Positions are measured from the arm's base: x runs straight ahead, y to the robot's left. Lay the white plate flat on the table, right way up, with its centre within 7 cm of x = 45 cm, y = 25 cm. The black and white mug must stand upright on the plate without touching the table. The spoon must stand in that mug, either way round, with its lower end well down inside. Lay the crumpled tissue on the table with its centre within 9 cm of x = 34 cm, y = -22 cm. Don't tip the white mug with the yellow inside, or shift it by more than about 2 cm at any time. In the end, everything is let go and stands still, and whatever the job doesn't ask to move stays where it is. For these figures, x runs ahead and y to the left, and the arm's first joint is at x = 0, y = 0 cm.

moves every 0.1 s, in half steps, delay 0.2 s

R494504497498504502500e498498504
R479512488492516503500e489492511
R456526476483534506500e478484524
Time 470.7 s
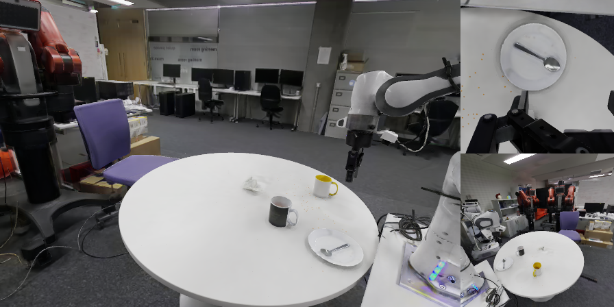C522 R607590428497598482443484419088e705491376

R433544465475556510500e462476538
R418562460467578509500e446468553
R413578461459598504500e431464564
R420590472454616495500e418462572
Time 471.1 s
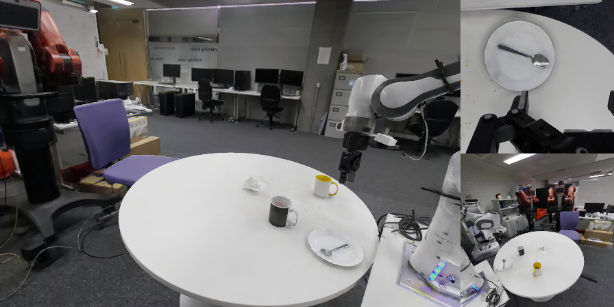C522 R600593424489596476431475432088e702490378

R435604489453628487500e406464575
R457616508454638479500e396468576
R485626525457644470500e390476571
R519632536462644462500e389482565
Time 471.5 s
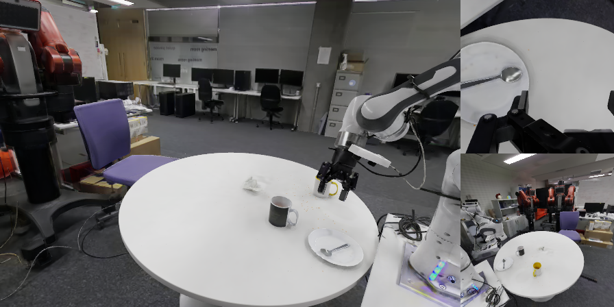C522 R588605420471590466407465487088e692485387

R546630543470640459500e394490558
R568622545476628459500e401496548
R578604540484612462500e414500540
R575582534489590467500e431502529
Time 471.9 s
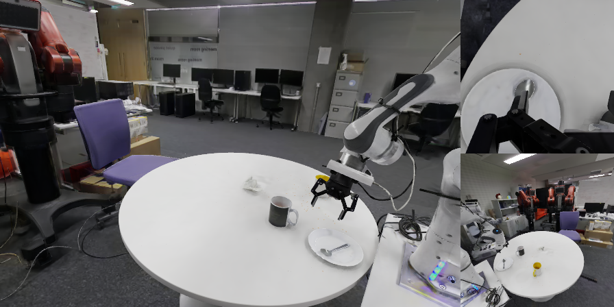C522 R590624425463589474420484557088e677482395

R556554524494564475500e452502519
R533528513497538486500e475502512
R515512508499520494500
R506502505498512498500
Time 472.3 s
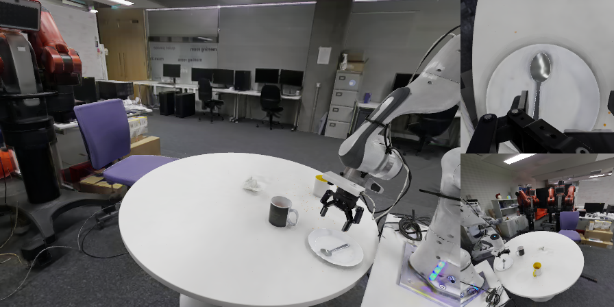C522 R600636430469594483449498586088e667482400

R502498502500508500500
R500498502500506500500
hold
hold
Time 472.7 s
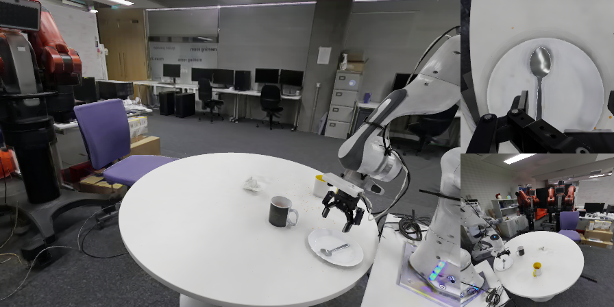C522 R602637430470594484453500588088e666482401

hold
hold
hold
R515522489500500500460
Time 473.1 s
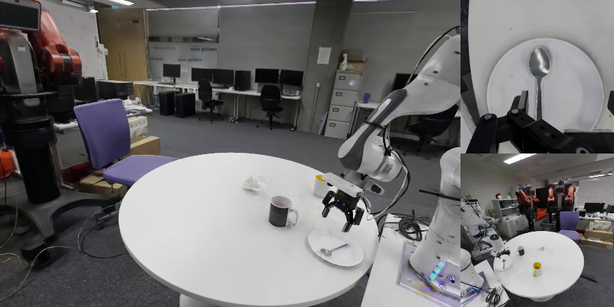C522 R602637431470594485455500589088e665482401

R530546481500500500460
R545568474500498500460
R553584473502494496467
R537584488502494496477
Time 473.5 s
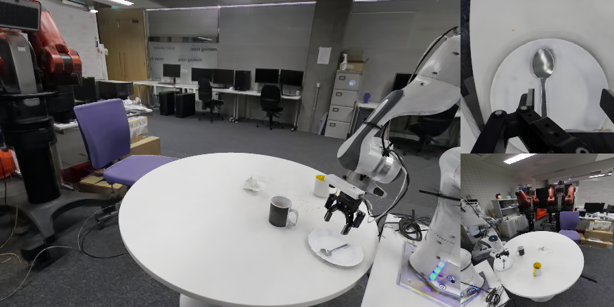C522 R603639428468593485458500591070e663483401

R514580499502494496486
R495566506500494498500
R489556509500494500500
R487544509500494502500
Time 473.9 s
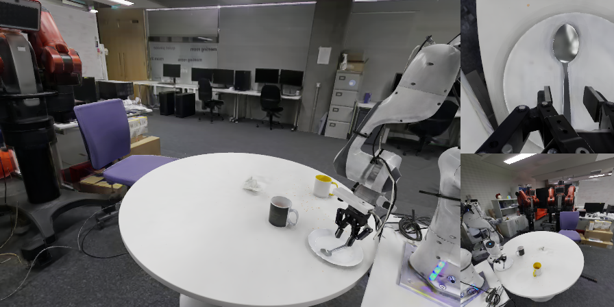C522 R611649425469594486458500591042e651485405

R489534507500494502500
R489524507500494502500
R489518505500494504500
R489512505500494504500
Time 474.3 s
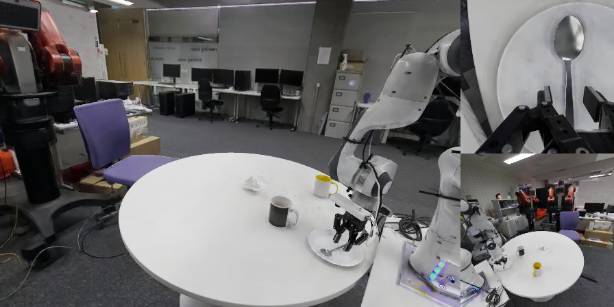C522 R610655425471595486458500591042e642489407

R490510503500496504500
R492508503
R490506503
R492506501500496504500
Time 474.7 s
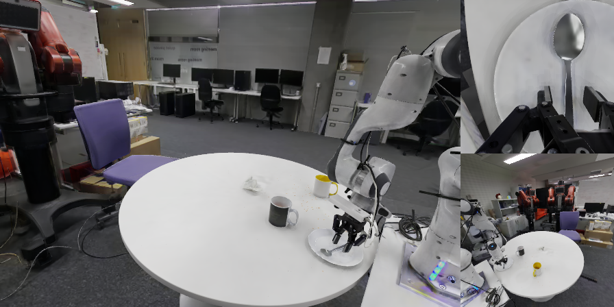C522 R610656425471595486457501590042e640489408

R494504503
R496504504500498502488
R498502504500498502488
R500500502500500500481
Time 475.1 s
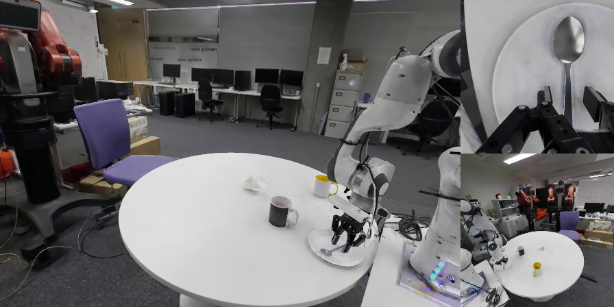C522 R609656425470594485456500590041e640490408

R500500502500500500491
R500498500500500500486
R500498498500500500494
R500498498500500500491
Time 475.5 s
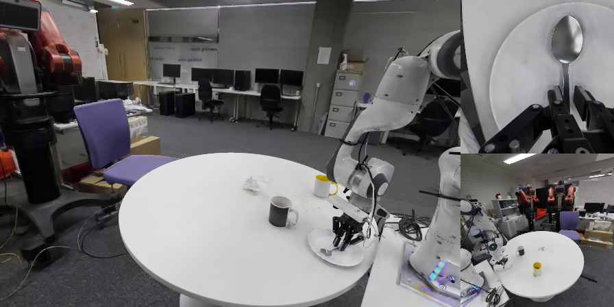C522 R609657426470594485455500590020e639490409

hold
R500498498500500500493
hold
R498498498500500500492
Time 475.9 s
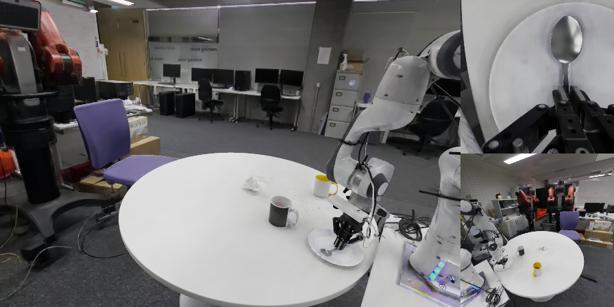C522 R609657426470594485456500590010e639490409

R498498498500500500495
R498498498500500500492
R500498498500500500492
R500498500500500500492
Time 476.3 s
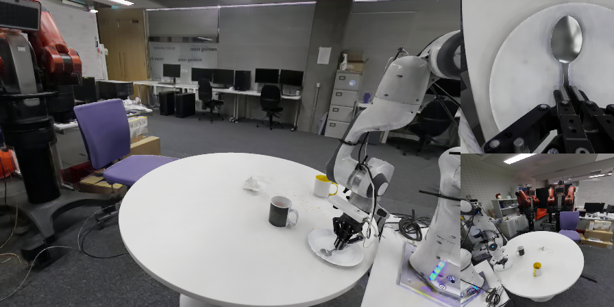C522 R609657426470594485455500589008e639490409

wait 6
R494484503
R487472505
R479450512
R472430515
R466412517
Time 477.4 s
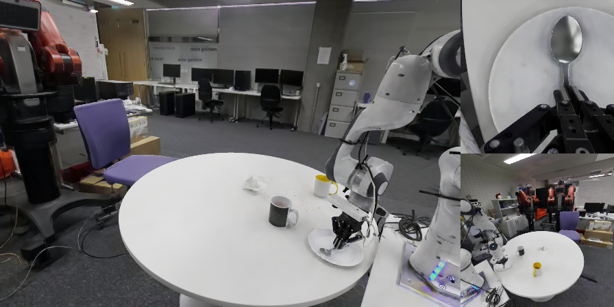C522 R607655426470594485455500589008e641489408

R464402517
R477424508
R494450499
R509476493
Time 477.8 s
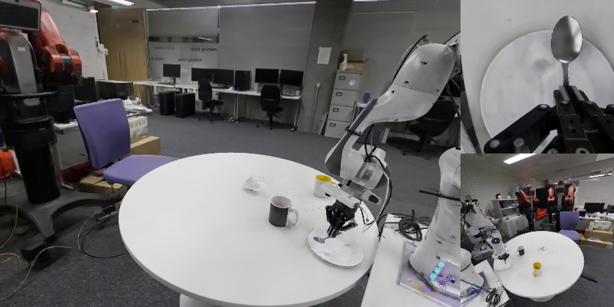C522 R601645430470594485454500589008e651485405

R515494491
R513500493
R509502495
R504502496
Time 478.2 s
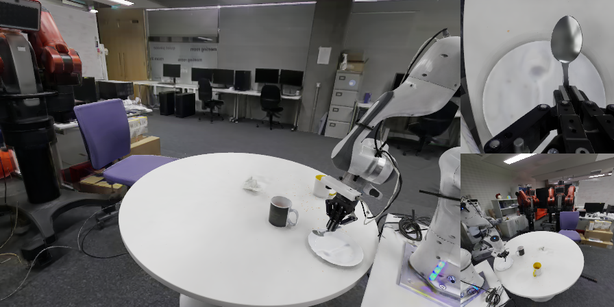C522 R600640430468594485455499589008e659483402

hold
hold
hold
hold
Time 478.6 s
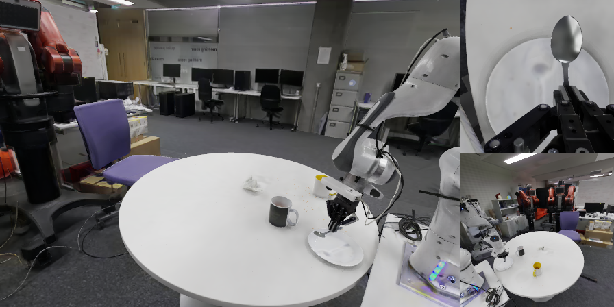C522 R601641430470594485455500589008e660483402

R488478515509494493492
R477456532516488485492
R461432546524482478492
R454414558531480475492e566492444
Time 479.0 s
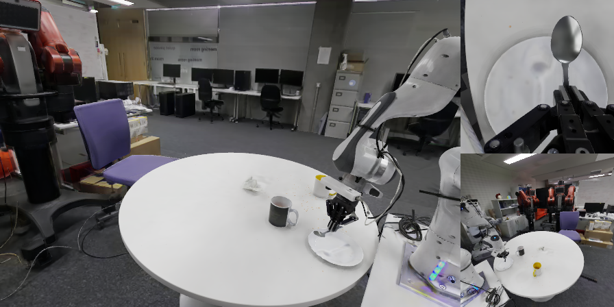C522 R601640431472595486454500589008e661483402

R453410566537476470492e548494438
R457412572540474464492e530498439
R460418574542474458492e505500448
R460426580543474456492e483502464
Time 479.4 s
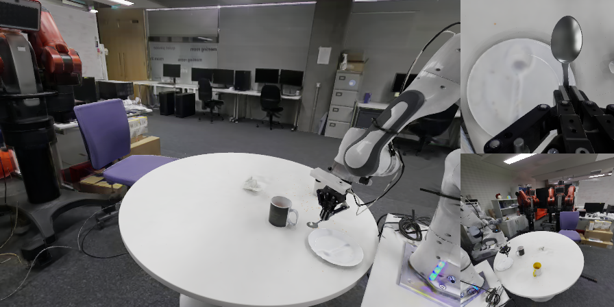C522 R594631436481598495445493583008e666482398

R460438580543474454492
R460450576538476458492
R469472549521484470492
R470484539517486474492
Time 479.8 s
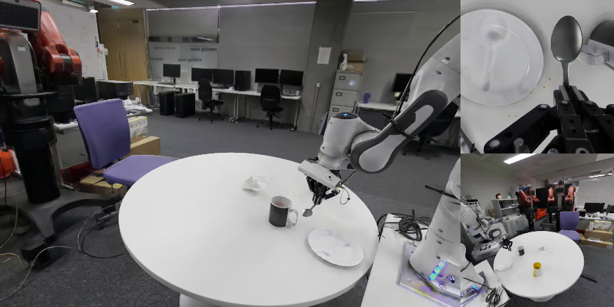C522 R589620446499598518432487572008e667482391

R471492533513486475492
R469494533513486475492
R472500523506492482492
R474502520504492484492
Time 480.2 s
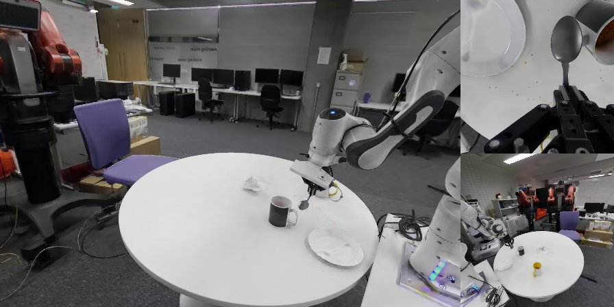C522 R586615453509594532424486564008e664482391

R478504518502494484492
R478502518504492484492
R478502516504494484492
R478504516504494484492
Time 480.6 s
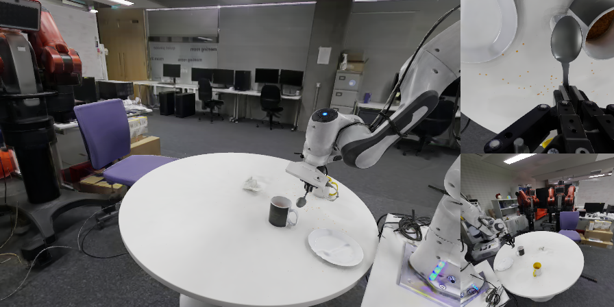C522 R583613456513591538421486559008e661483393

R478504516501494486492
R481506514499494486492
R483508510497496490492
R487512505495498491492
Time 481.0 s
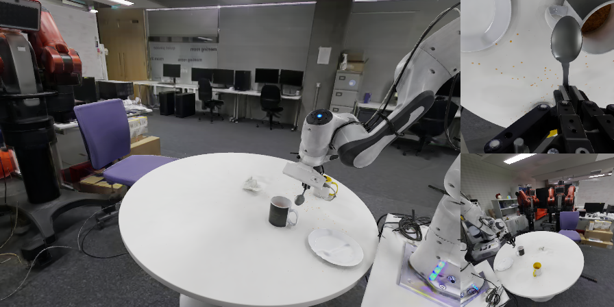C522 R581612458516589544418487556008e660483395

R490514503495500493492
R492514501495500493492
R492512501495500493492
R492512501494500495492
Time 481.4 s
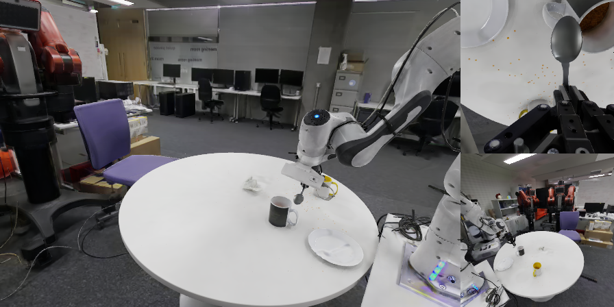C522 R581612459517588545417488555008e658483397

R494510501494500497492
R496506500
hold
hold
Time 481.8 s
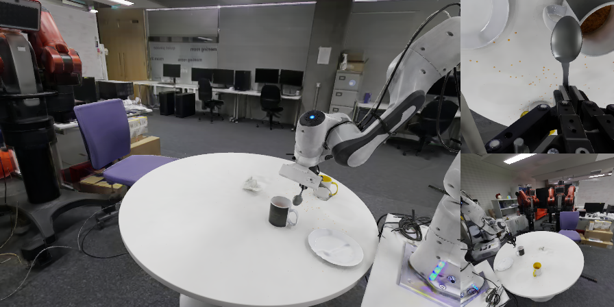C522 R579613459519588543417491556008e657483399

R502496498
R504496498
R504496498
R504496498
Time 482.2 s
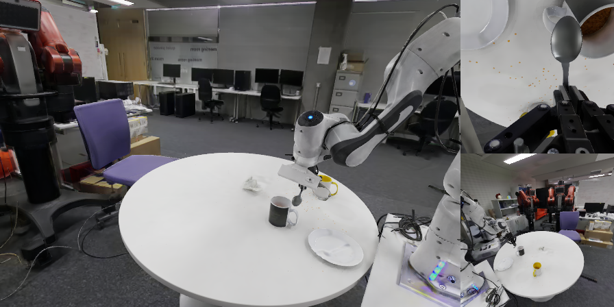C522 R579614459519589542417492555008e656484400

R504496498
R504496498
R504496498
R504496498
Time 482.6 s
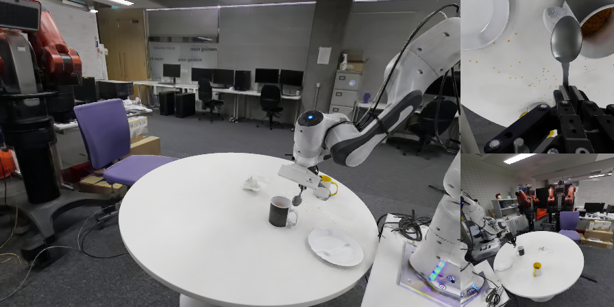C522 R579614459519589542417492555008e656484400

R504498498
R504500498
R504502498
R504502498
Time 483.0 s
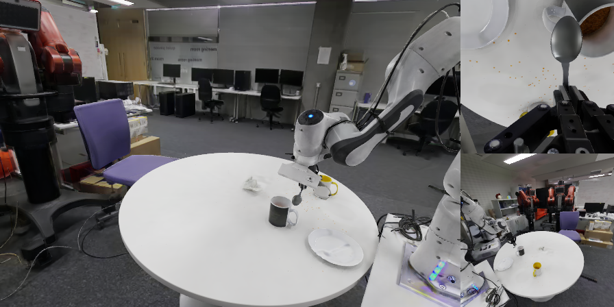C522 R579613459519589542417491555008e656484400

hold
hold
hold
hold
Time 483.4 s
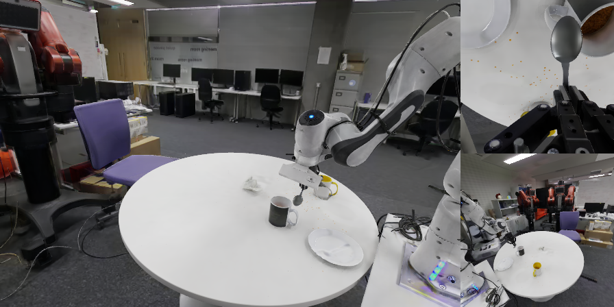C522 R580613459519589542417492555008e657483399

R485490509511492491492
R472480517520484480492
R457470526531478473492
R443470530535476469492
R429492547531480475492
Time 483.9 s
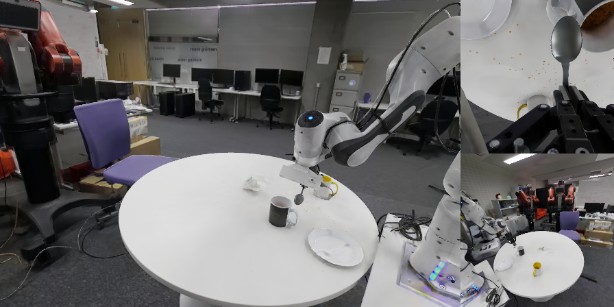C522 R580611460522585548414494551008e656484400

R421516563524484480492
R425530565515490487492
R434562554509496493492
R442586540
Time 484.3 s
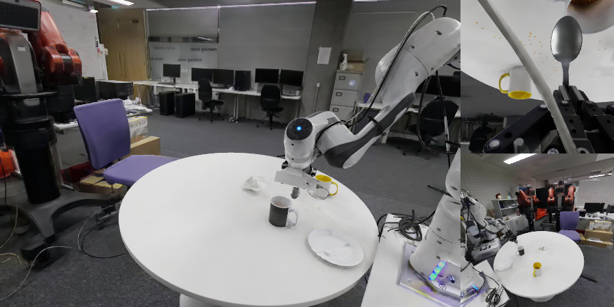C522 R574606465527573563408499539008e650486405

R447602531
R454614516
R461616506
R470588503
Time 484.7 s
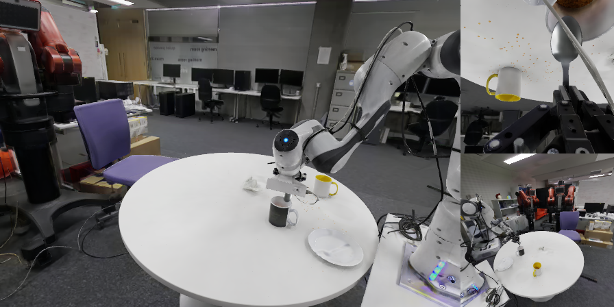C522 R569616470528571565407502538008e641491416

R474568503
R475550506506502505492
R477536508506500505492
R479532506506500505492
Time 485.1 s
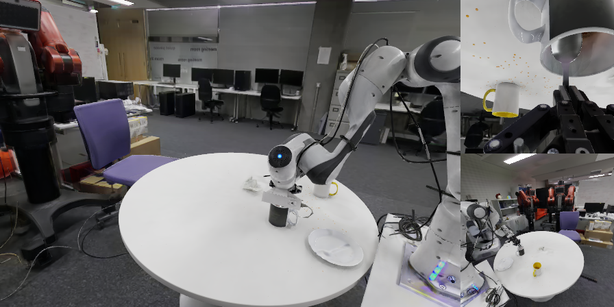C522 R567627470528572564408503538008e634497423

R481526508506500503514
R481520508506500503514
R483518508506500503513
R483516508506500503505
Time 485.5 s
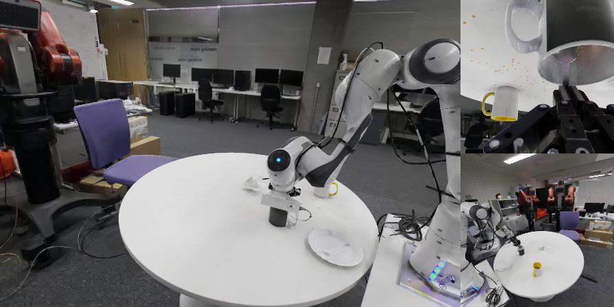C522 R566630469528572564408502538012e633498424

R485516509506500505500
R485516509506500505500
R487516507
R492514503
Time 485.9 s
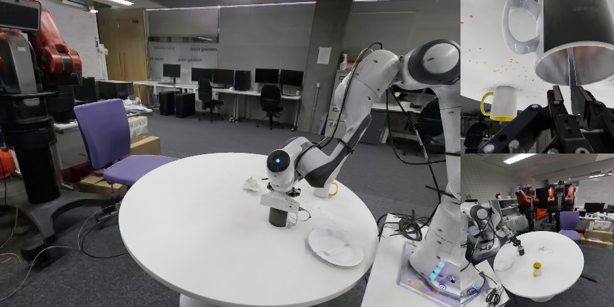C522 R565630470528571565408501538022e632499425

R494508501
hold
hold
R500464500
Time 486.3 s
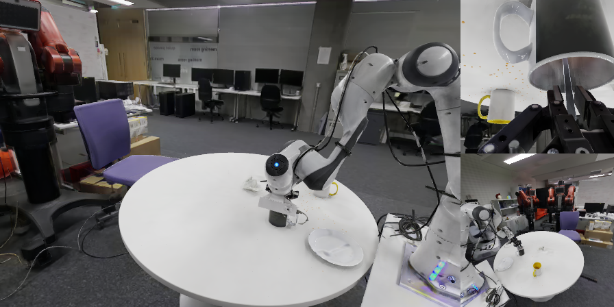C522 R564632470527571565408500538022e630500426

R502436498
R503392494
R507356489
R511348487
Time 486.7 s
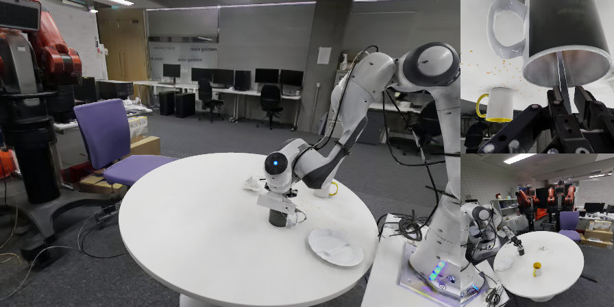C522 R563629471527570566408498539022e631499425

R515356487
R523390490496498496500
R527422491494498495500
R529458491495500493500
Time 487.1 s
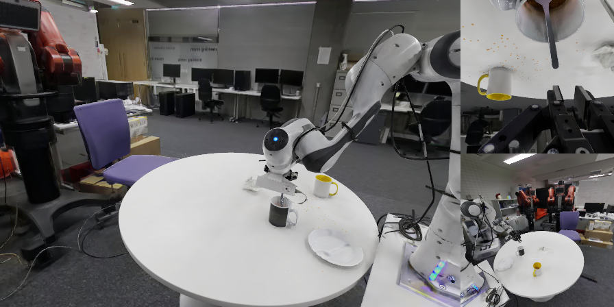C522 R560609471526570567408497539022e638492417

R529480491495500493500
R527494491494500495500
R523498490494498495500
R523498490494498495500
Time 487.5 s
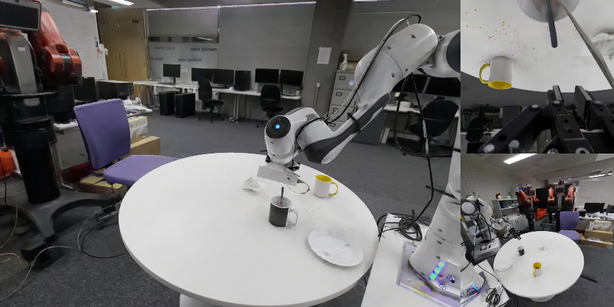C522 R561602471526569567408497539022e642489412

R521496490494498495500
R517496492494500497500
R511494495
R504496496
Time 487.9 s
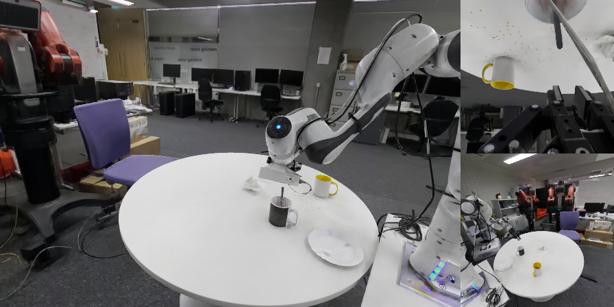C522 R562602470528570566408499539022e643489412

hold
R498504500
R496506500
R496504502
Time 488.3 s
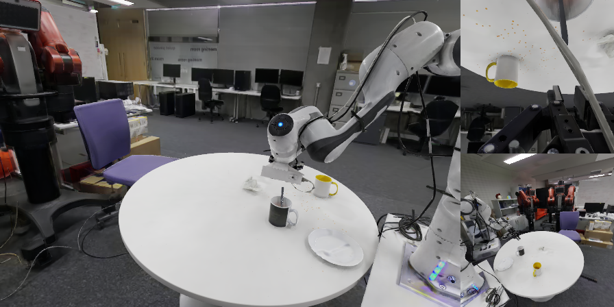C522 R564601469528570565408501539022e644488411

R496502502
R496502502
hold
hold
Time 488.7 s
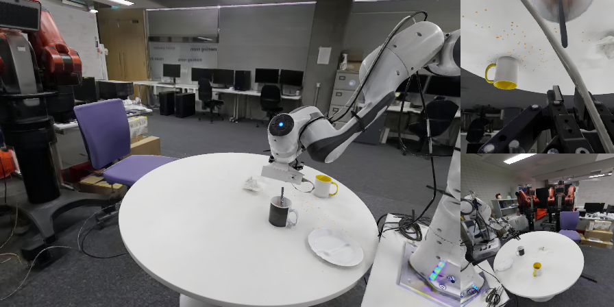C522 R564602469528571565408500539022e644488411

R498508496498498498500e496502504
R498522482491496491500e485508507
R500548458480492480500e469516513
R503576430469490467500e448526517
R506600404460484454500e424538519
R512614385454480441500e402552514
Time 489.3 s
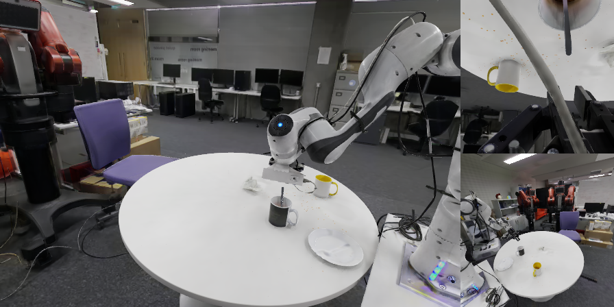C522 R565605466529573562407507536022e643489411

R521622371448478433500e385564503
R530622364447476426500e375576488
R538618365449474425500e370584469
R543608370451472425500e374588451
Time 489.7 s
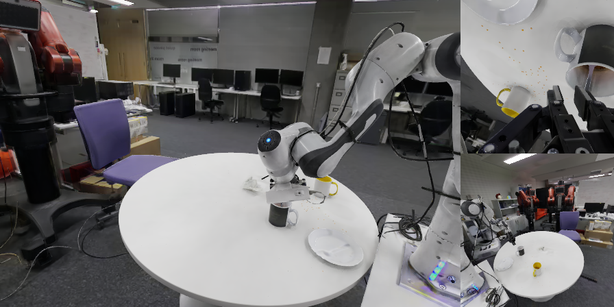C522 R568621448543578546410538520022e633494411

R546594382457474427500e384590436
R544576398462476434500e399588428
R538560417471478445500e417580427
R528542440478482456500e436568435
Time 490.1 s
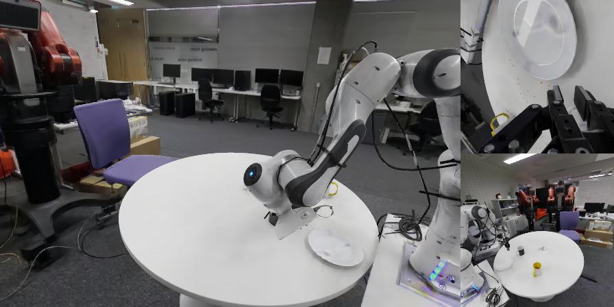C522 R576637427563570533427568494022e618504405

R518524464487488467500e455552451
R509508487496494478500e471536469
R504500500501498486500
R503494506503500490500
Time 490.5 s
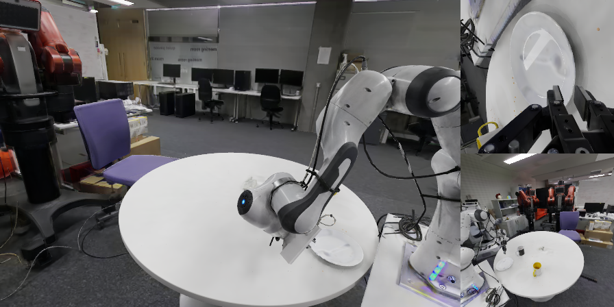C522 R580644416573562530443579478022e610511397

R503492506505500490500
R506494505505500490500
R506494503505500490500
R504498500505500492500
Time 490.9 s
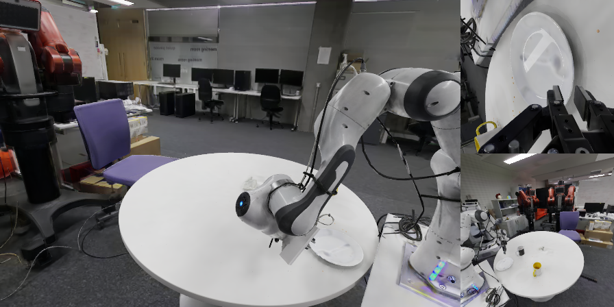C522 R580645416574561530444580476022e609513396

R502500500504500496500
hold
hold
hold
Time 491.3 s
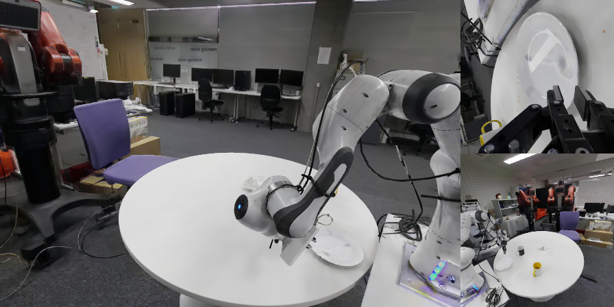C522 R581644416576558531447582477022e608514395

hold
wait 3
R508518503
R516536506
R523554508
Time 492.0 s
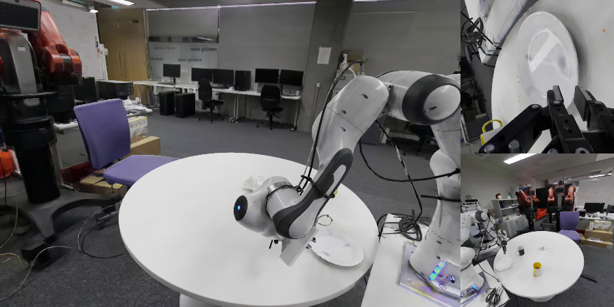C522 R581644417576557531447582478022e607514395

R527568513
R531564515
R533554515
R530540517
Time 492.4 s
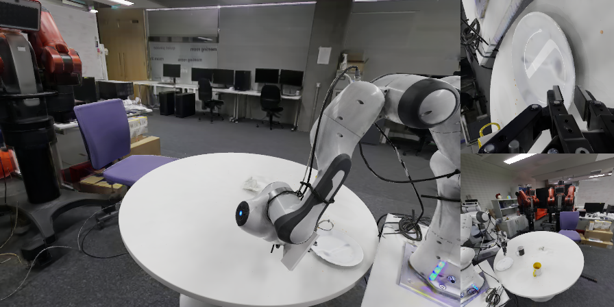C522 R583650417577556531448583479022e606517395

R528530517
R524524517
R523520514
R517518514
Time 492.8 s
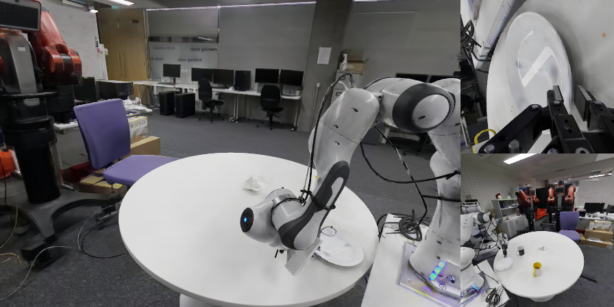C522 R587655419577556530448583479022e605519396

R515516514500496504500
R509516511500494504495
R507518511500494504495
R507520511500494504491
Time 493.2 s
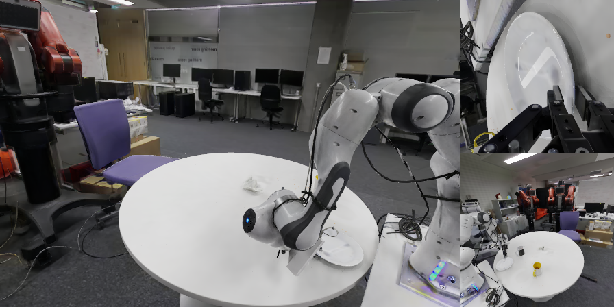C522 R589656419578556530448583479021e605519396

R503520510500496504494
R501520510500496504491
R499520510500496504495
R497518510500496504492
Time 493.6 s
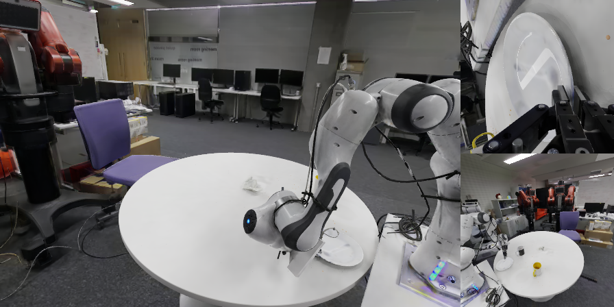C522 R590657419577556530448583479010e604519396

R497514508502496504495
R497514508502496504495
R497514510502496504495
R497514510502496504495
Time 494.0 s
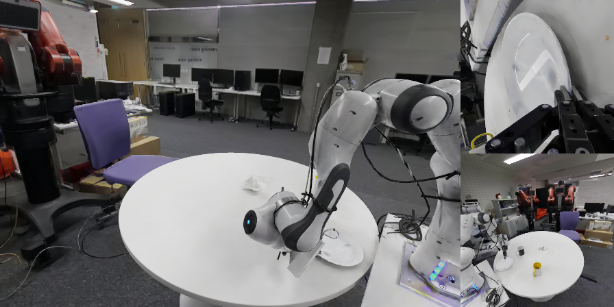C522 R590657419577556529448583479005e604519396

R497514508502496504495
R497514508500496504495
R497514508
R497514506
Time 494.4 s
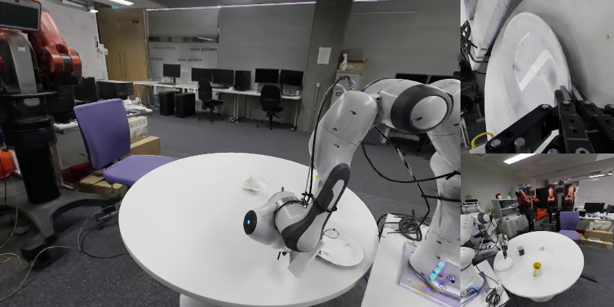C522 R590657419577556530448583479005e604519396

R497514506
R498514504
R496504504
R496494502
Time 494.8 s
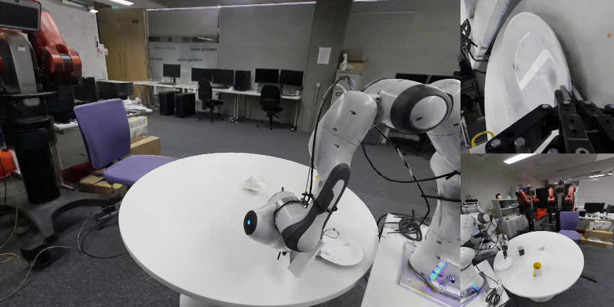C522 R590657420577556531448583479005e604519396

R496480502
R494466501
R494438501
R498412500
R502398498
R510388499
R516408498
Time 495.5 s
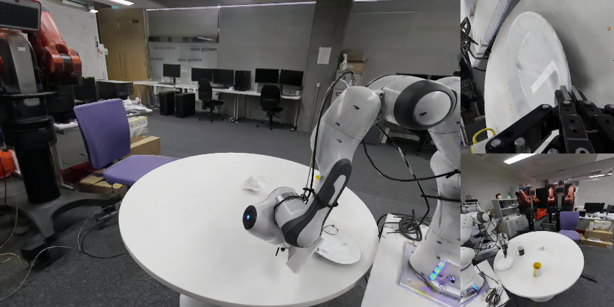C522 R587654420575558531446581479005e606516396

R520432498499498494495
R522452498497496494495
R522464498497496492495
R520468498497496492495
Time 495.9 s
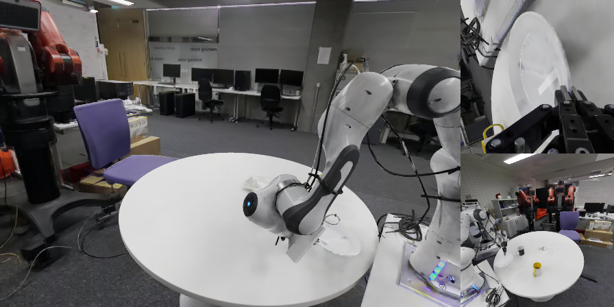C522 R586645420574559531444580480005e611510396

R518468500497496494495
R512470499498498496495
R508476501
R504484500
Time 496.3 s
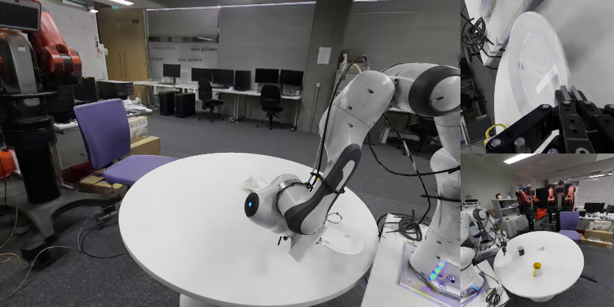C522 R588643420575558531446582479005e611510396

R502494500
hold
R500506500
R500506500
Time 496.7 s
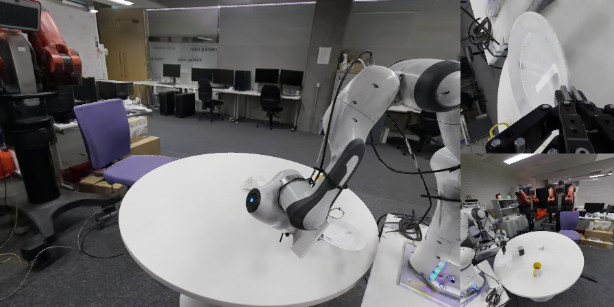C522 R589640420576558531447582478005e613507396

R498506500
R496506500
R496506500
R496506500
R496506502
R496506502
R496506502
R496506502
R494504501
R494502499
R496502500
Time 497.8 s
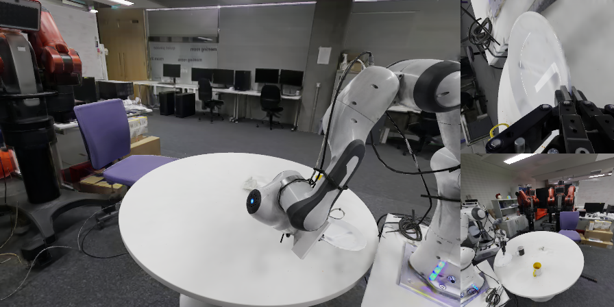C522 R589640420576557531447582478005e613508396

hold
hold
hold
hold
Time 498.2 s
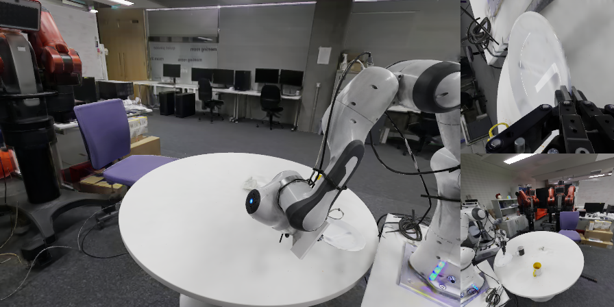C522 R589641420576557531447582478005e613508396

R484496478500486500495
R470494457500470500495
R456492437500456500495
R449490423500448498495
R449490423500444498495
R451490429500442496495
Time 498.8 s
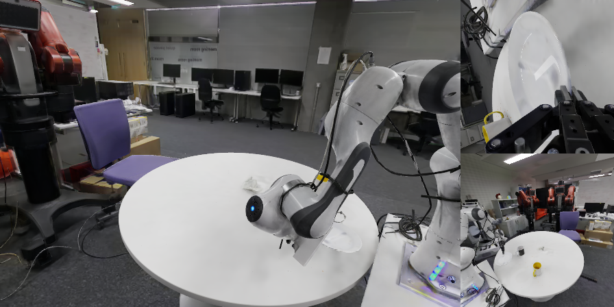C522 R584641415570558541449581472005e613508393

R454492439500442496495
R453494445499444494495
R450496455499444494495
R445498462498444496495
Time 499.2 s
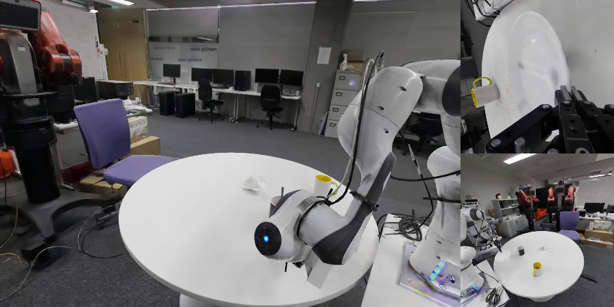C522 R577640403555558560459581459005e614508385

R436498474498444496495
R432498481498444496495
R425500488498444496495
R420502494501442494495
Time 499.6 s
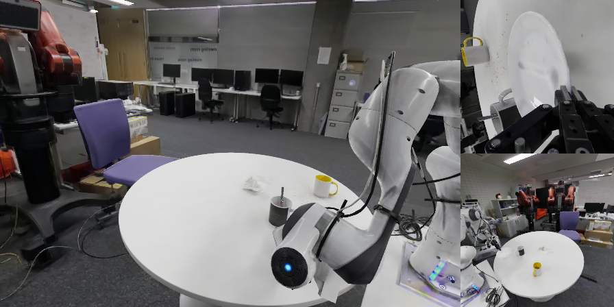C522 R568639397537558573472582449005e614509380

R418518494501454494495
R419532490501466494495
R417544488501474494495
R425560488501484494495
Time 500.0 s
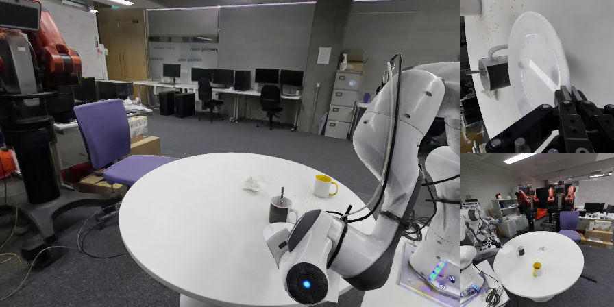C522 R556640397517558580485582444005e614510378

R435574489500490496495
R454568493502494496495
R470556495502494496495
R482540496502494496495
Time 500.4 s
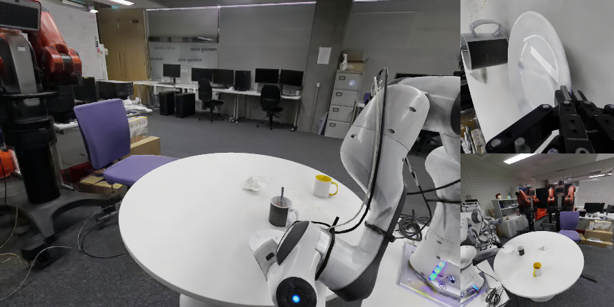C522 R547648395512558580490581442005e609517377

R488528497
R492520497
R494520495
R496522496
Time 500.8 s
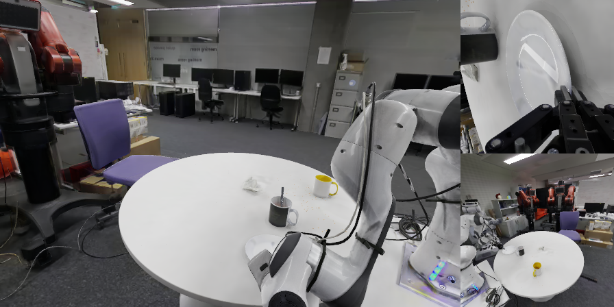C522 R545655395512558581491582443005e605523376

R496522496
R496520496
R498518498
R498516498500498498514
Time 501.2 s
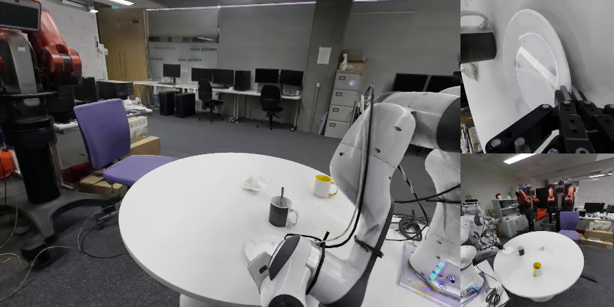C522 R544656395511557581492582443005e604524375

R498514498
R498512500500498498510
R500508502
R500508500498498500504
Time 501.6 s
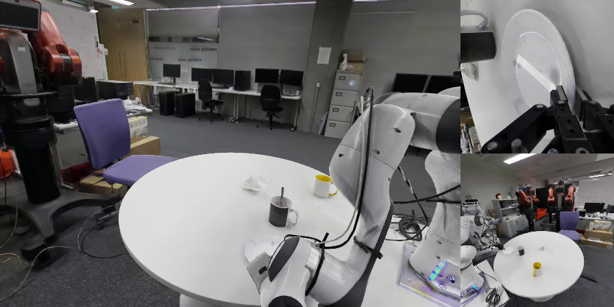C522 R544656395511557581492582444016e604524375

R502504502498498500506
hold
R502508496
R500500478
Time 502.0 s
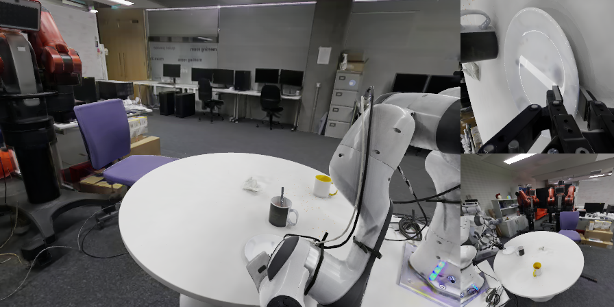C522 R544656396511557582491582444022e604524375

R498492458
R497468445
R500446440
R507424448
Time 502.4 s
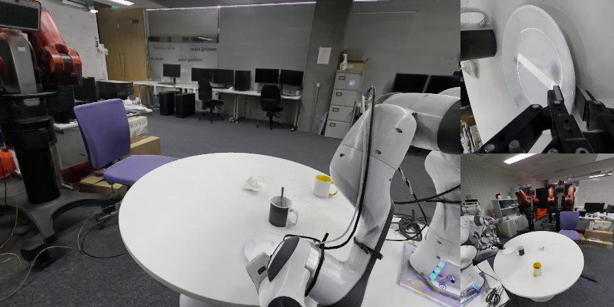C522 R543655394510557581491582443021e605524374

R510410459499502494500
R515414473499502494515
R518426486497502494515
R521452492497502492512
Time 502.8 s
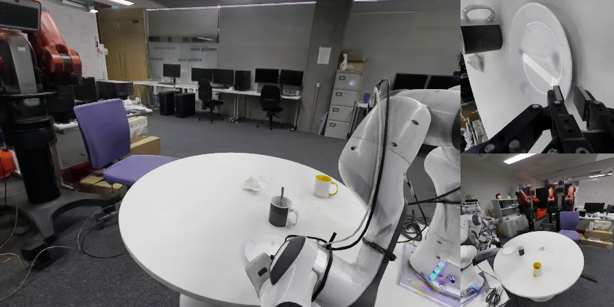C522 R540647387508557582491582444022e607522372

R526472497497502492500
R530486499499502492500
R530492499499502492500
R528494499499502492500
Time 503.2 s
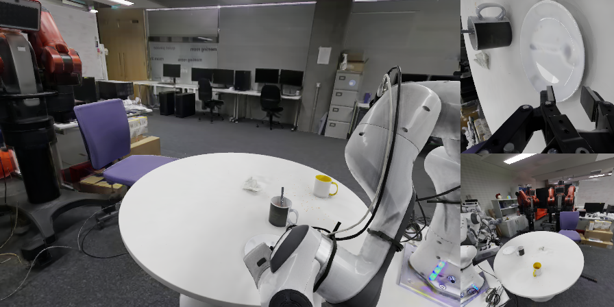C522 R539640385508557582491582444036e609518373

R526492497499502494500
R522492496
R516490498
R508492499
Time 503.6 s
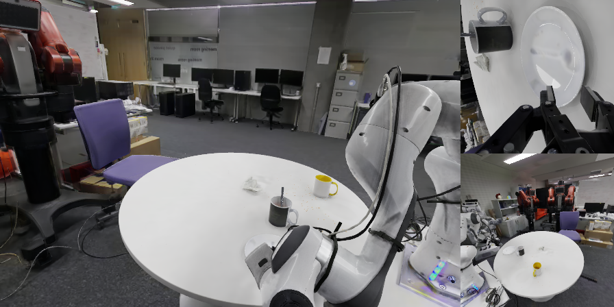C522 R541640386510557582492582444036e610517373

R504496500
hold
hold
R498504500
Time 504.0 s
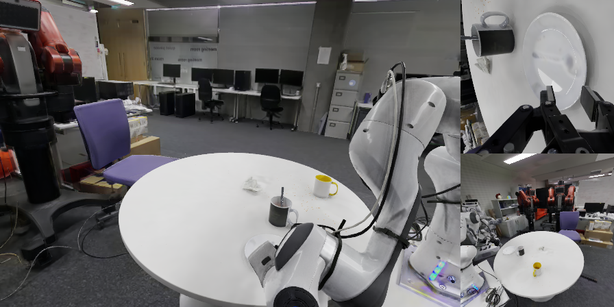C522 R543639385511557581493582443036e611516373

R496504500
R496504500
R496504500
R496504500
R496504500
R496504500
R496504500
R496504500
R496504500
R496504500
R496504500
R496502500
R496502498
R496502498
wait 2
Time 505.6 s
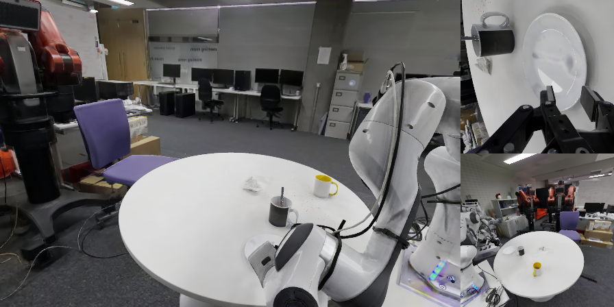C522 R543639385511557581493582443036e611516373

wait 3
R503500508496502498500e501496508
R509502529487508493500e502486524
R518504558473518487500e507472551
R527502589455526483500e514452582
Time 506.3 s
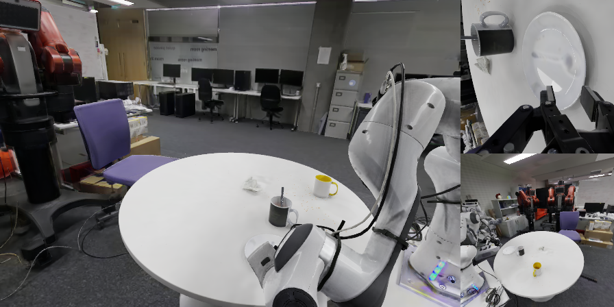C522 R543639386511557581492582443036e610516373

R536492618441534484500e529432609
R542480639429538489500e549416630
R548466647422540500500e573404636
R547452653420542514500e594400630
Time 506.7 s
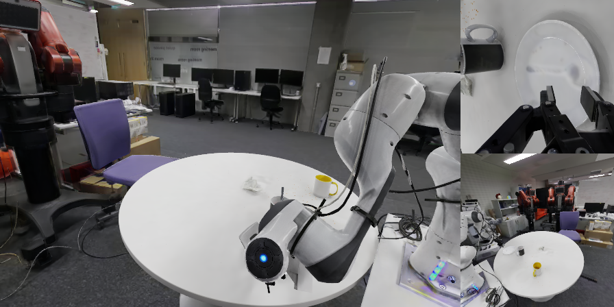C522 R544642398526570566488570430036e611513382

R545438657425540531500e613402616
R544428659434538542500e625406597
R548420660449536549500e631414575
R553420654463534551500e627426553
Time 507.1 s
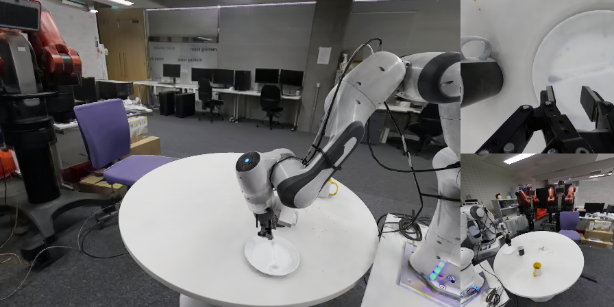C522 R546638423531591526466536413036e619503401

R557424636475530548500e617438532
R556436608486524541500e599450514
R546452565493516529500e574462501
R534470521496506516500e551474493
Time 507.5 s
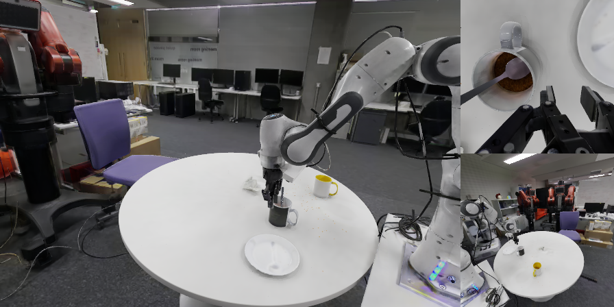C522 R550627451510599503443508418036e633494412

R523484492497500508500
R516492481
R512496483
R512496485
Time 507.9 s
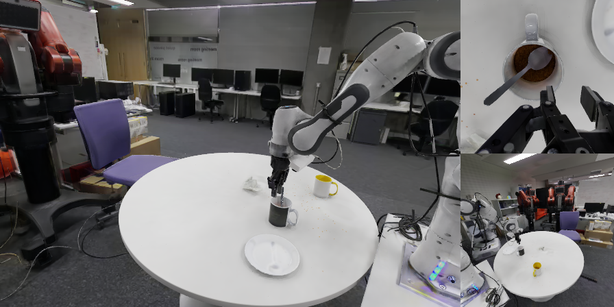C522 R554623458501600501438501422036e640491413

R511494487
R511494489
R511494495
R508494499
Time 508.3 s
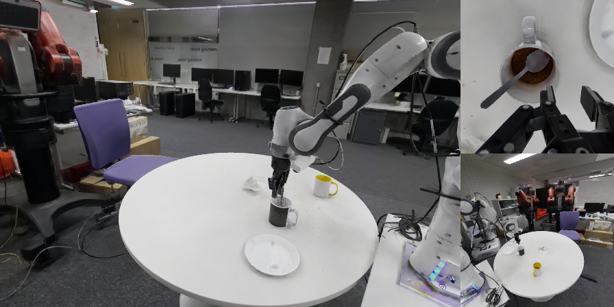C522 R554623457501600500439500421036e640490413

R504498500
R500500502
hold
R498502502
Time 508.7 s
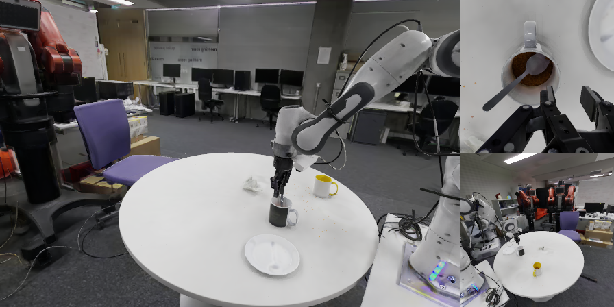C522 R556622456500600500439500421036e642489412

R498502502
R498502502
R498502502
R498502502
R498502502
R496502502
R496502502
R496502502
R496502502
R496502502
R496502502
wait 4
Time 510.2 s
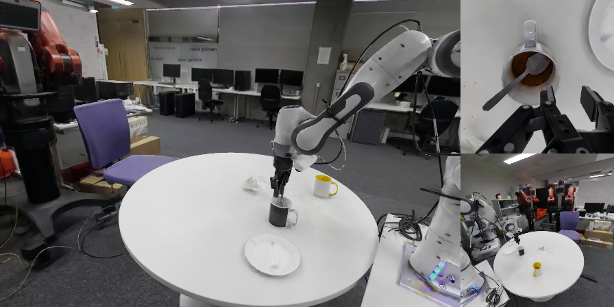C522 R555622456500600500439500421036e642490412

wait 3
R502524500
R504546500
R504568502
R504582504
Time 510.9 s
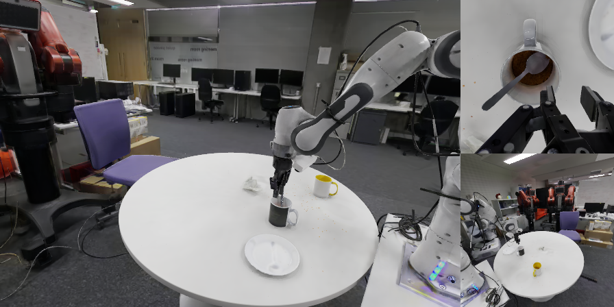C522 R555623456500600500439500421036e641490413

R506580503
R506572503
R506554503
R504540502
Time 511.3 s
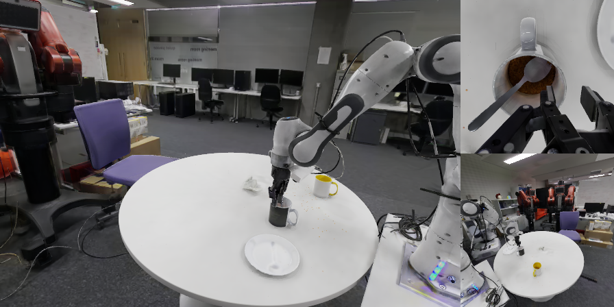C522 R555634456500600500439500421036e635494416

R504522502500500502464
R502508504500500502464
R502500504500500502467
R502498502502500500477
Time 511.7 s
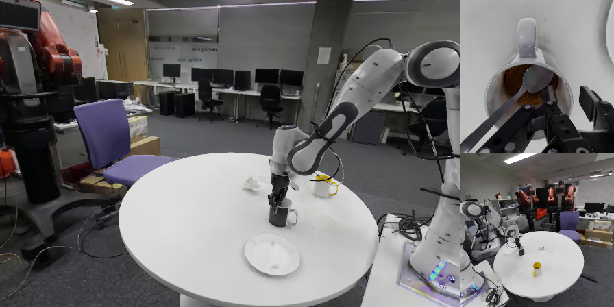C522 R555641456500600500439500421028e632496418

R502498502502500500486
R502498500502500500494
R504498500500500500494
R504498500500500500494
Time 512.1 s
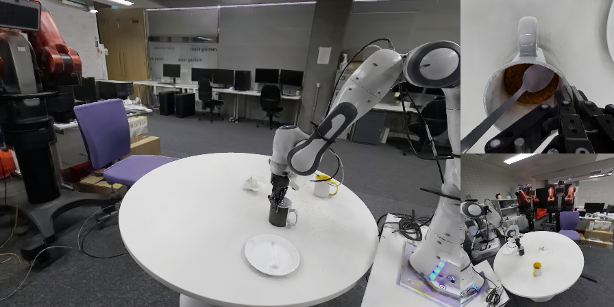C522 R555640457500600500439500421006e632496418

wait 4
R504488500
R504478500
R504460500
R502444500
R502426498
R504412496
R506424497
R506444497
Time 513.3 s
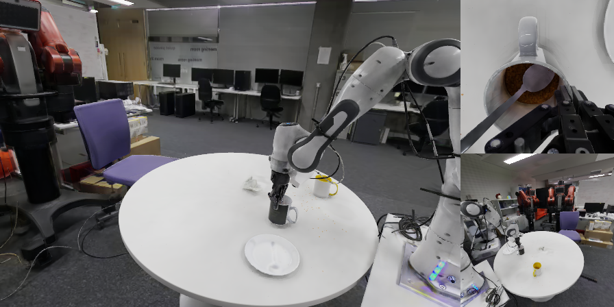C522 R555637457499600500438499421006e633495417

R506464497
R508476497
R506482497
R506480497
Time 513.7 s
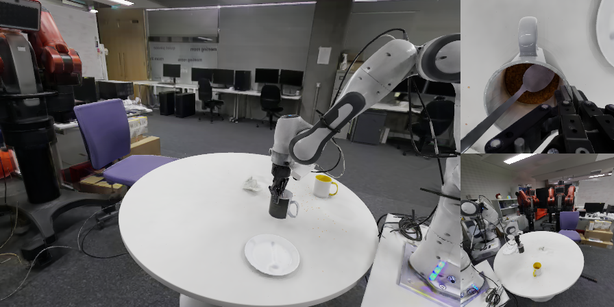C522 R555631457499600500438499421006e637492415

R504480498
R502482500
R500488500
R500496500
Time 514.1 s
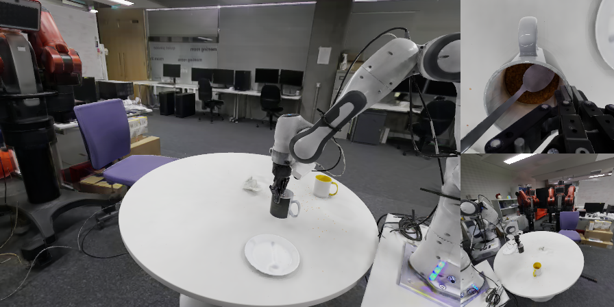C522 R555629457500600499438500421006e638492414

hold
R500506500
R500506500
R498504502
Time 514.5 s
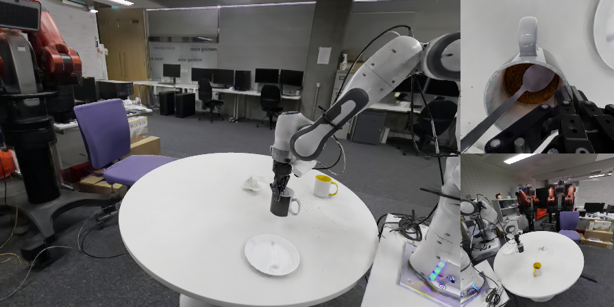C522 R556628457500600499438500421006e639491414

R498504502
R498502502
R490500477
R483496452
R474494423
R467492404
R470490401
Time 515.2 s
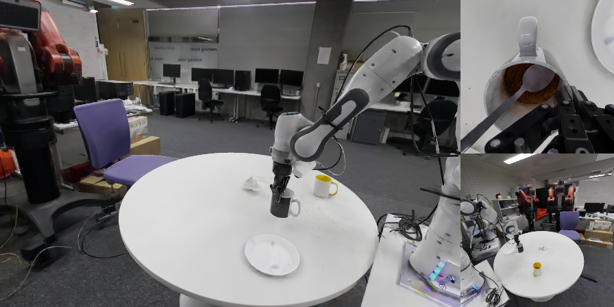C522 R555628454500600499439499420006e639491413

R474490401
R475490403
R477490409
R477492409
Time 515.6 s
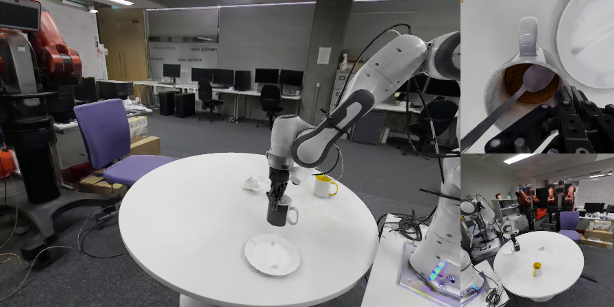C522 R550628440500600498440499420006e638491410

R477494407
R477494409506504501494
R477506411506502501494
R474516413
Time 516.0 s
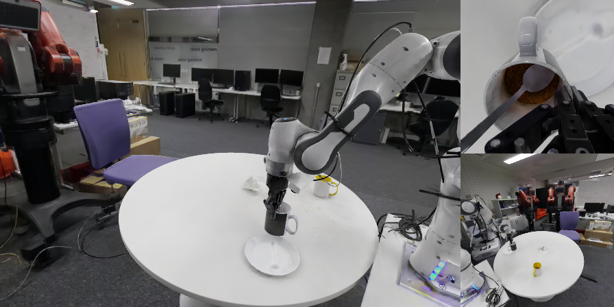C522 R546628426500600498440498420006e637491406

R474526419
R475544433
R473558445
R477560468
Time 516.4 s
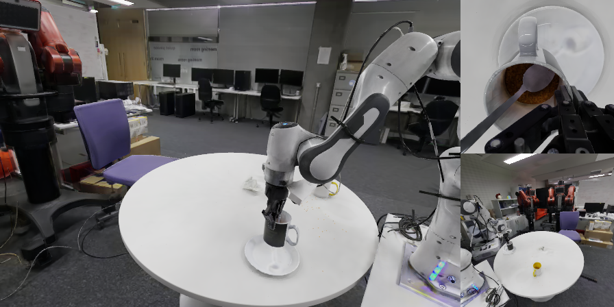C522 R543629413501600499441500419006e635491404

R479554484
R480540494
R480528498
R480518500
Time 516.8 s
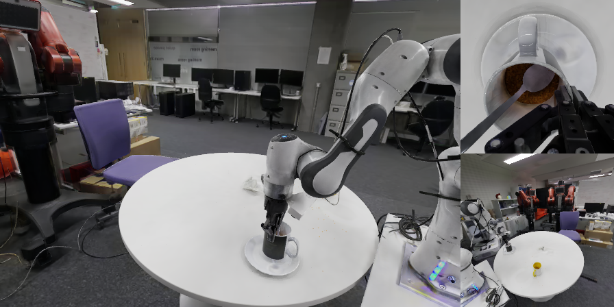C522 R543636407501600499441500419006e631494403

R482514500502504502494
R482510500502504502520
R484508500502504502520
R484508500502504502519
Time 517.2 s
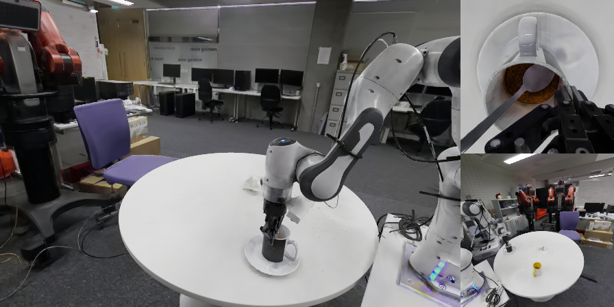C522 R542638407501600499441500420006e629495403

R490510499502504502510
R494514499
R496514498
R496514498
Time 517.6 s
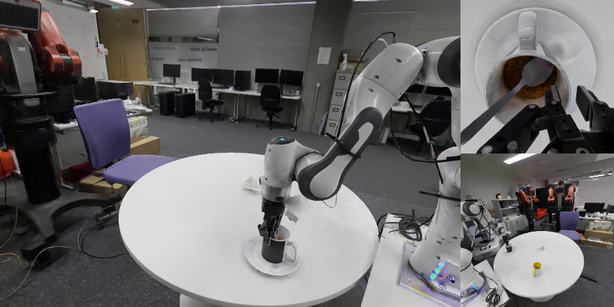C522 R541638407500600499440499420026e628495403

R496512498
R498508498
R496502498
hold
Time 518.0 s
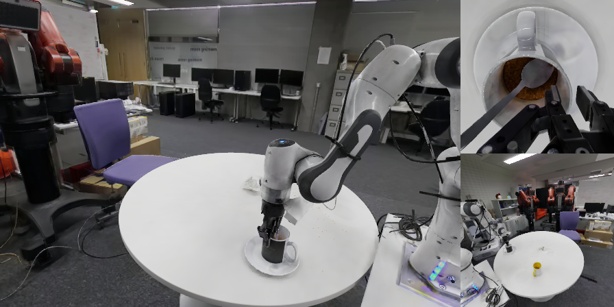C522 R541639407500600500439500421026e628496404

R498476498
R500456498
R504426498
R510400497
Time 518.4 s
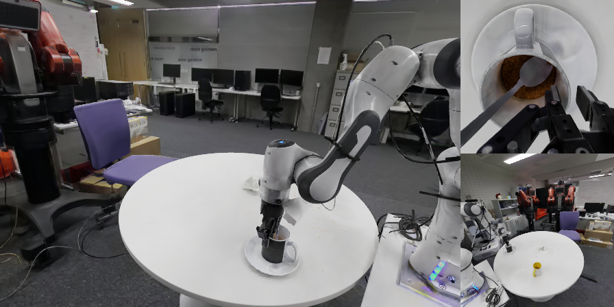C522 R540639407499600500439499421026e628496404

R512390497
R515392495
R519410494498502496540
R521428492496502496540
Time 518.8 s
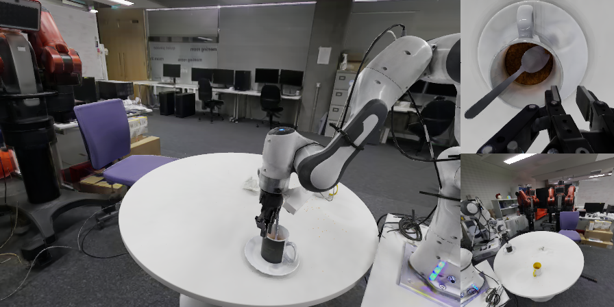C522 R538629408498600501439500420026e633493402

R521454492496502496540
R521472492494502495536
R519484492494500495527
R519490492494500495518
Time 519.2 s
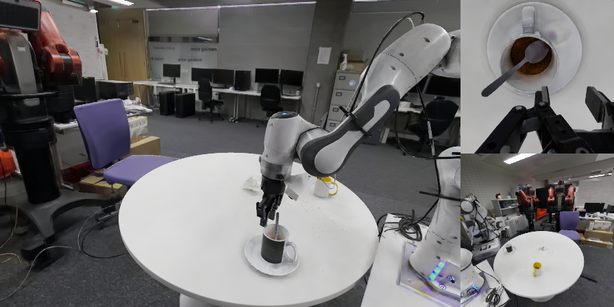C522 R538619408498600503439501421051e638490401

R519490492494500495509
R517490492494500495500
R515490493
R510492497
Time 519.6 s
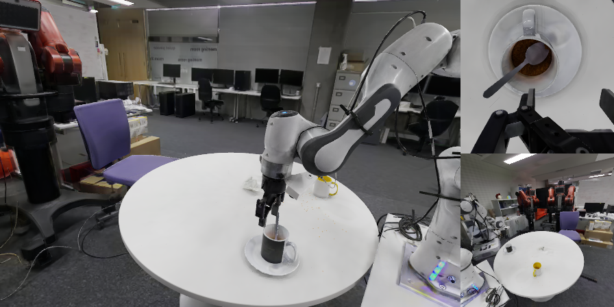C522 R539619408499600502439501421074e639489401

R508494501
R506498501
R504502500
R504504500
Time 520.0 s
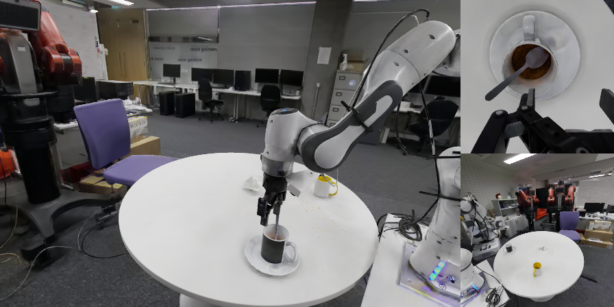C522 R540617407500600500439500421074e640489401

hold
hold
hold
hold
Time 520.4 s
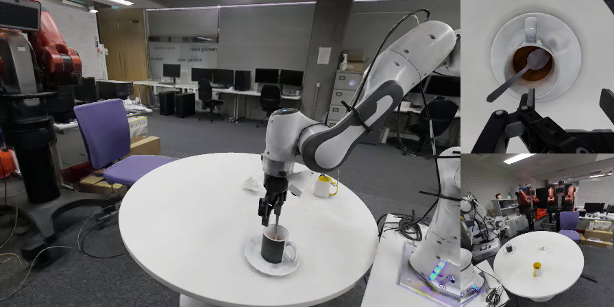C522 R541617407501600500439500421074e640489401

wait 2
R490500515e493502505
R470504557500502502500e476512518
R446510623498506502500e452526541
R424520701498508502500e425548571
R416538777496510502500e401572603
R434542719496506498500e411566586
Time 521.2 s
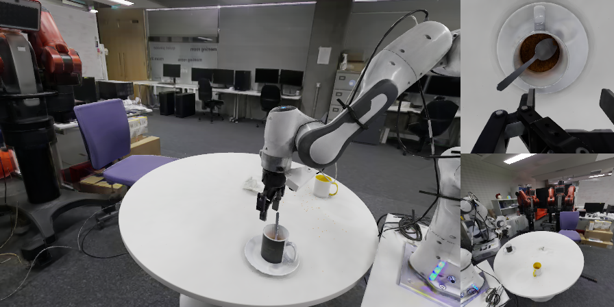C522 R538616416499600500438499421074e639490404

R449558750496506496500e409584606
R472568777496506496500e416600620
R479554713496504496500e434584596
R507564752498506496500e443598613
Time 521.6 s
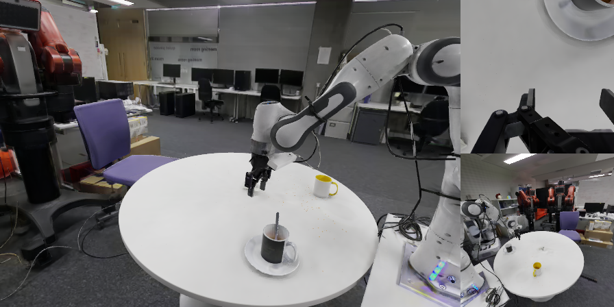C522 R533620455497600500435498424074e631496416

R534570763499506494500e454608618
R525556697499502494500e463590591
R540560699498502496500e473594594
R543558671498502496500e480590582
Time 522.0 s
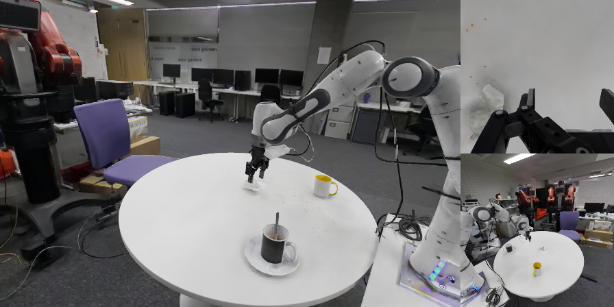C522 R537626493498600500432498427074e626506431

R535550634e482578564
R518540586e483560545
R498530540
R485522511
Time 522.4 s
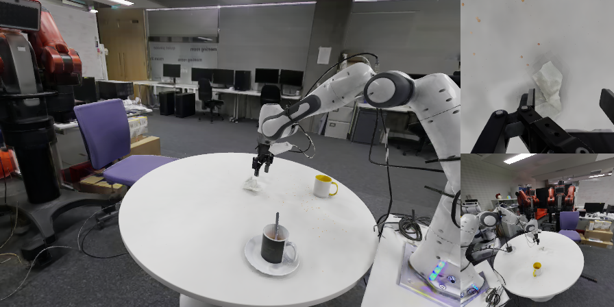C522 R546631518498600500430498428074e626515442

R484518498
R488516497
R490518497
R494518501
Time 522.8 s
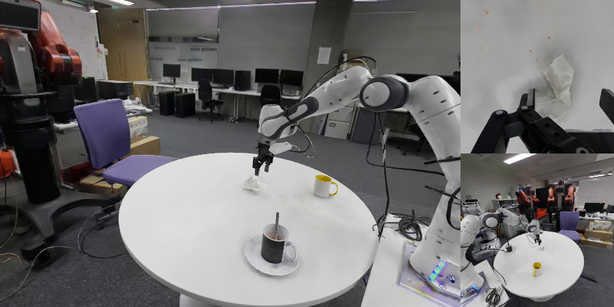C522 R546632521498600500430498428074e625518444

R496514504
R499508506
R502502504
R502496502
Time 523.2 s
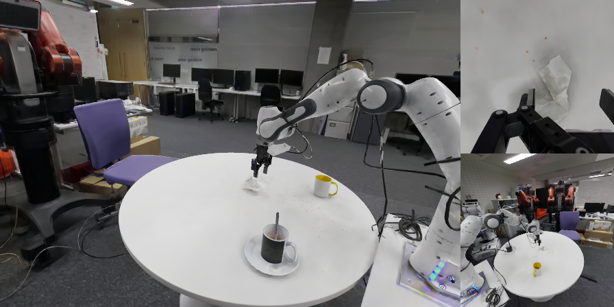C522 R545635521499600499431499428074e624520445

R502496500
R502496498
R502498496
R504498496
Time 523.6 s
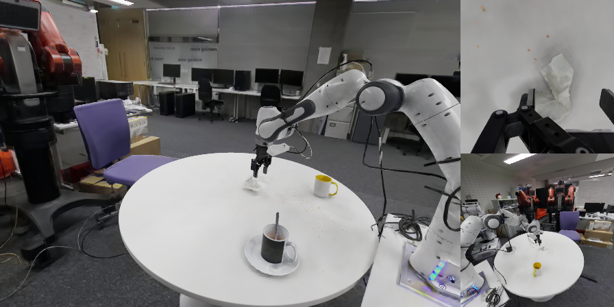C522 R545635521500600499431499428074e623521445

R504498496
R504498496
R504498496
R502498496
R502498496
R504498496
R504498496
R502498496
R502496498
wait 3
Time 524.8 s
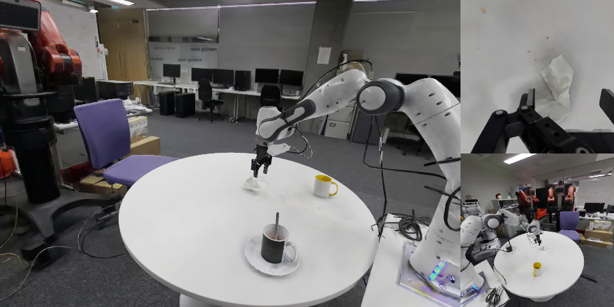C522 R545635521500600499431499428074e623520445

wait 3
R498522502
R498542504
R495570506
R491594511
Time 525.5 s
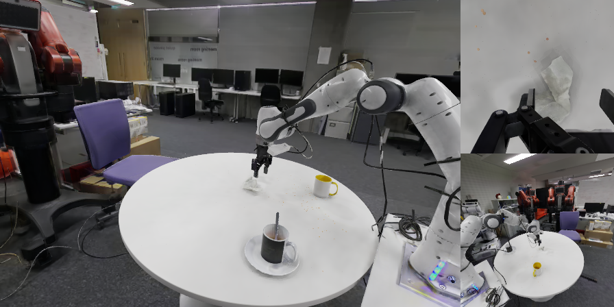C522 R546635520500600499431499428074e623520445

R489582513
R486578515
R484570519
R482564520
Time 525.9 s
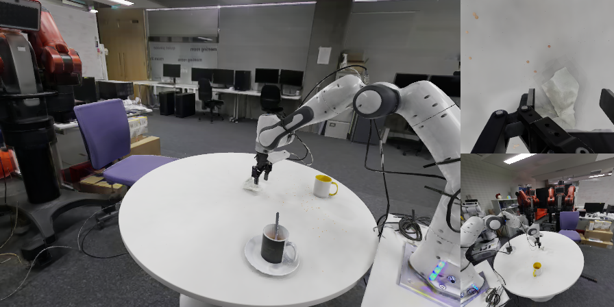C522 R547645519501600498431499428074e622524446

R480566520
R480560520
R482552520
R482536520504500502488
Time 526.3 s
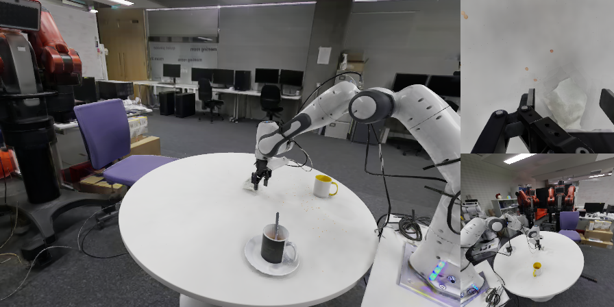C522 R547653519501600498431499428074e620528448

R482522518504500502488
R482514518504500502483
R482510518504500502492
R484510517504500502487
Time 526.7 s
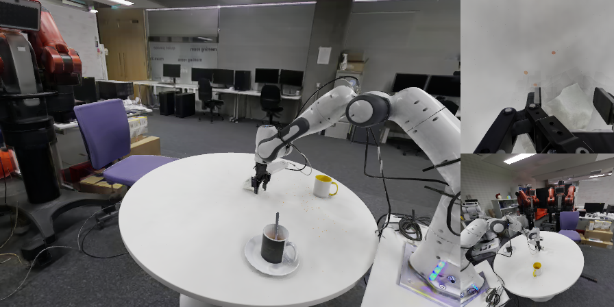C522 R547657520501600498431499428061e619531449

R484510517504500502494
R488512515504500502490
R491510511502500500495
R495506508502500500491
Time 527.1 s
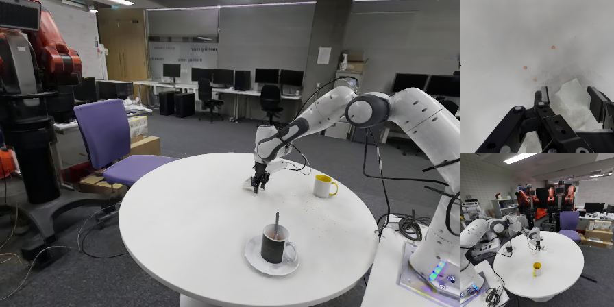C522 R546657521500600499431499428047e619532449

R495504508502500500495
R497502506502500500491
R498500504502500500491
R500500502500500500460
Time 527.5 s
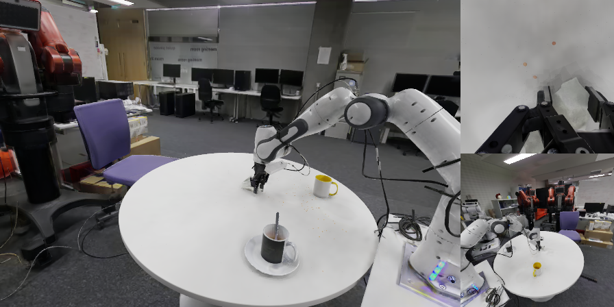C522 R545657521500600499430499428042e619533449

R500500500500500500460
R502500500500500500460
hold
hold
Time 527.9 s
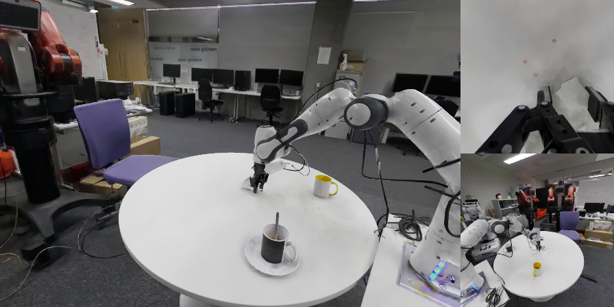C522 R545657522500600500430500428042e619533449

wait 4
R502486500
R502474500
R502452498
R502430498
R505412494
R509400489
R514422485
R518450484496500496490
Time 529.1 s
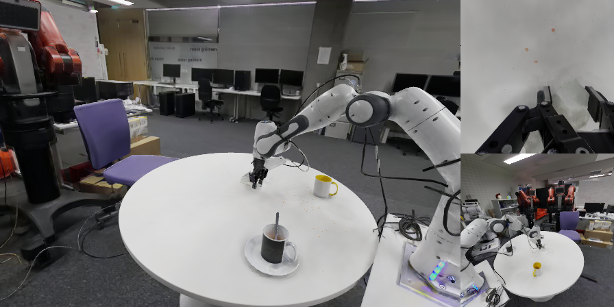C522 R543650524498600502430500428042e619530448

R520476480496500496490
R520492480494500495490
R518494482494500495490
R516492483
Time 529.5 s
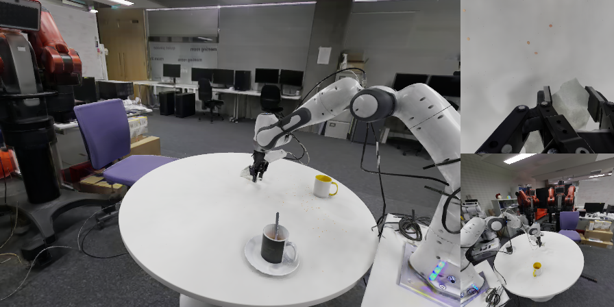C522 R543643524498600502430500428042e621526447

R513488487
R509488491
R507490493
R502496496
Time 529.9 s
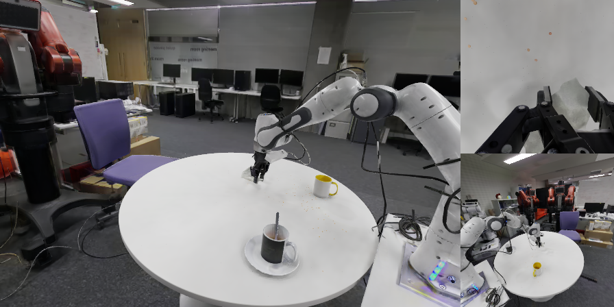C522 R544643522500600500430500428042e621526447

hold
hold
R498504502
R496502502
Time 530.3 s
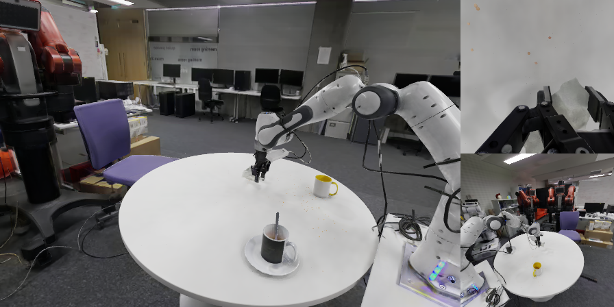C522 R545642522500600500430500428042e622524446

R496502502
R496502502
R496502502
R496502502
R496502502
R496502502
R496502502
R496502502
R496502502
R496502504
R498502504
R498502504
R525500494502494500490
R550496483502490500490
R577494472502484500490
R600488462500482500490
R611480455500480500490
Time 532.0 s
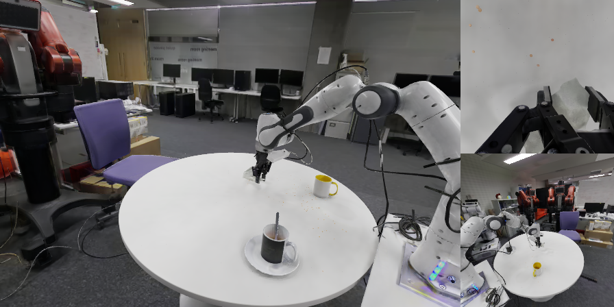C522 R547643522500600500431500427042e623523446

R589476459500484500490
R591476455502482500490
R593480453502480500490
R604482448502476500490
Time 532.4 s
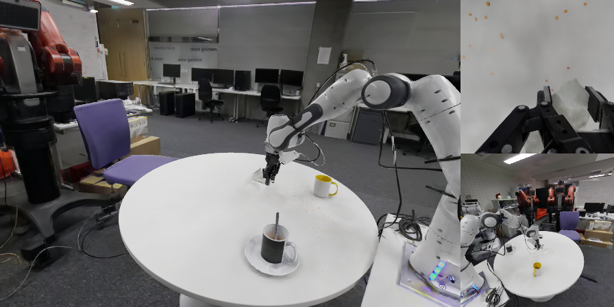C522 R559643519500600499436499423042e628516445

R585484458502482498490
R589482459502480498490
R591482457502478500490
R601484454502476500490
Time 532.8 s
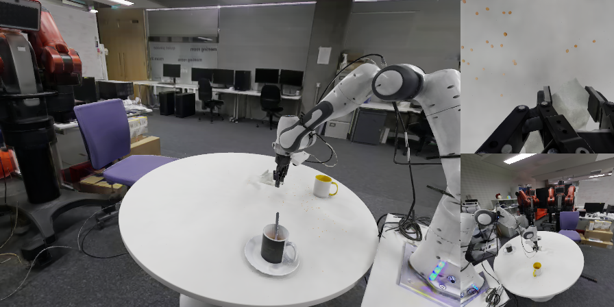C522 R570643514500600499443499418042e634509443

R584484462502482500490
R588484461504482500490
R591482459504480500490
R599484456504476500490
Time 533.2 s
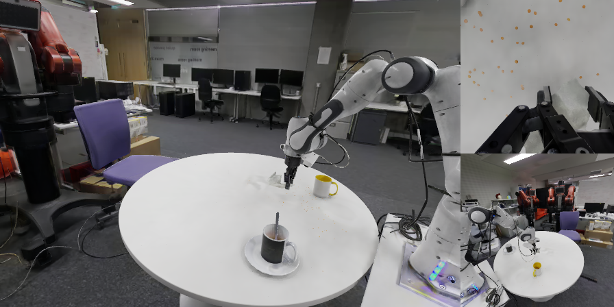C522 R581643510500600498450499414042e639504440

R582482462502482500490
R584482462502482500490
R588482461504480500490
R597482457504476502490
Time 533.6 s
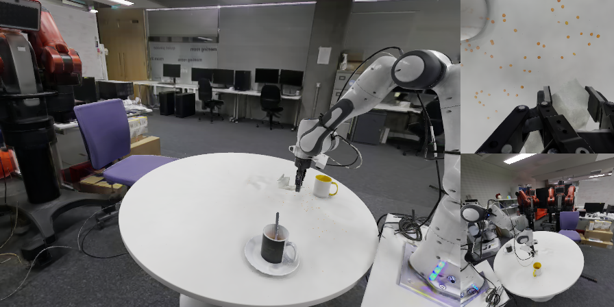C522 R592643506500600498457499410042e644499438

R580482464504482502490
R582482462504482500490
R586482462504480500490
R595482457504478500490
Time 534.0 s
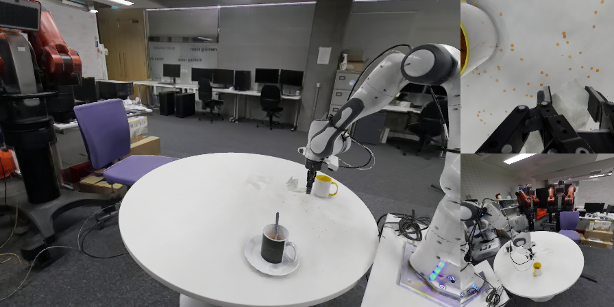C522 R603643502500600498465499406042e649496435

R578482466504482502490
R582482466504482502490
R584482464504480502490
R593482459502478502490
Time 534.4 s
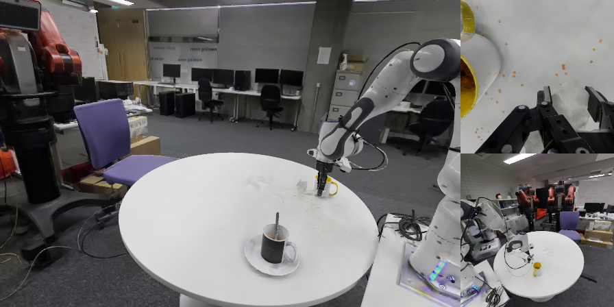C522 R615643498501600499473499404042e654493432

R574482465502484502490
R576482465504484502490
R578484464504484502490
R591488459504482502490
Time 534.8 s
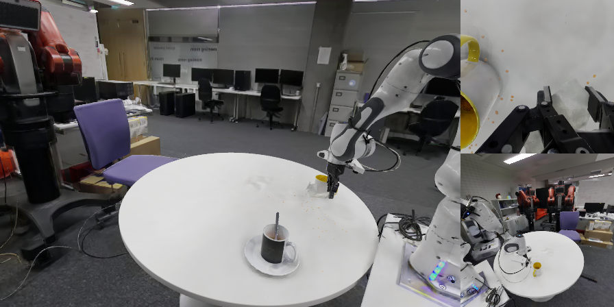C522 R626643495501600498482498402042e658490429

R574486467504486502490
R573502469504490502490
R571516469504492504490
R578532468504492504490
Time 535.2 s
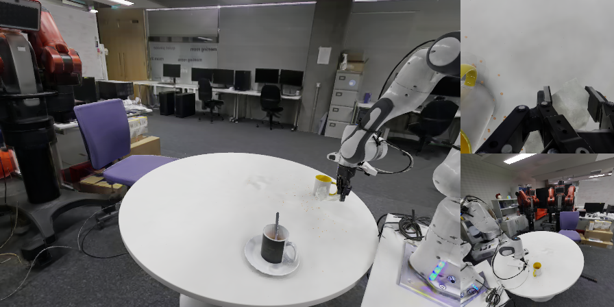C522 R637643490501600498489498401042e661488426

R561524474504496502490
R552538481
R542552486
R531554491
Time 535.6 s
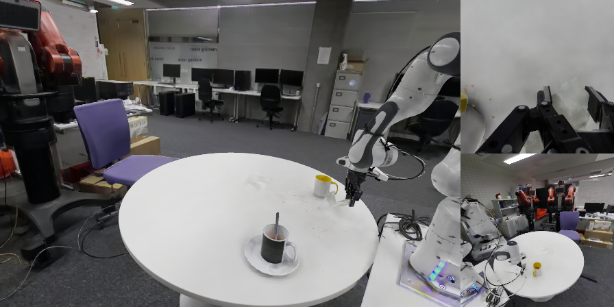C522 R646647486500600499492499400042e663489427

R525552494
R516538500
R510524503
R507512507502498502526
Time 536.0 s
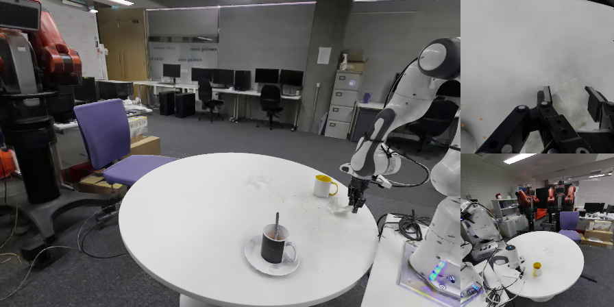C522 R649654484500600499492499400042e662491433

R505502509502498502526
R505498509502500500526
R507496509504500500519
R505496507502500500510
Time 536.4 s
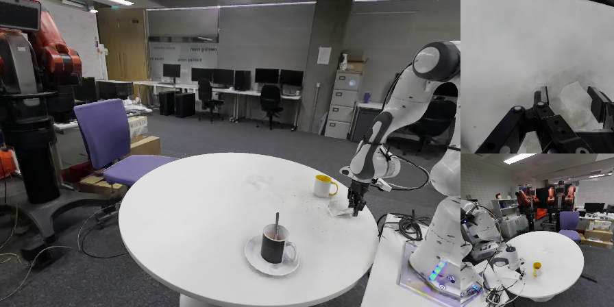C522 R649657484500600499493499400053e662493436

R506498505
R506498505
R506498505
R504498502
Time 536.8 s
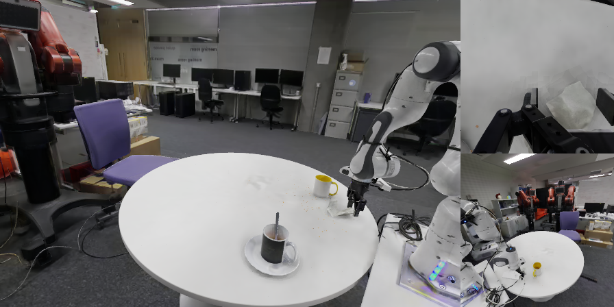C522 R650657485500600499493499400068e662493437

hold
hold
hold
hold
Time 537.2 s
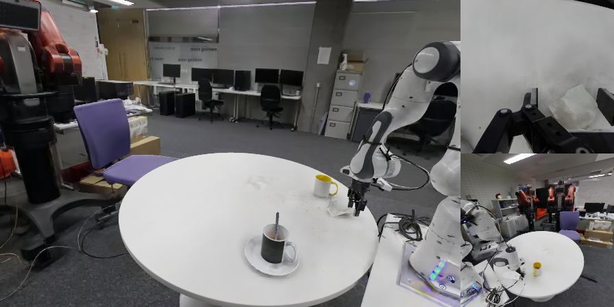C522 R650657485500600499493499400068e662493437

R500474500
R500448500
R500408498
R501376494
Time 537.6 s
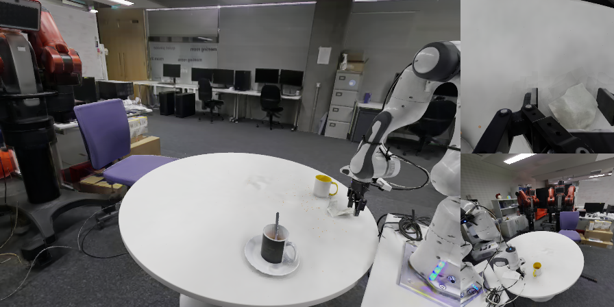C522 R650656485500600500493500400068e662493435

R503368488
R506372482
R508396477500500498520
R511420475500500498520
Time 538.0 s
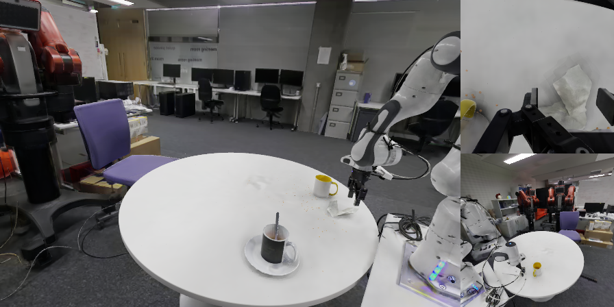C522 R649643488499600500493500400068e665487423

R513450475498500498517
R512472477498500496508
R512488479
R512494483
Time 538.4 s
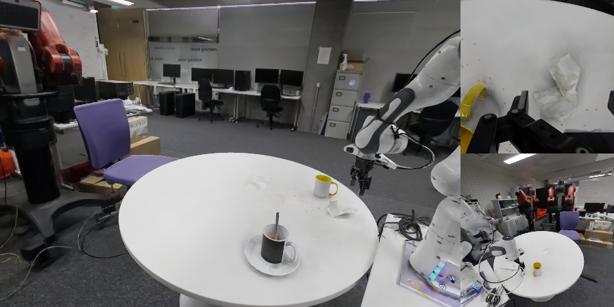C522 R649631487498600501493501400088e669483410

R512496485
R511496487
R509494489
R507494493
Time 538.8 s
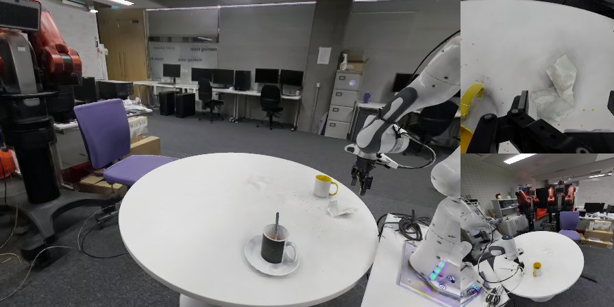C522 R649631486499600501494500400088e669483408

R504496496
hold
hold
hold
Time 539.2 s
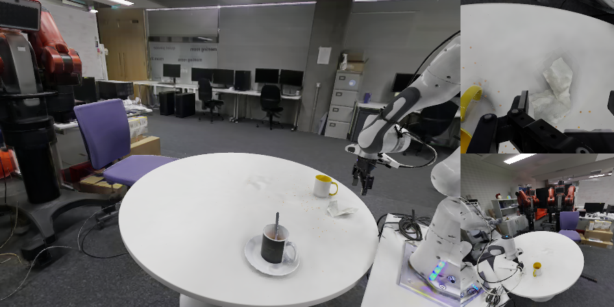C522 R650630485500600500493500400088e670483406

hold
hold
hold
hold
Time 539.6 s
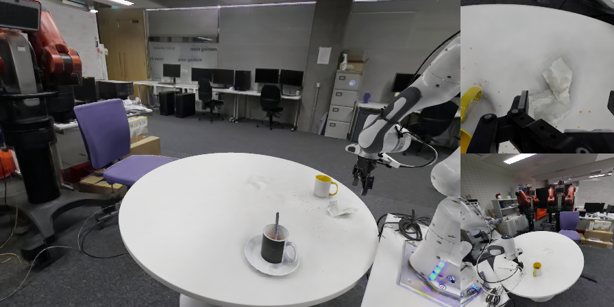C522 R650630485500600500493500400088e670482406

hold
hold
hold
hold
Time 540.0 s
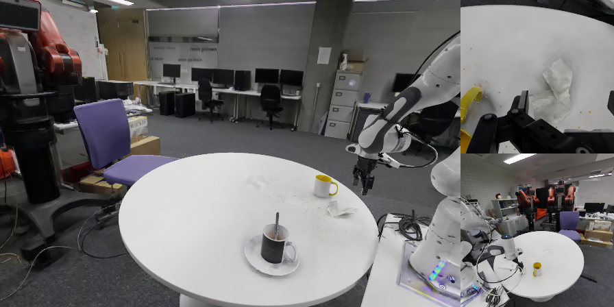C522 R650630485500600500493500400088e670482406

hold
hold
hold
hold
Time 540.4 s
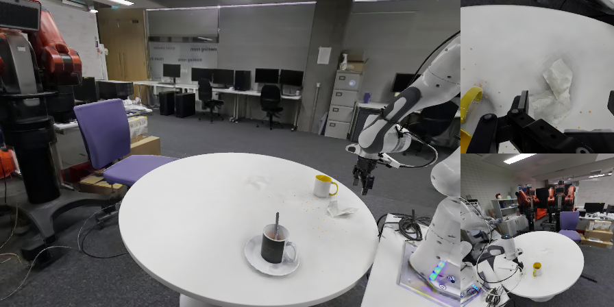C522 R650630485500600500493500400088e670482406

done
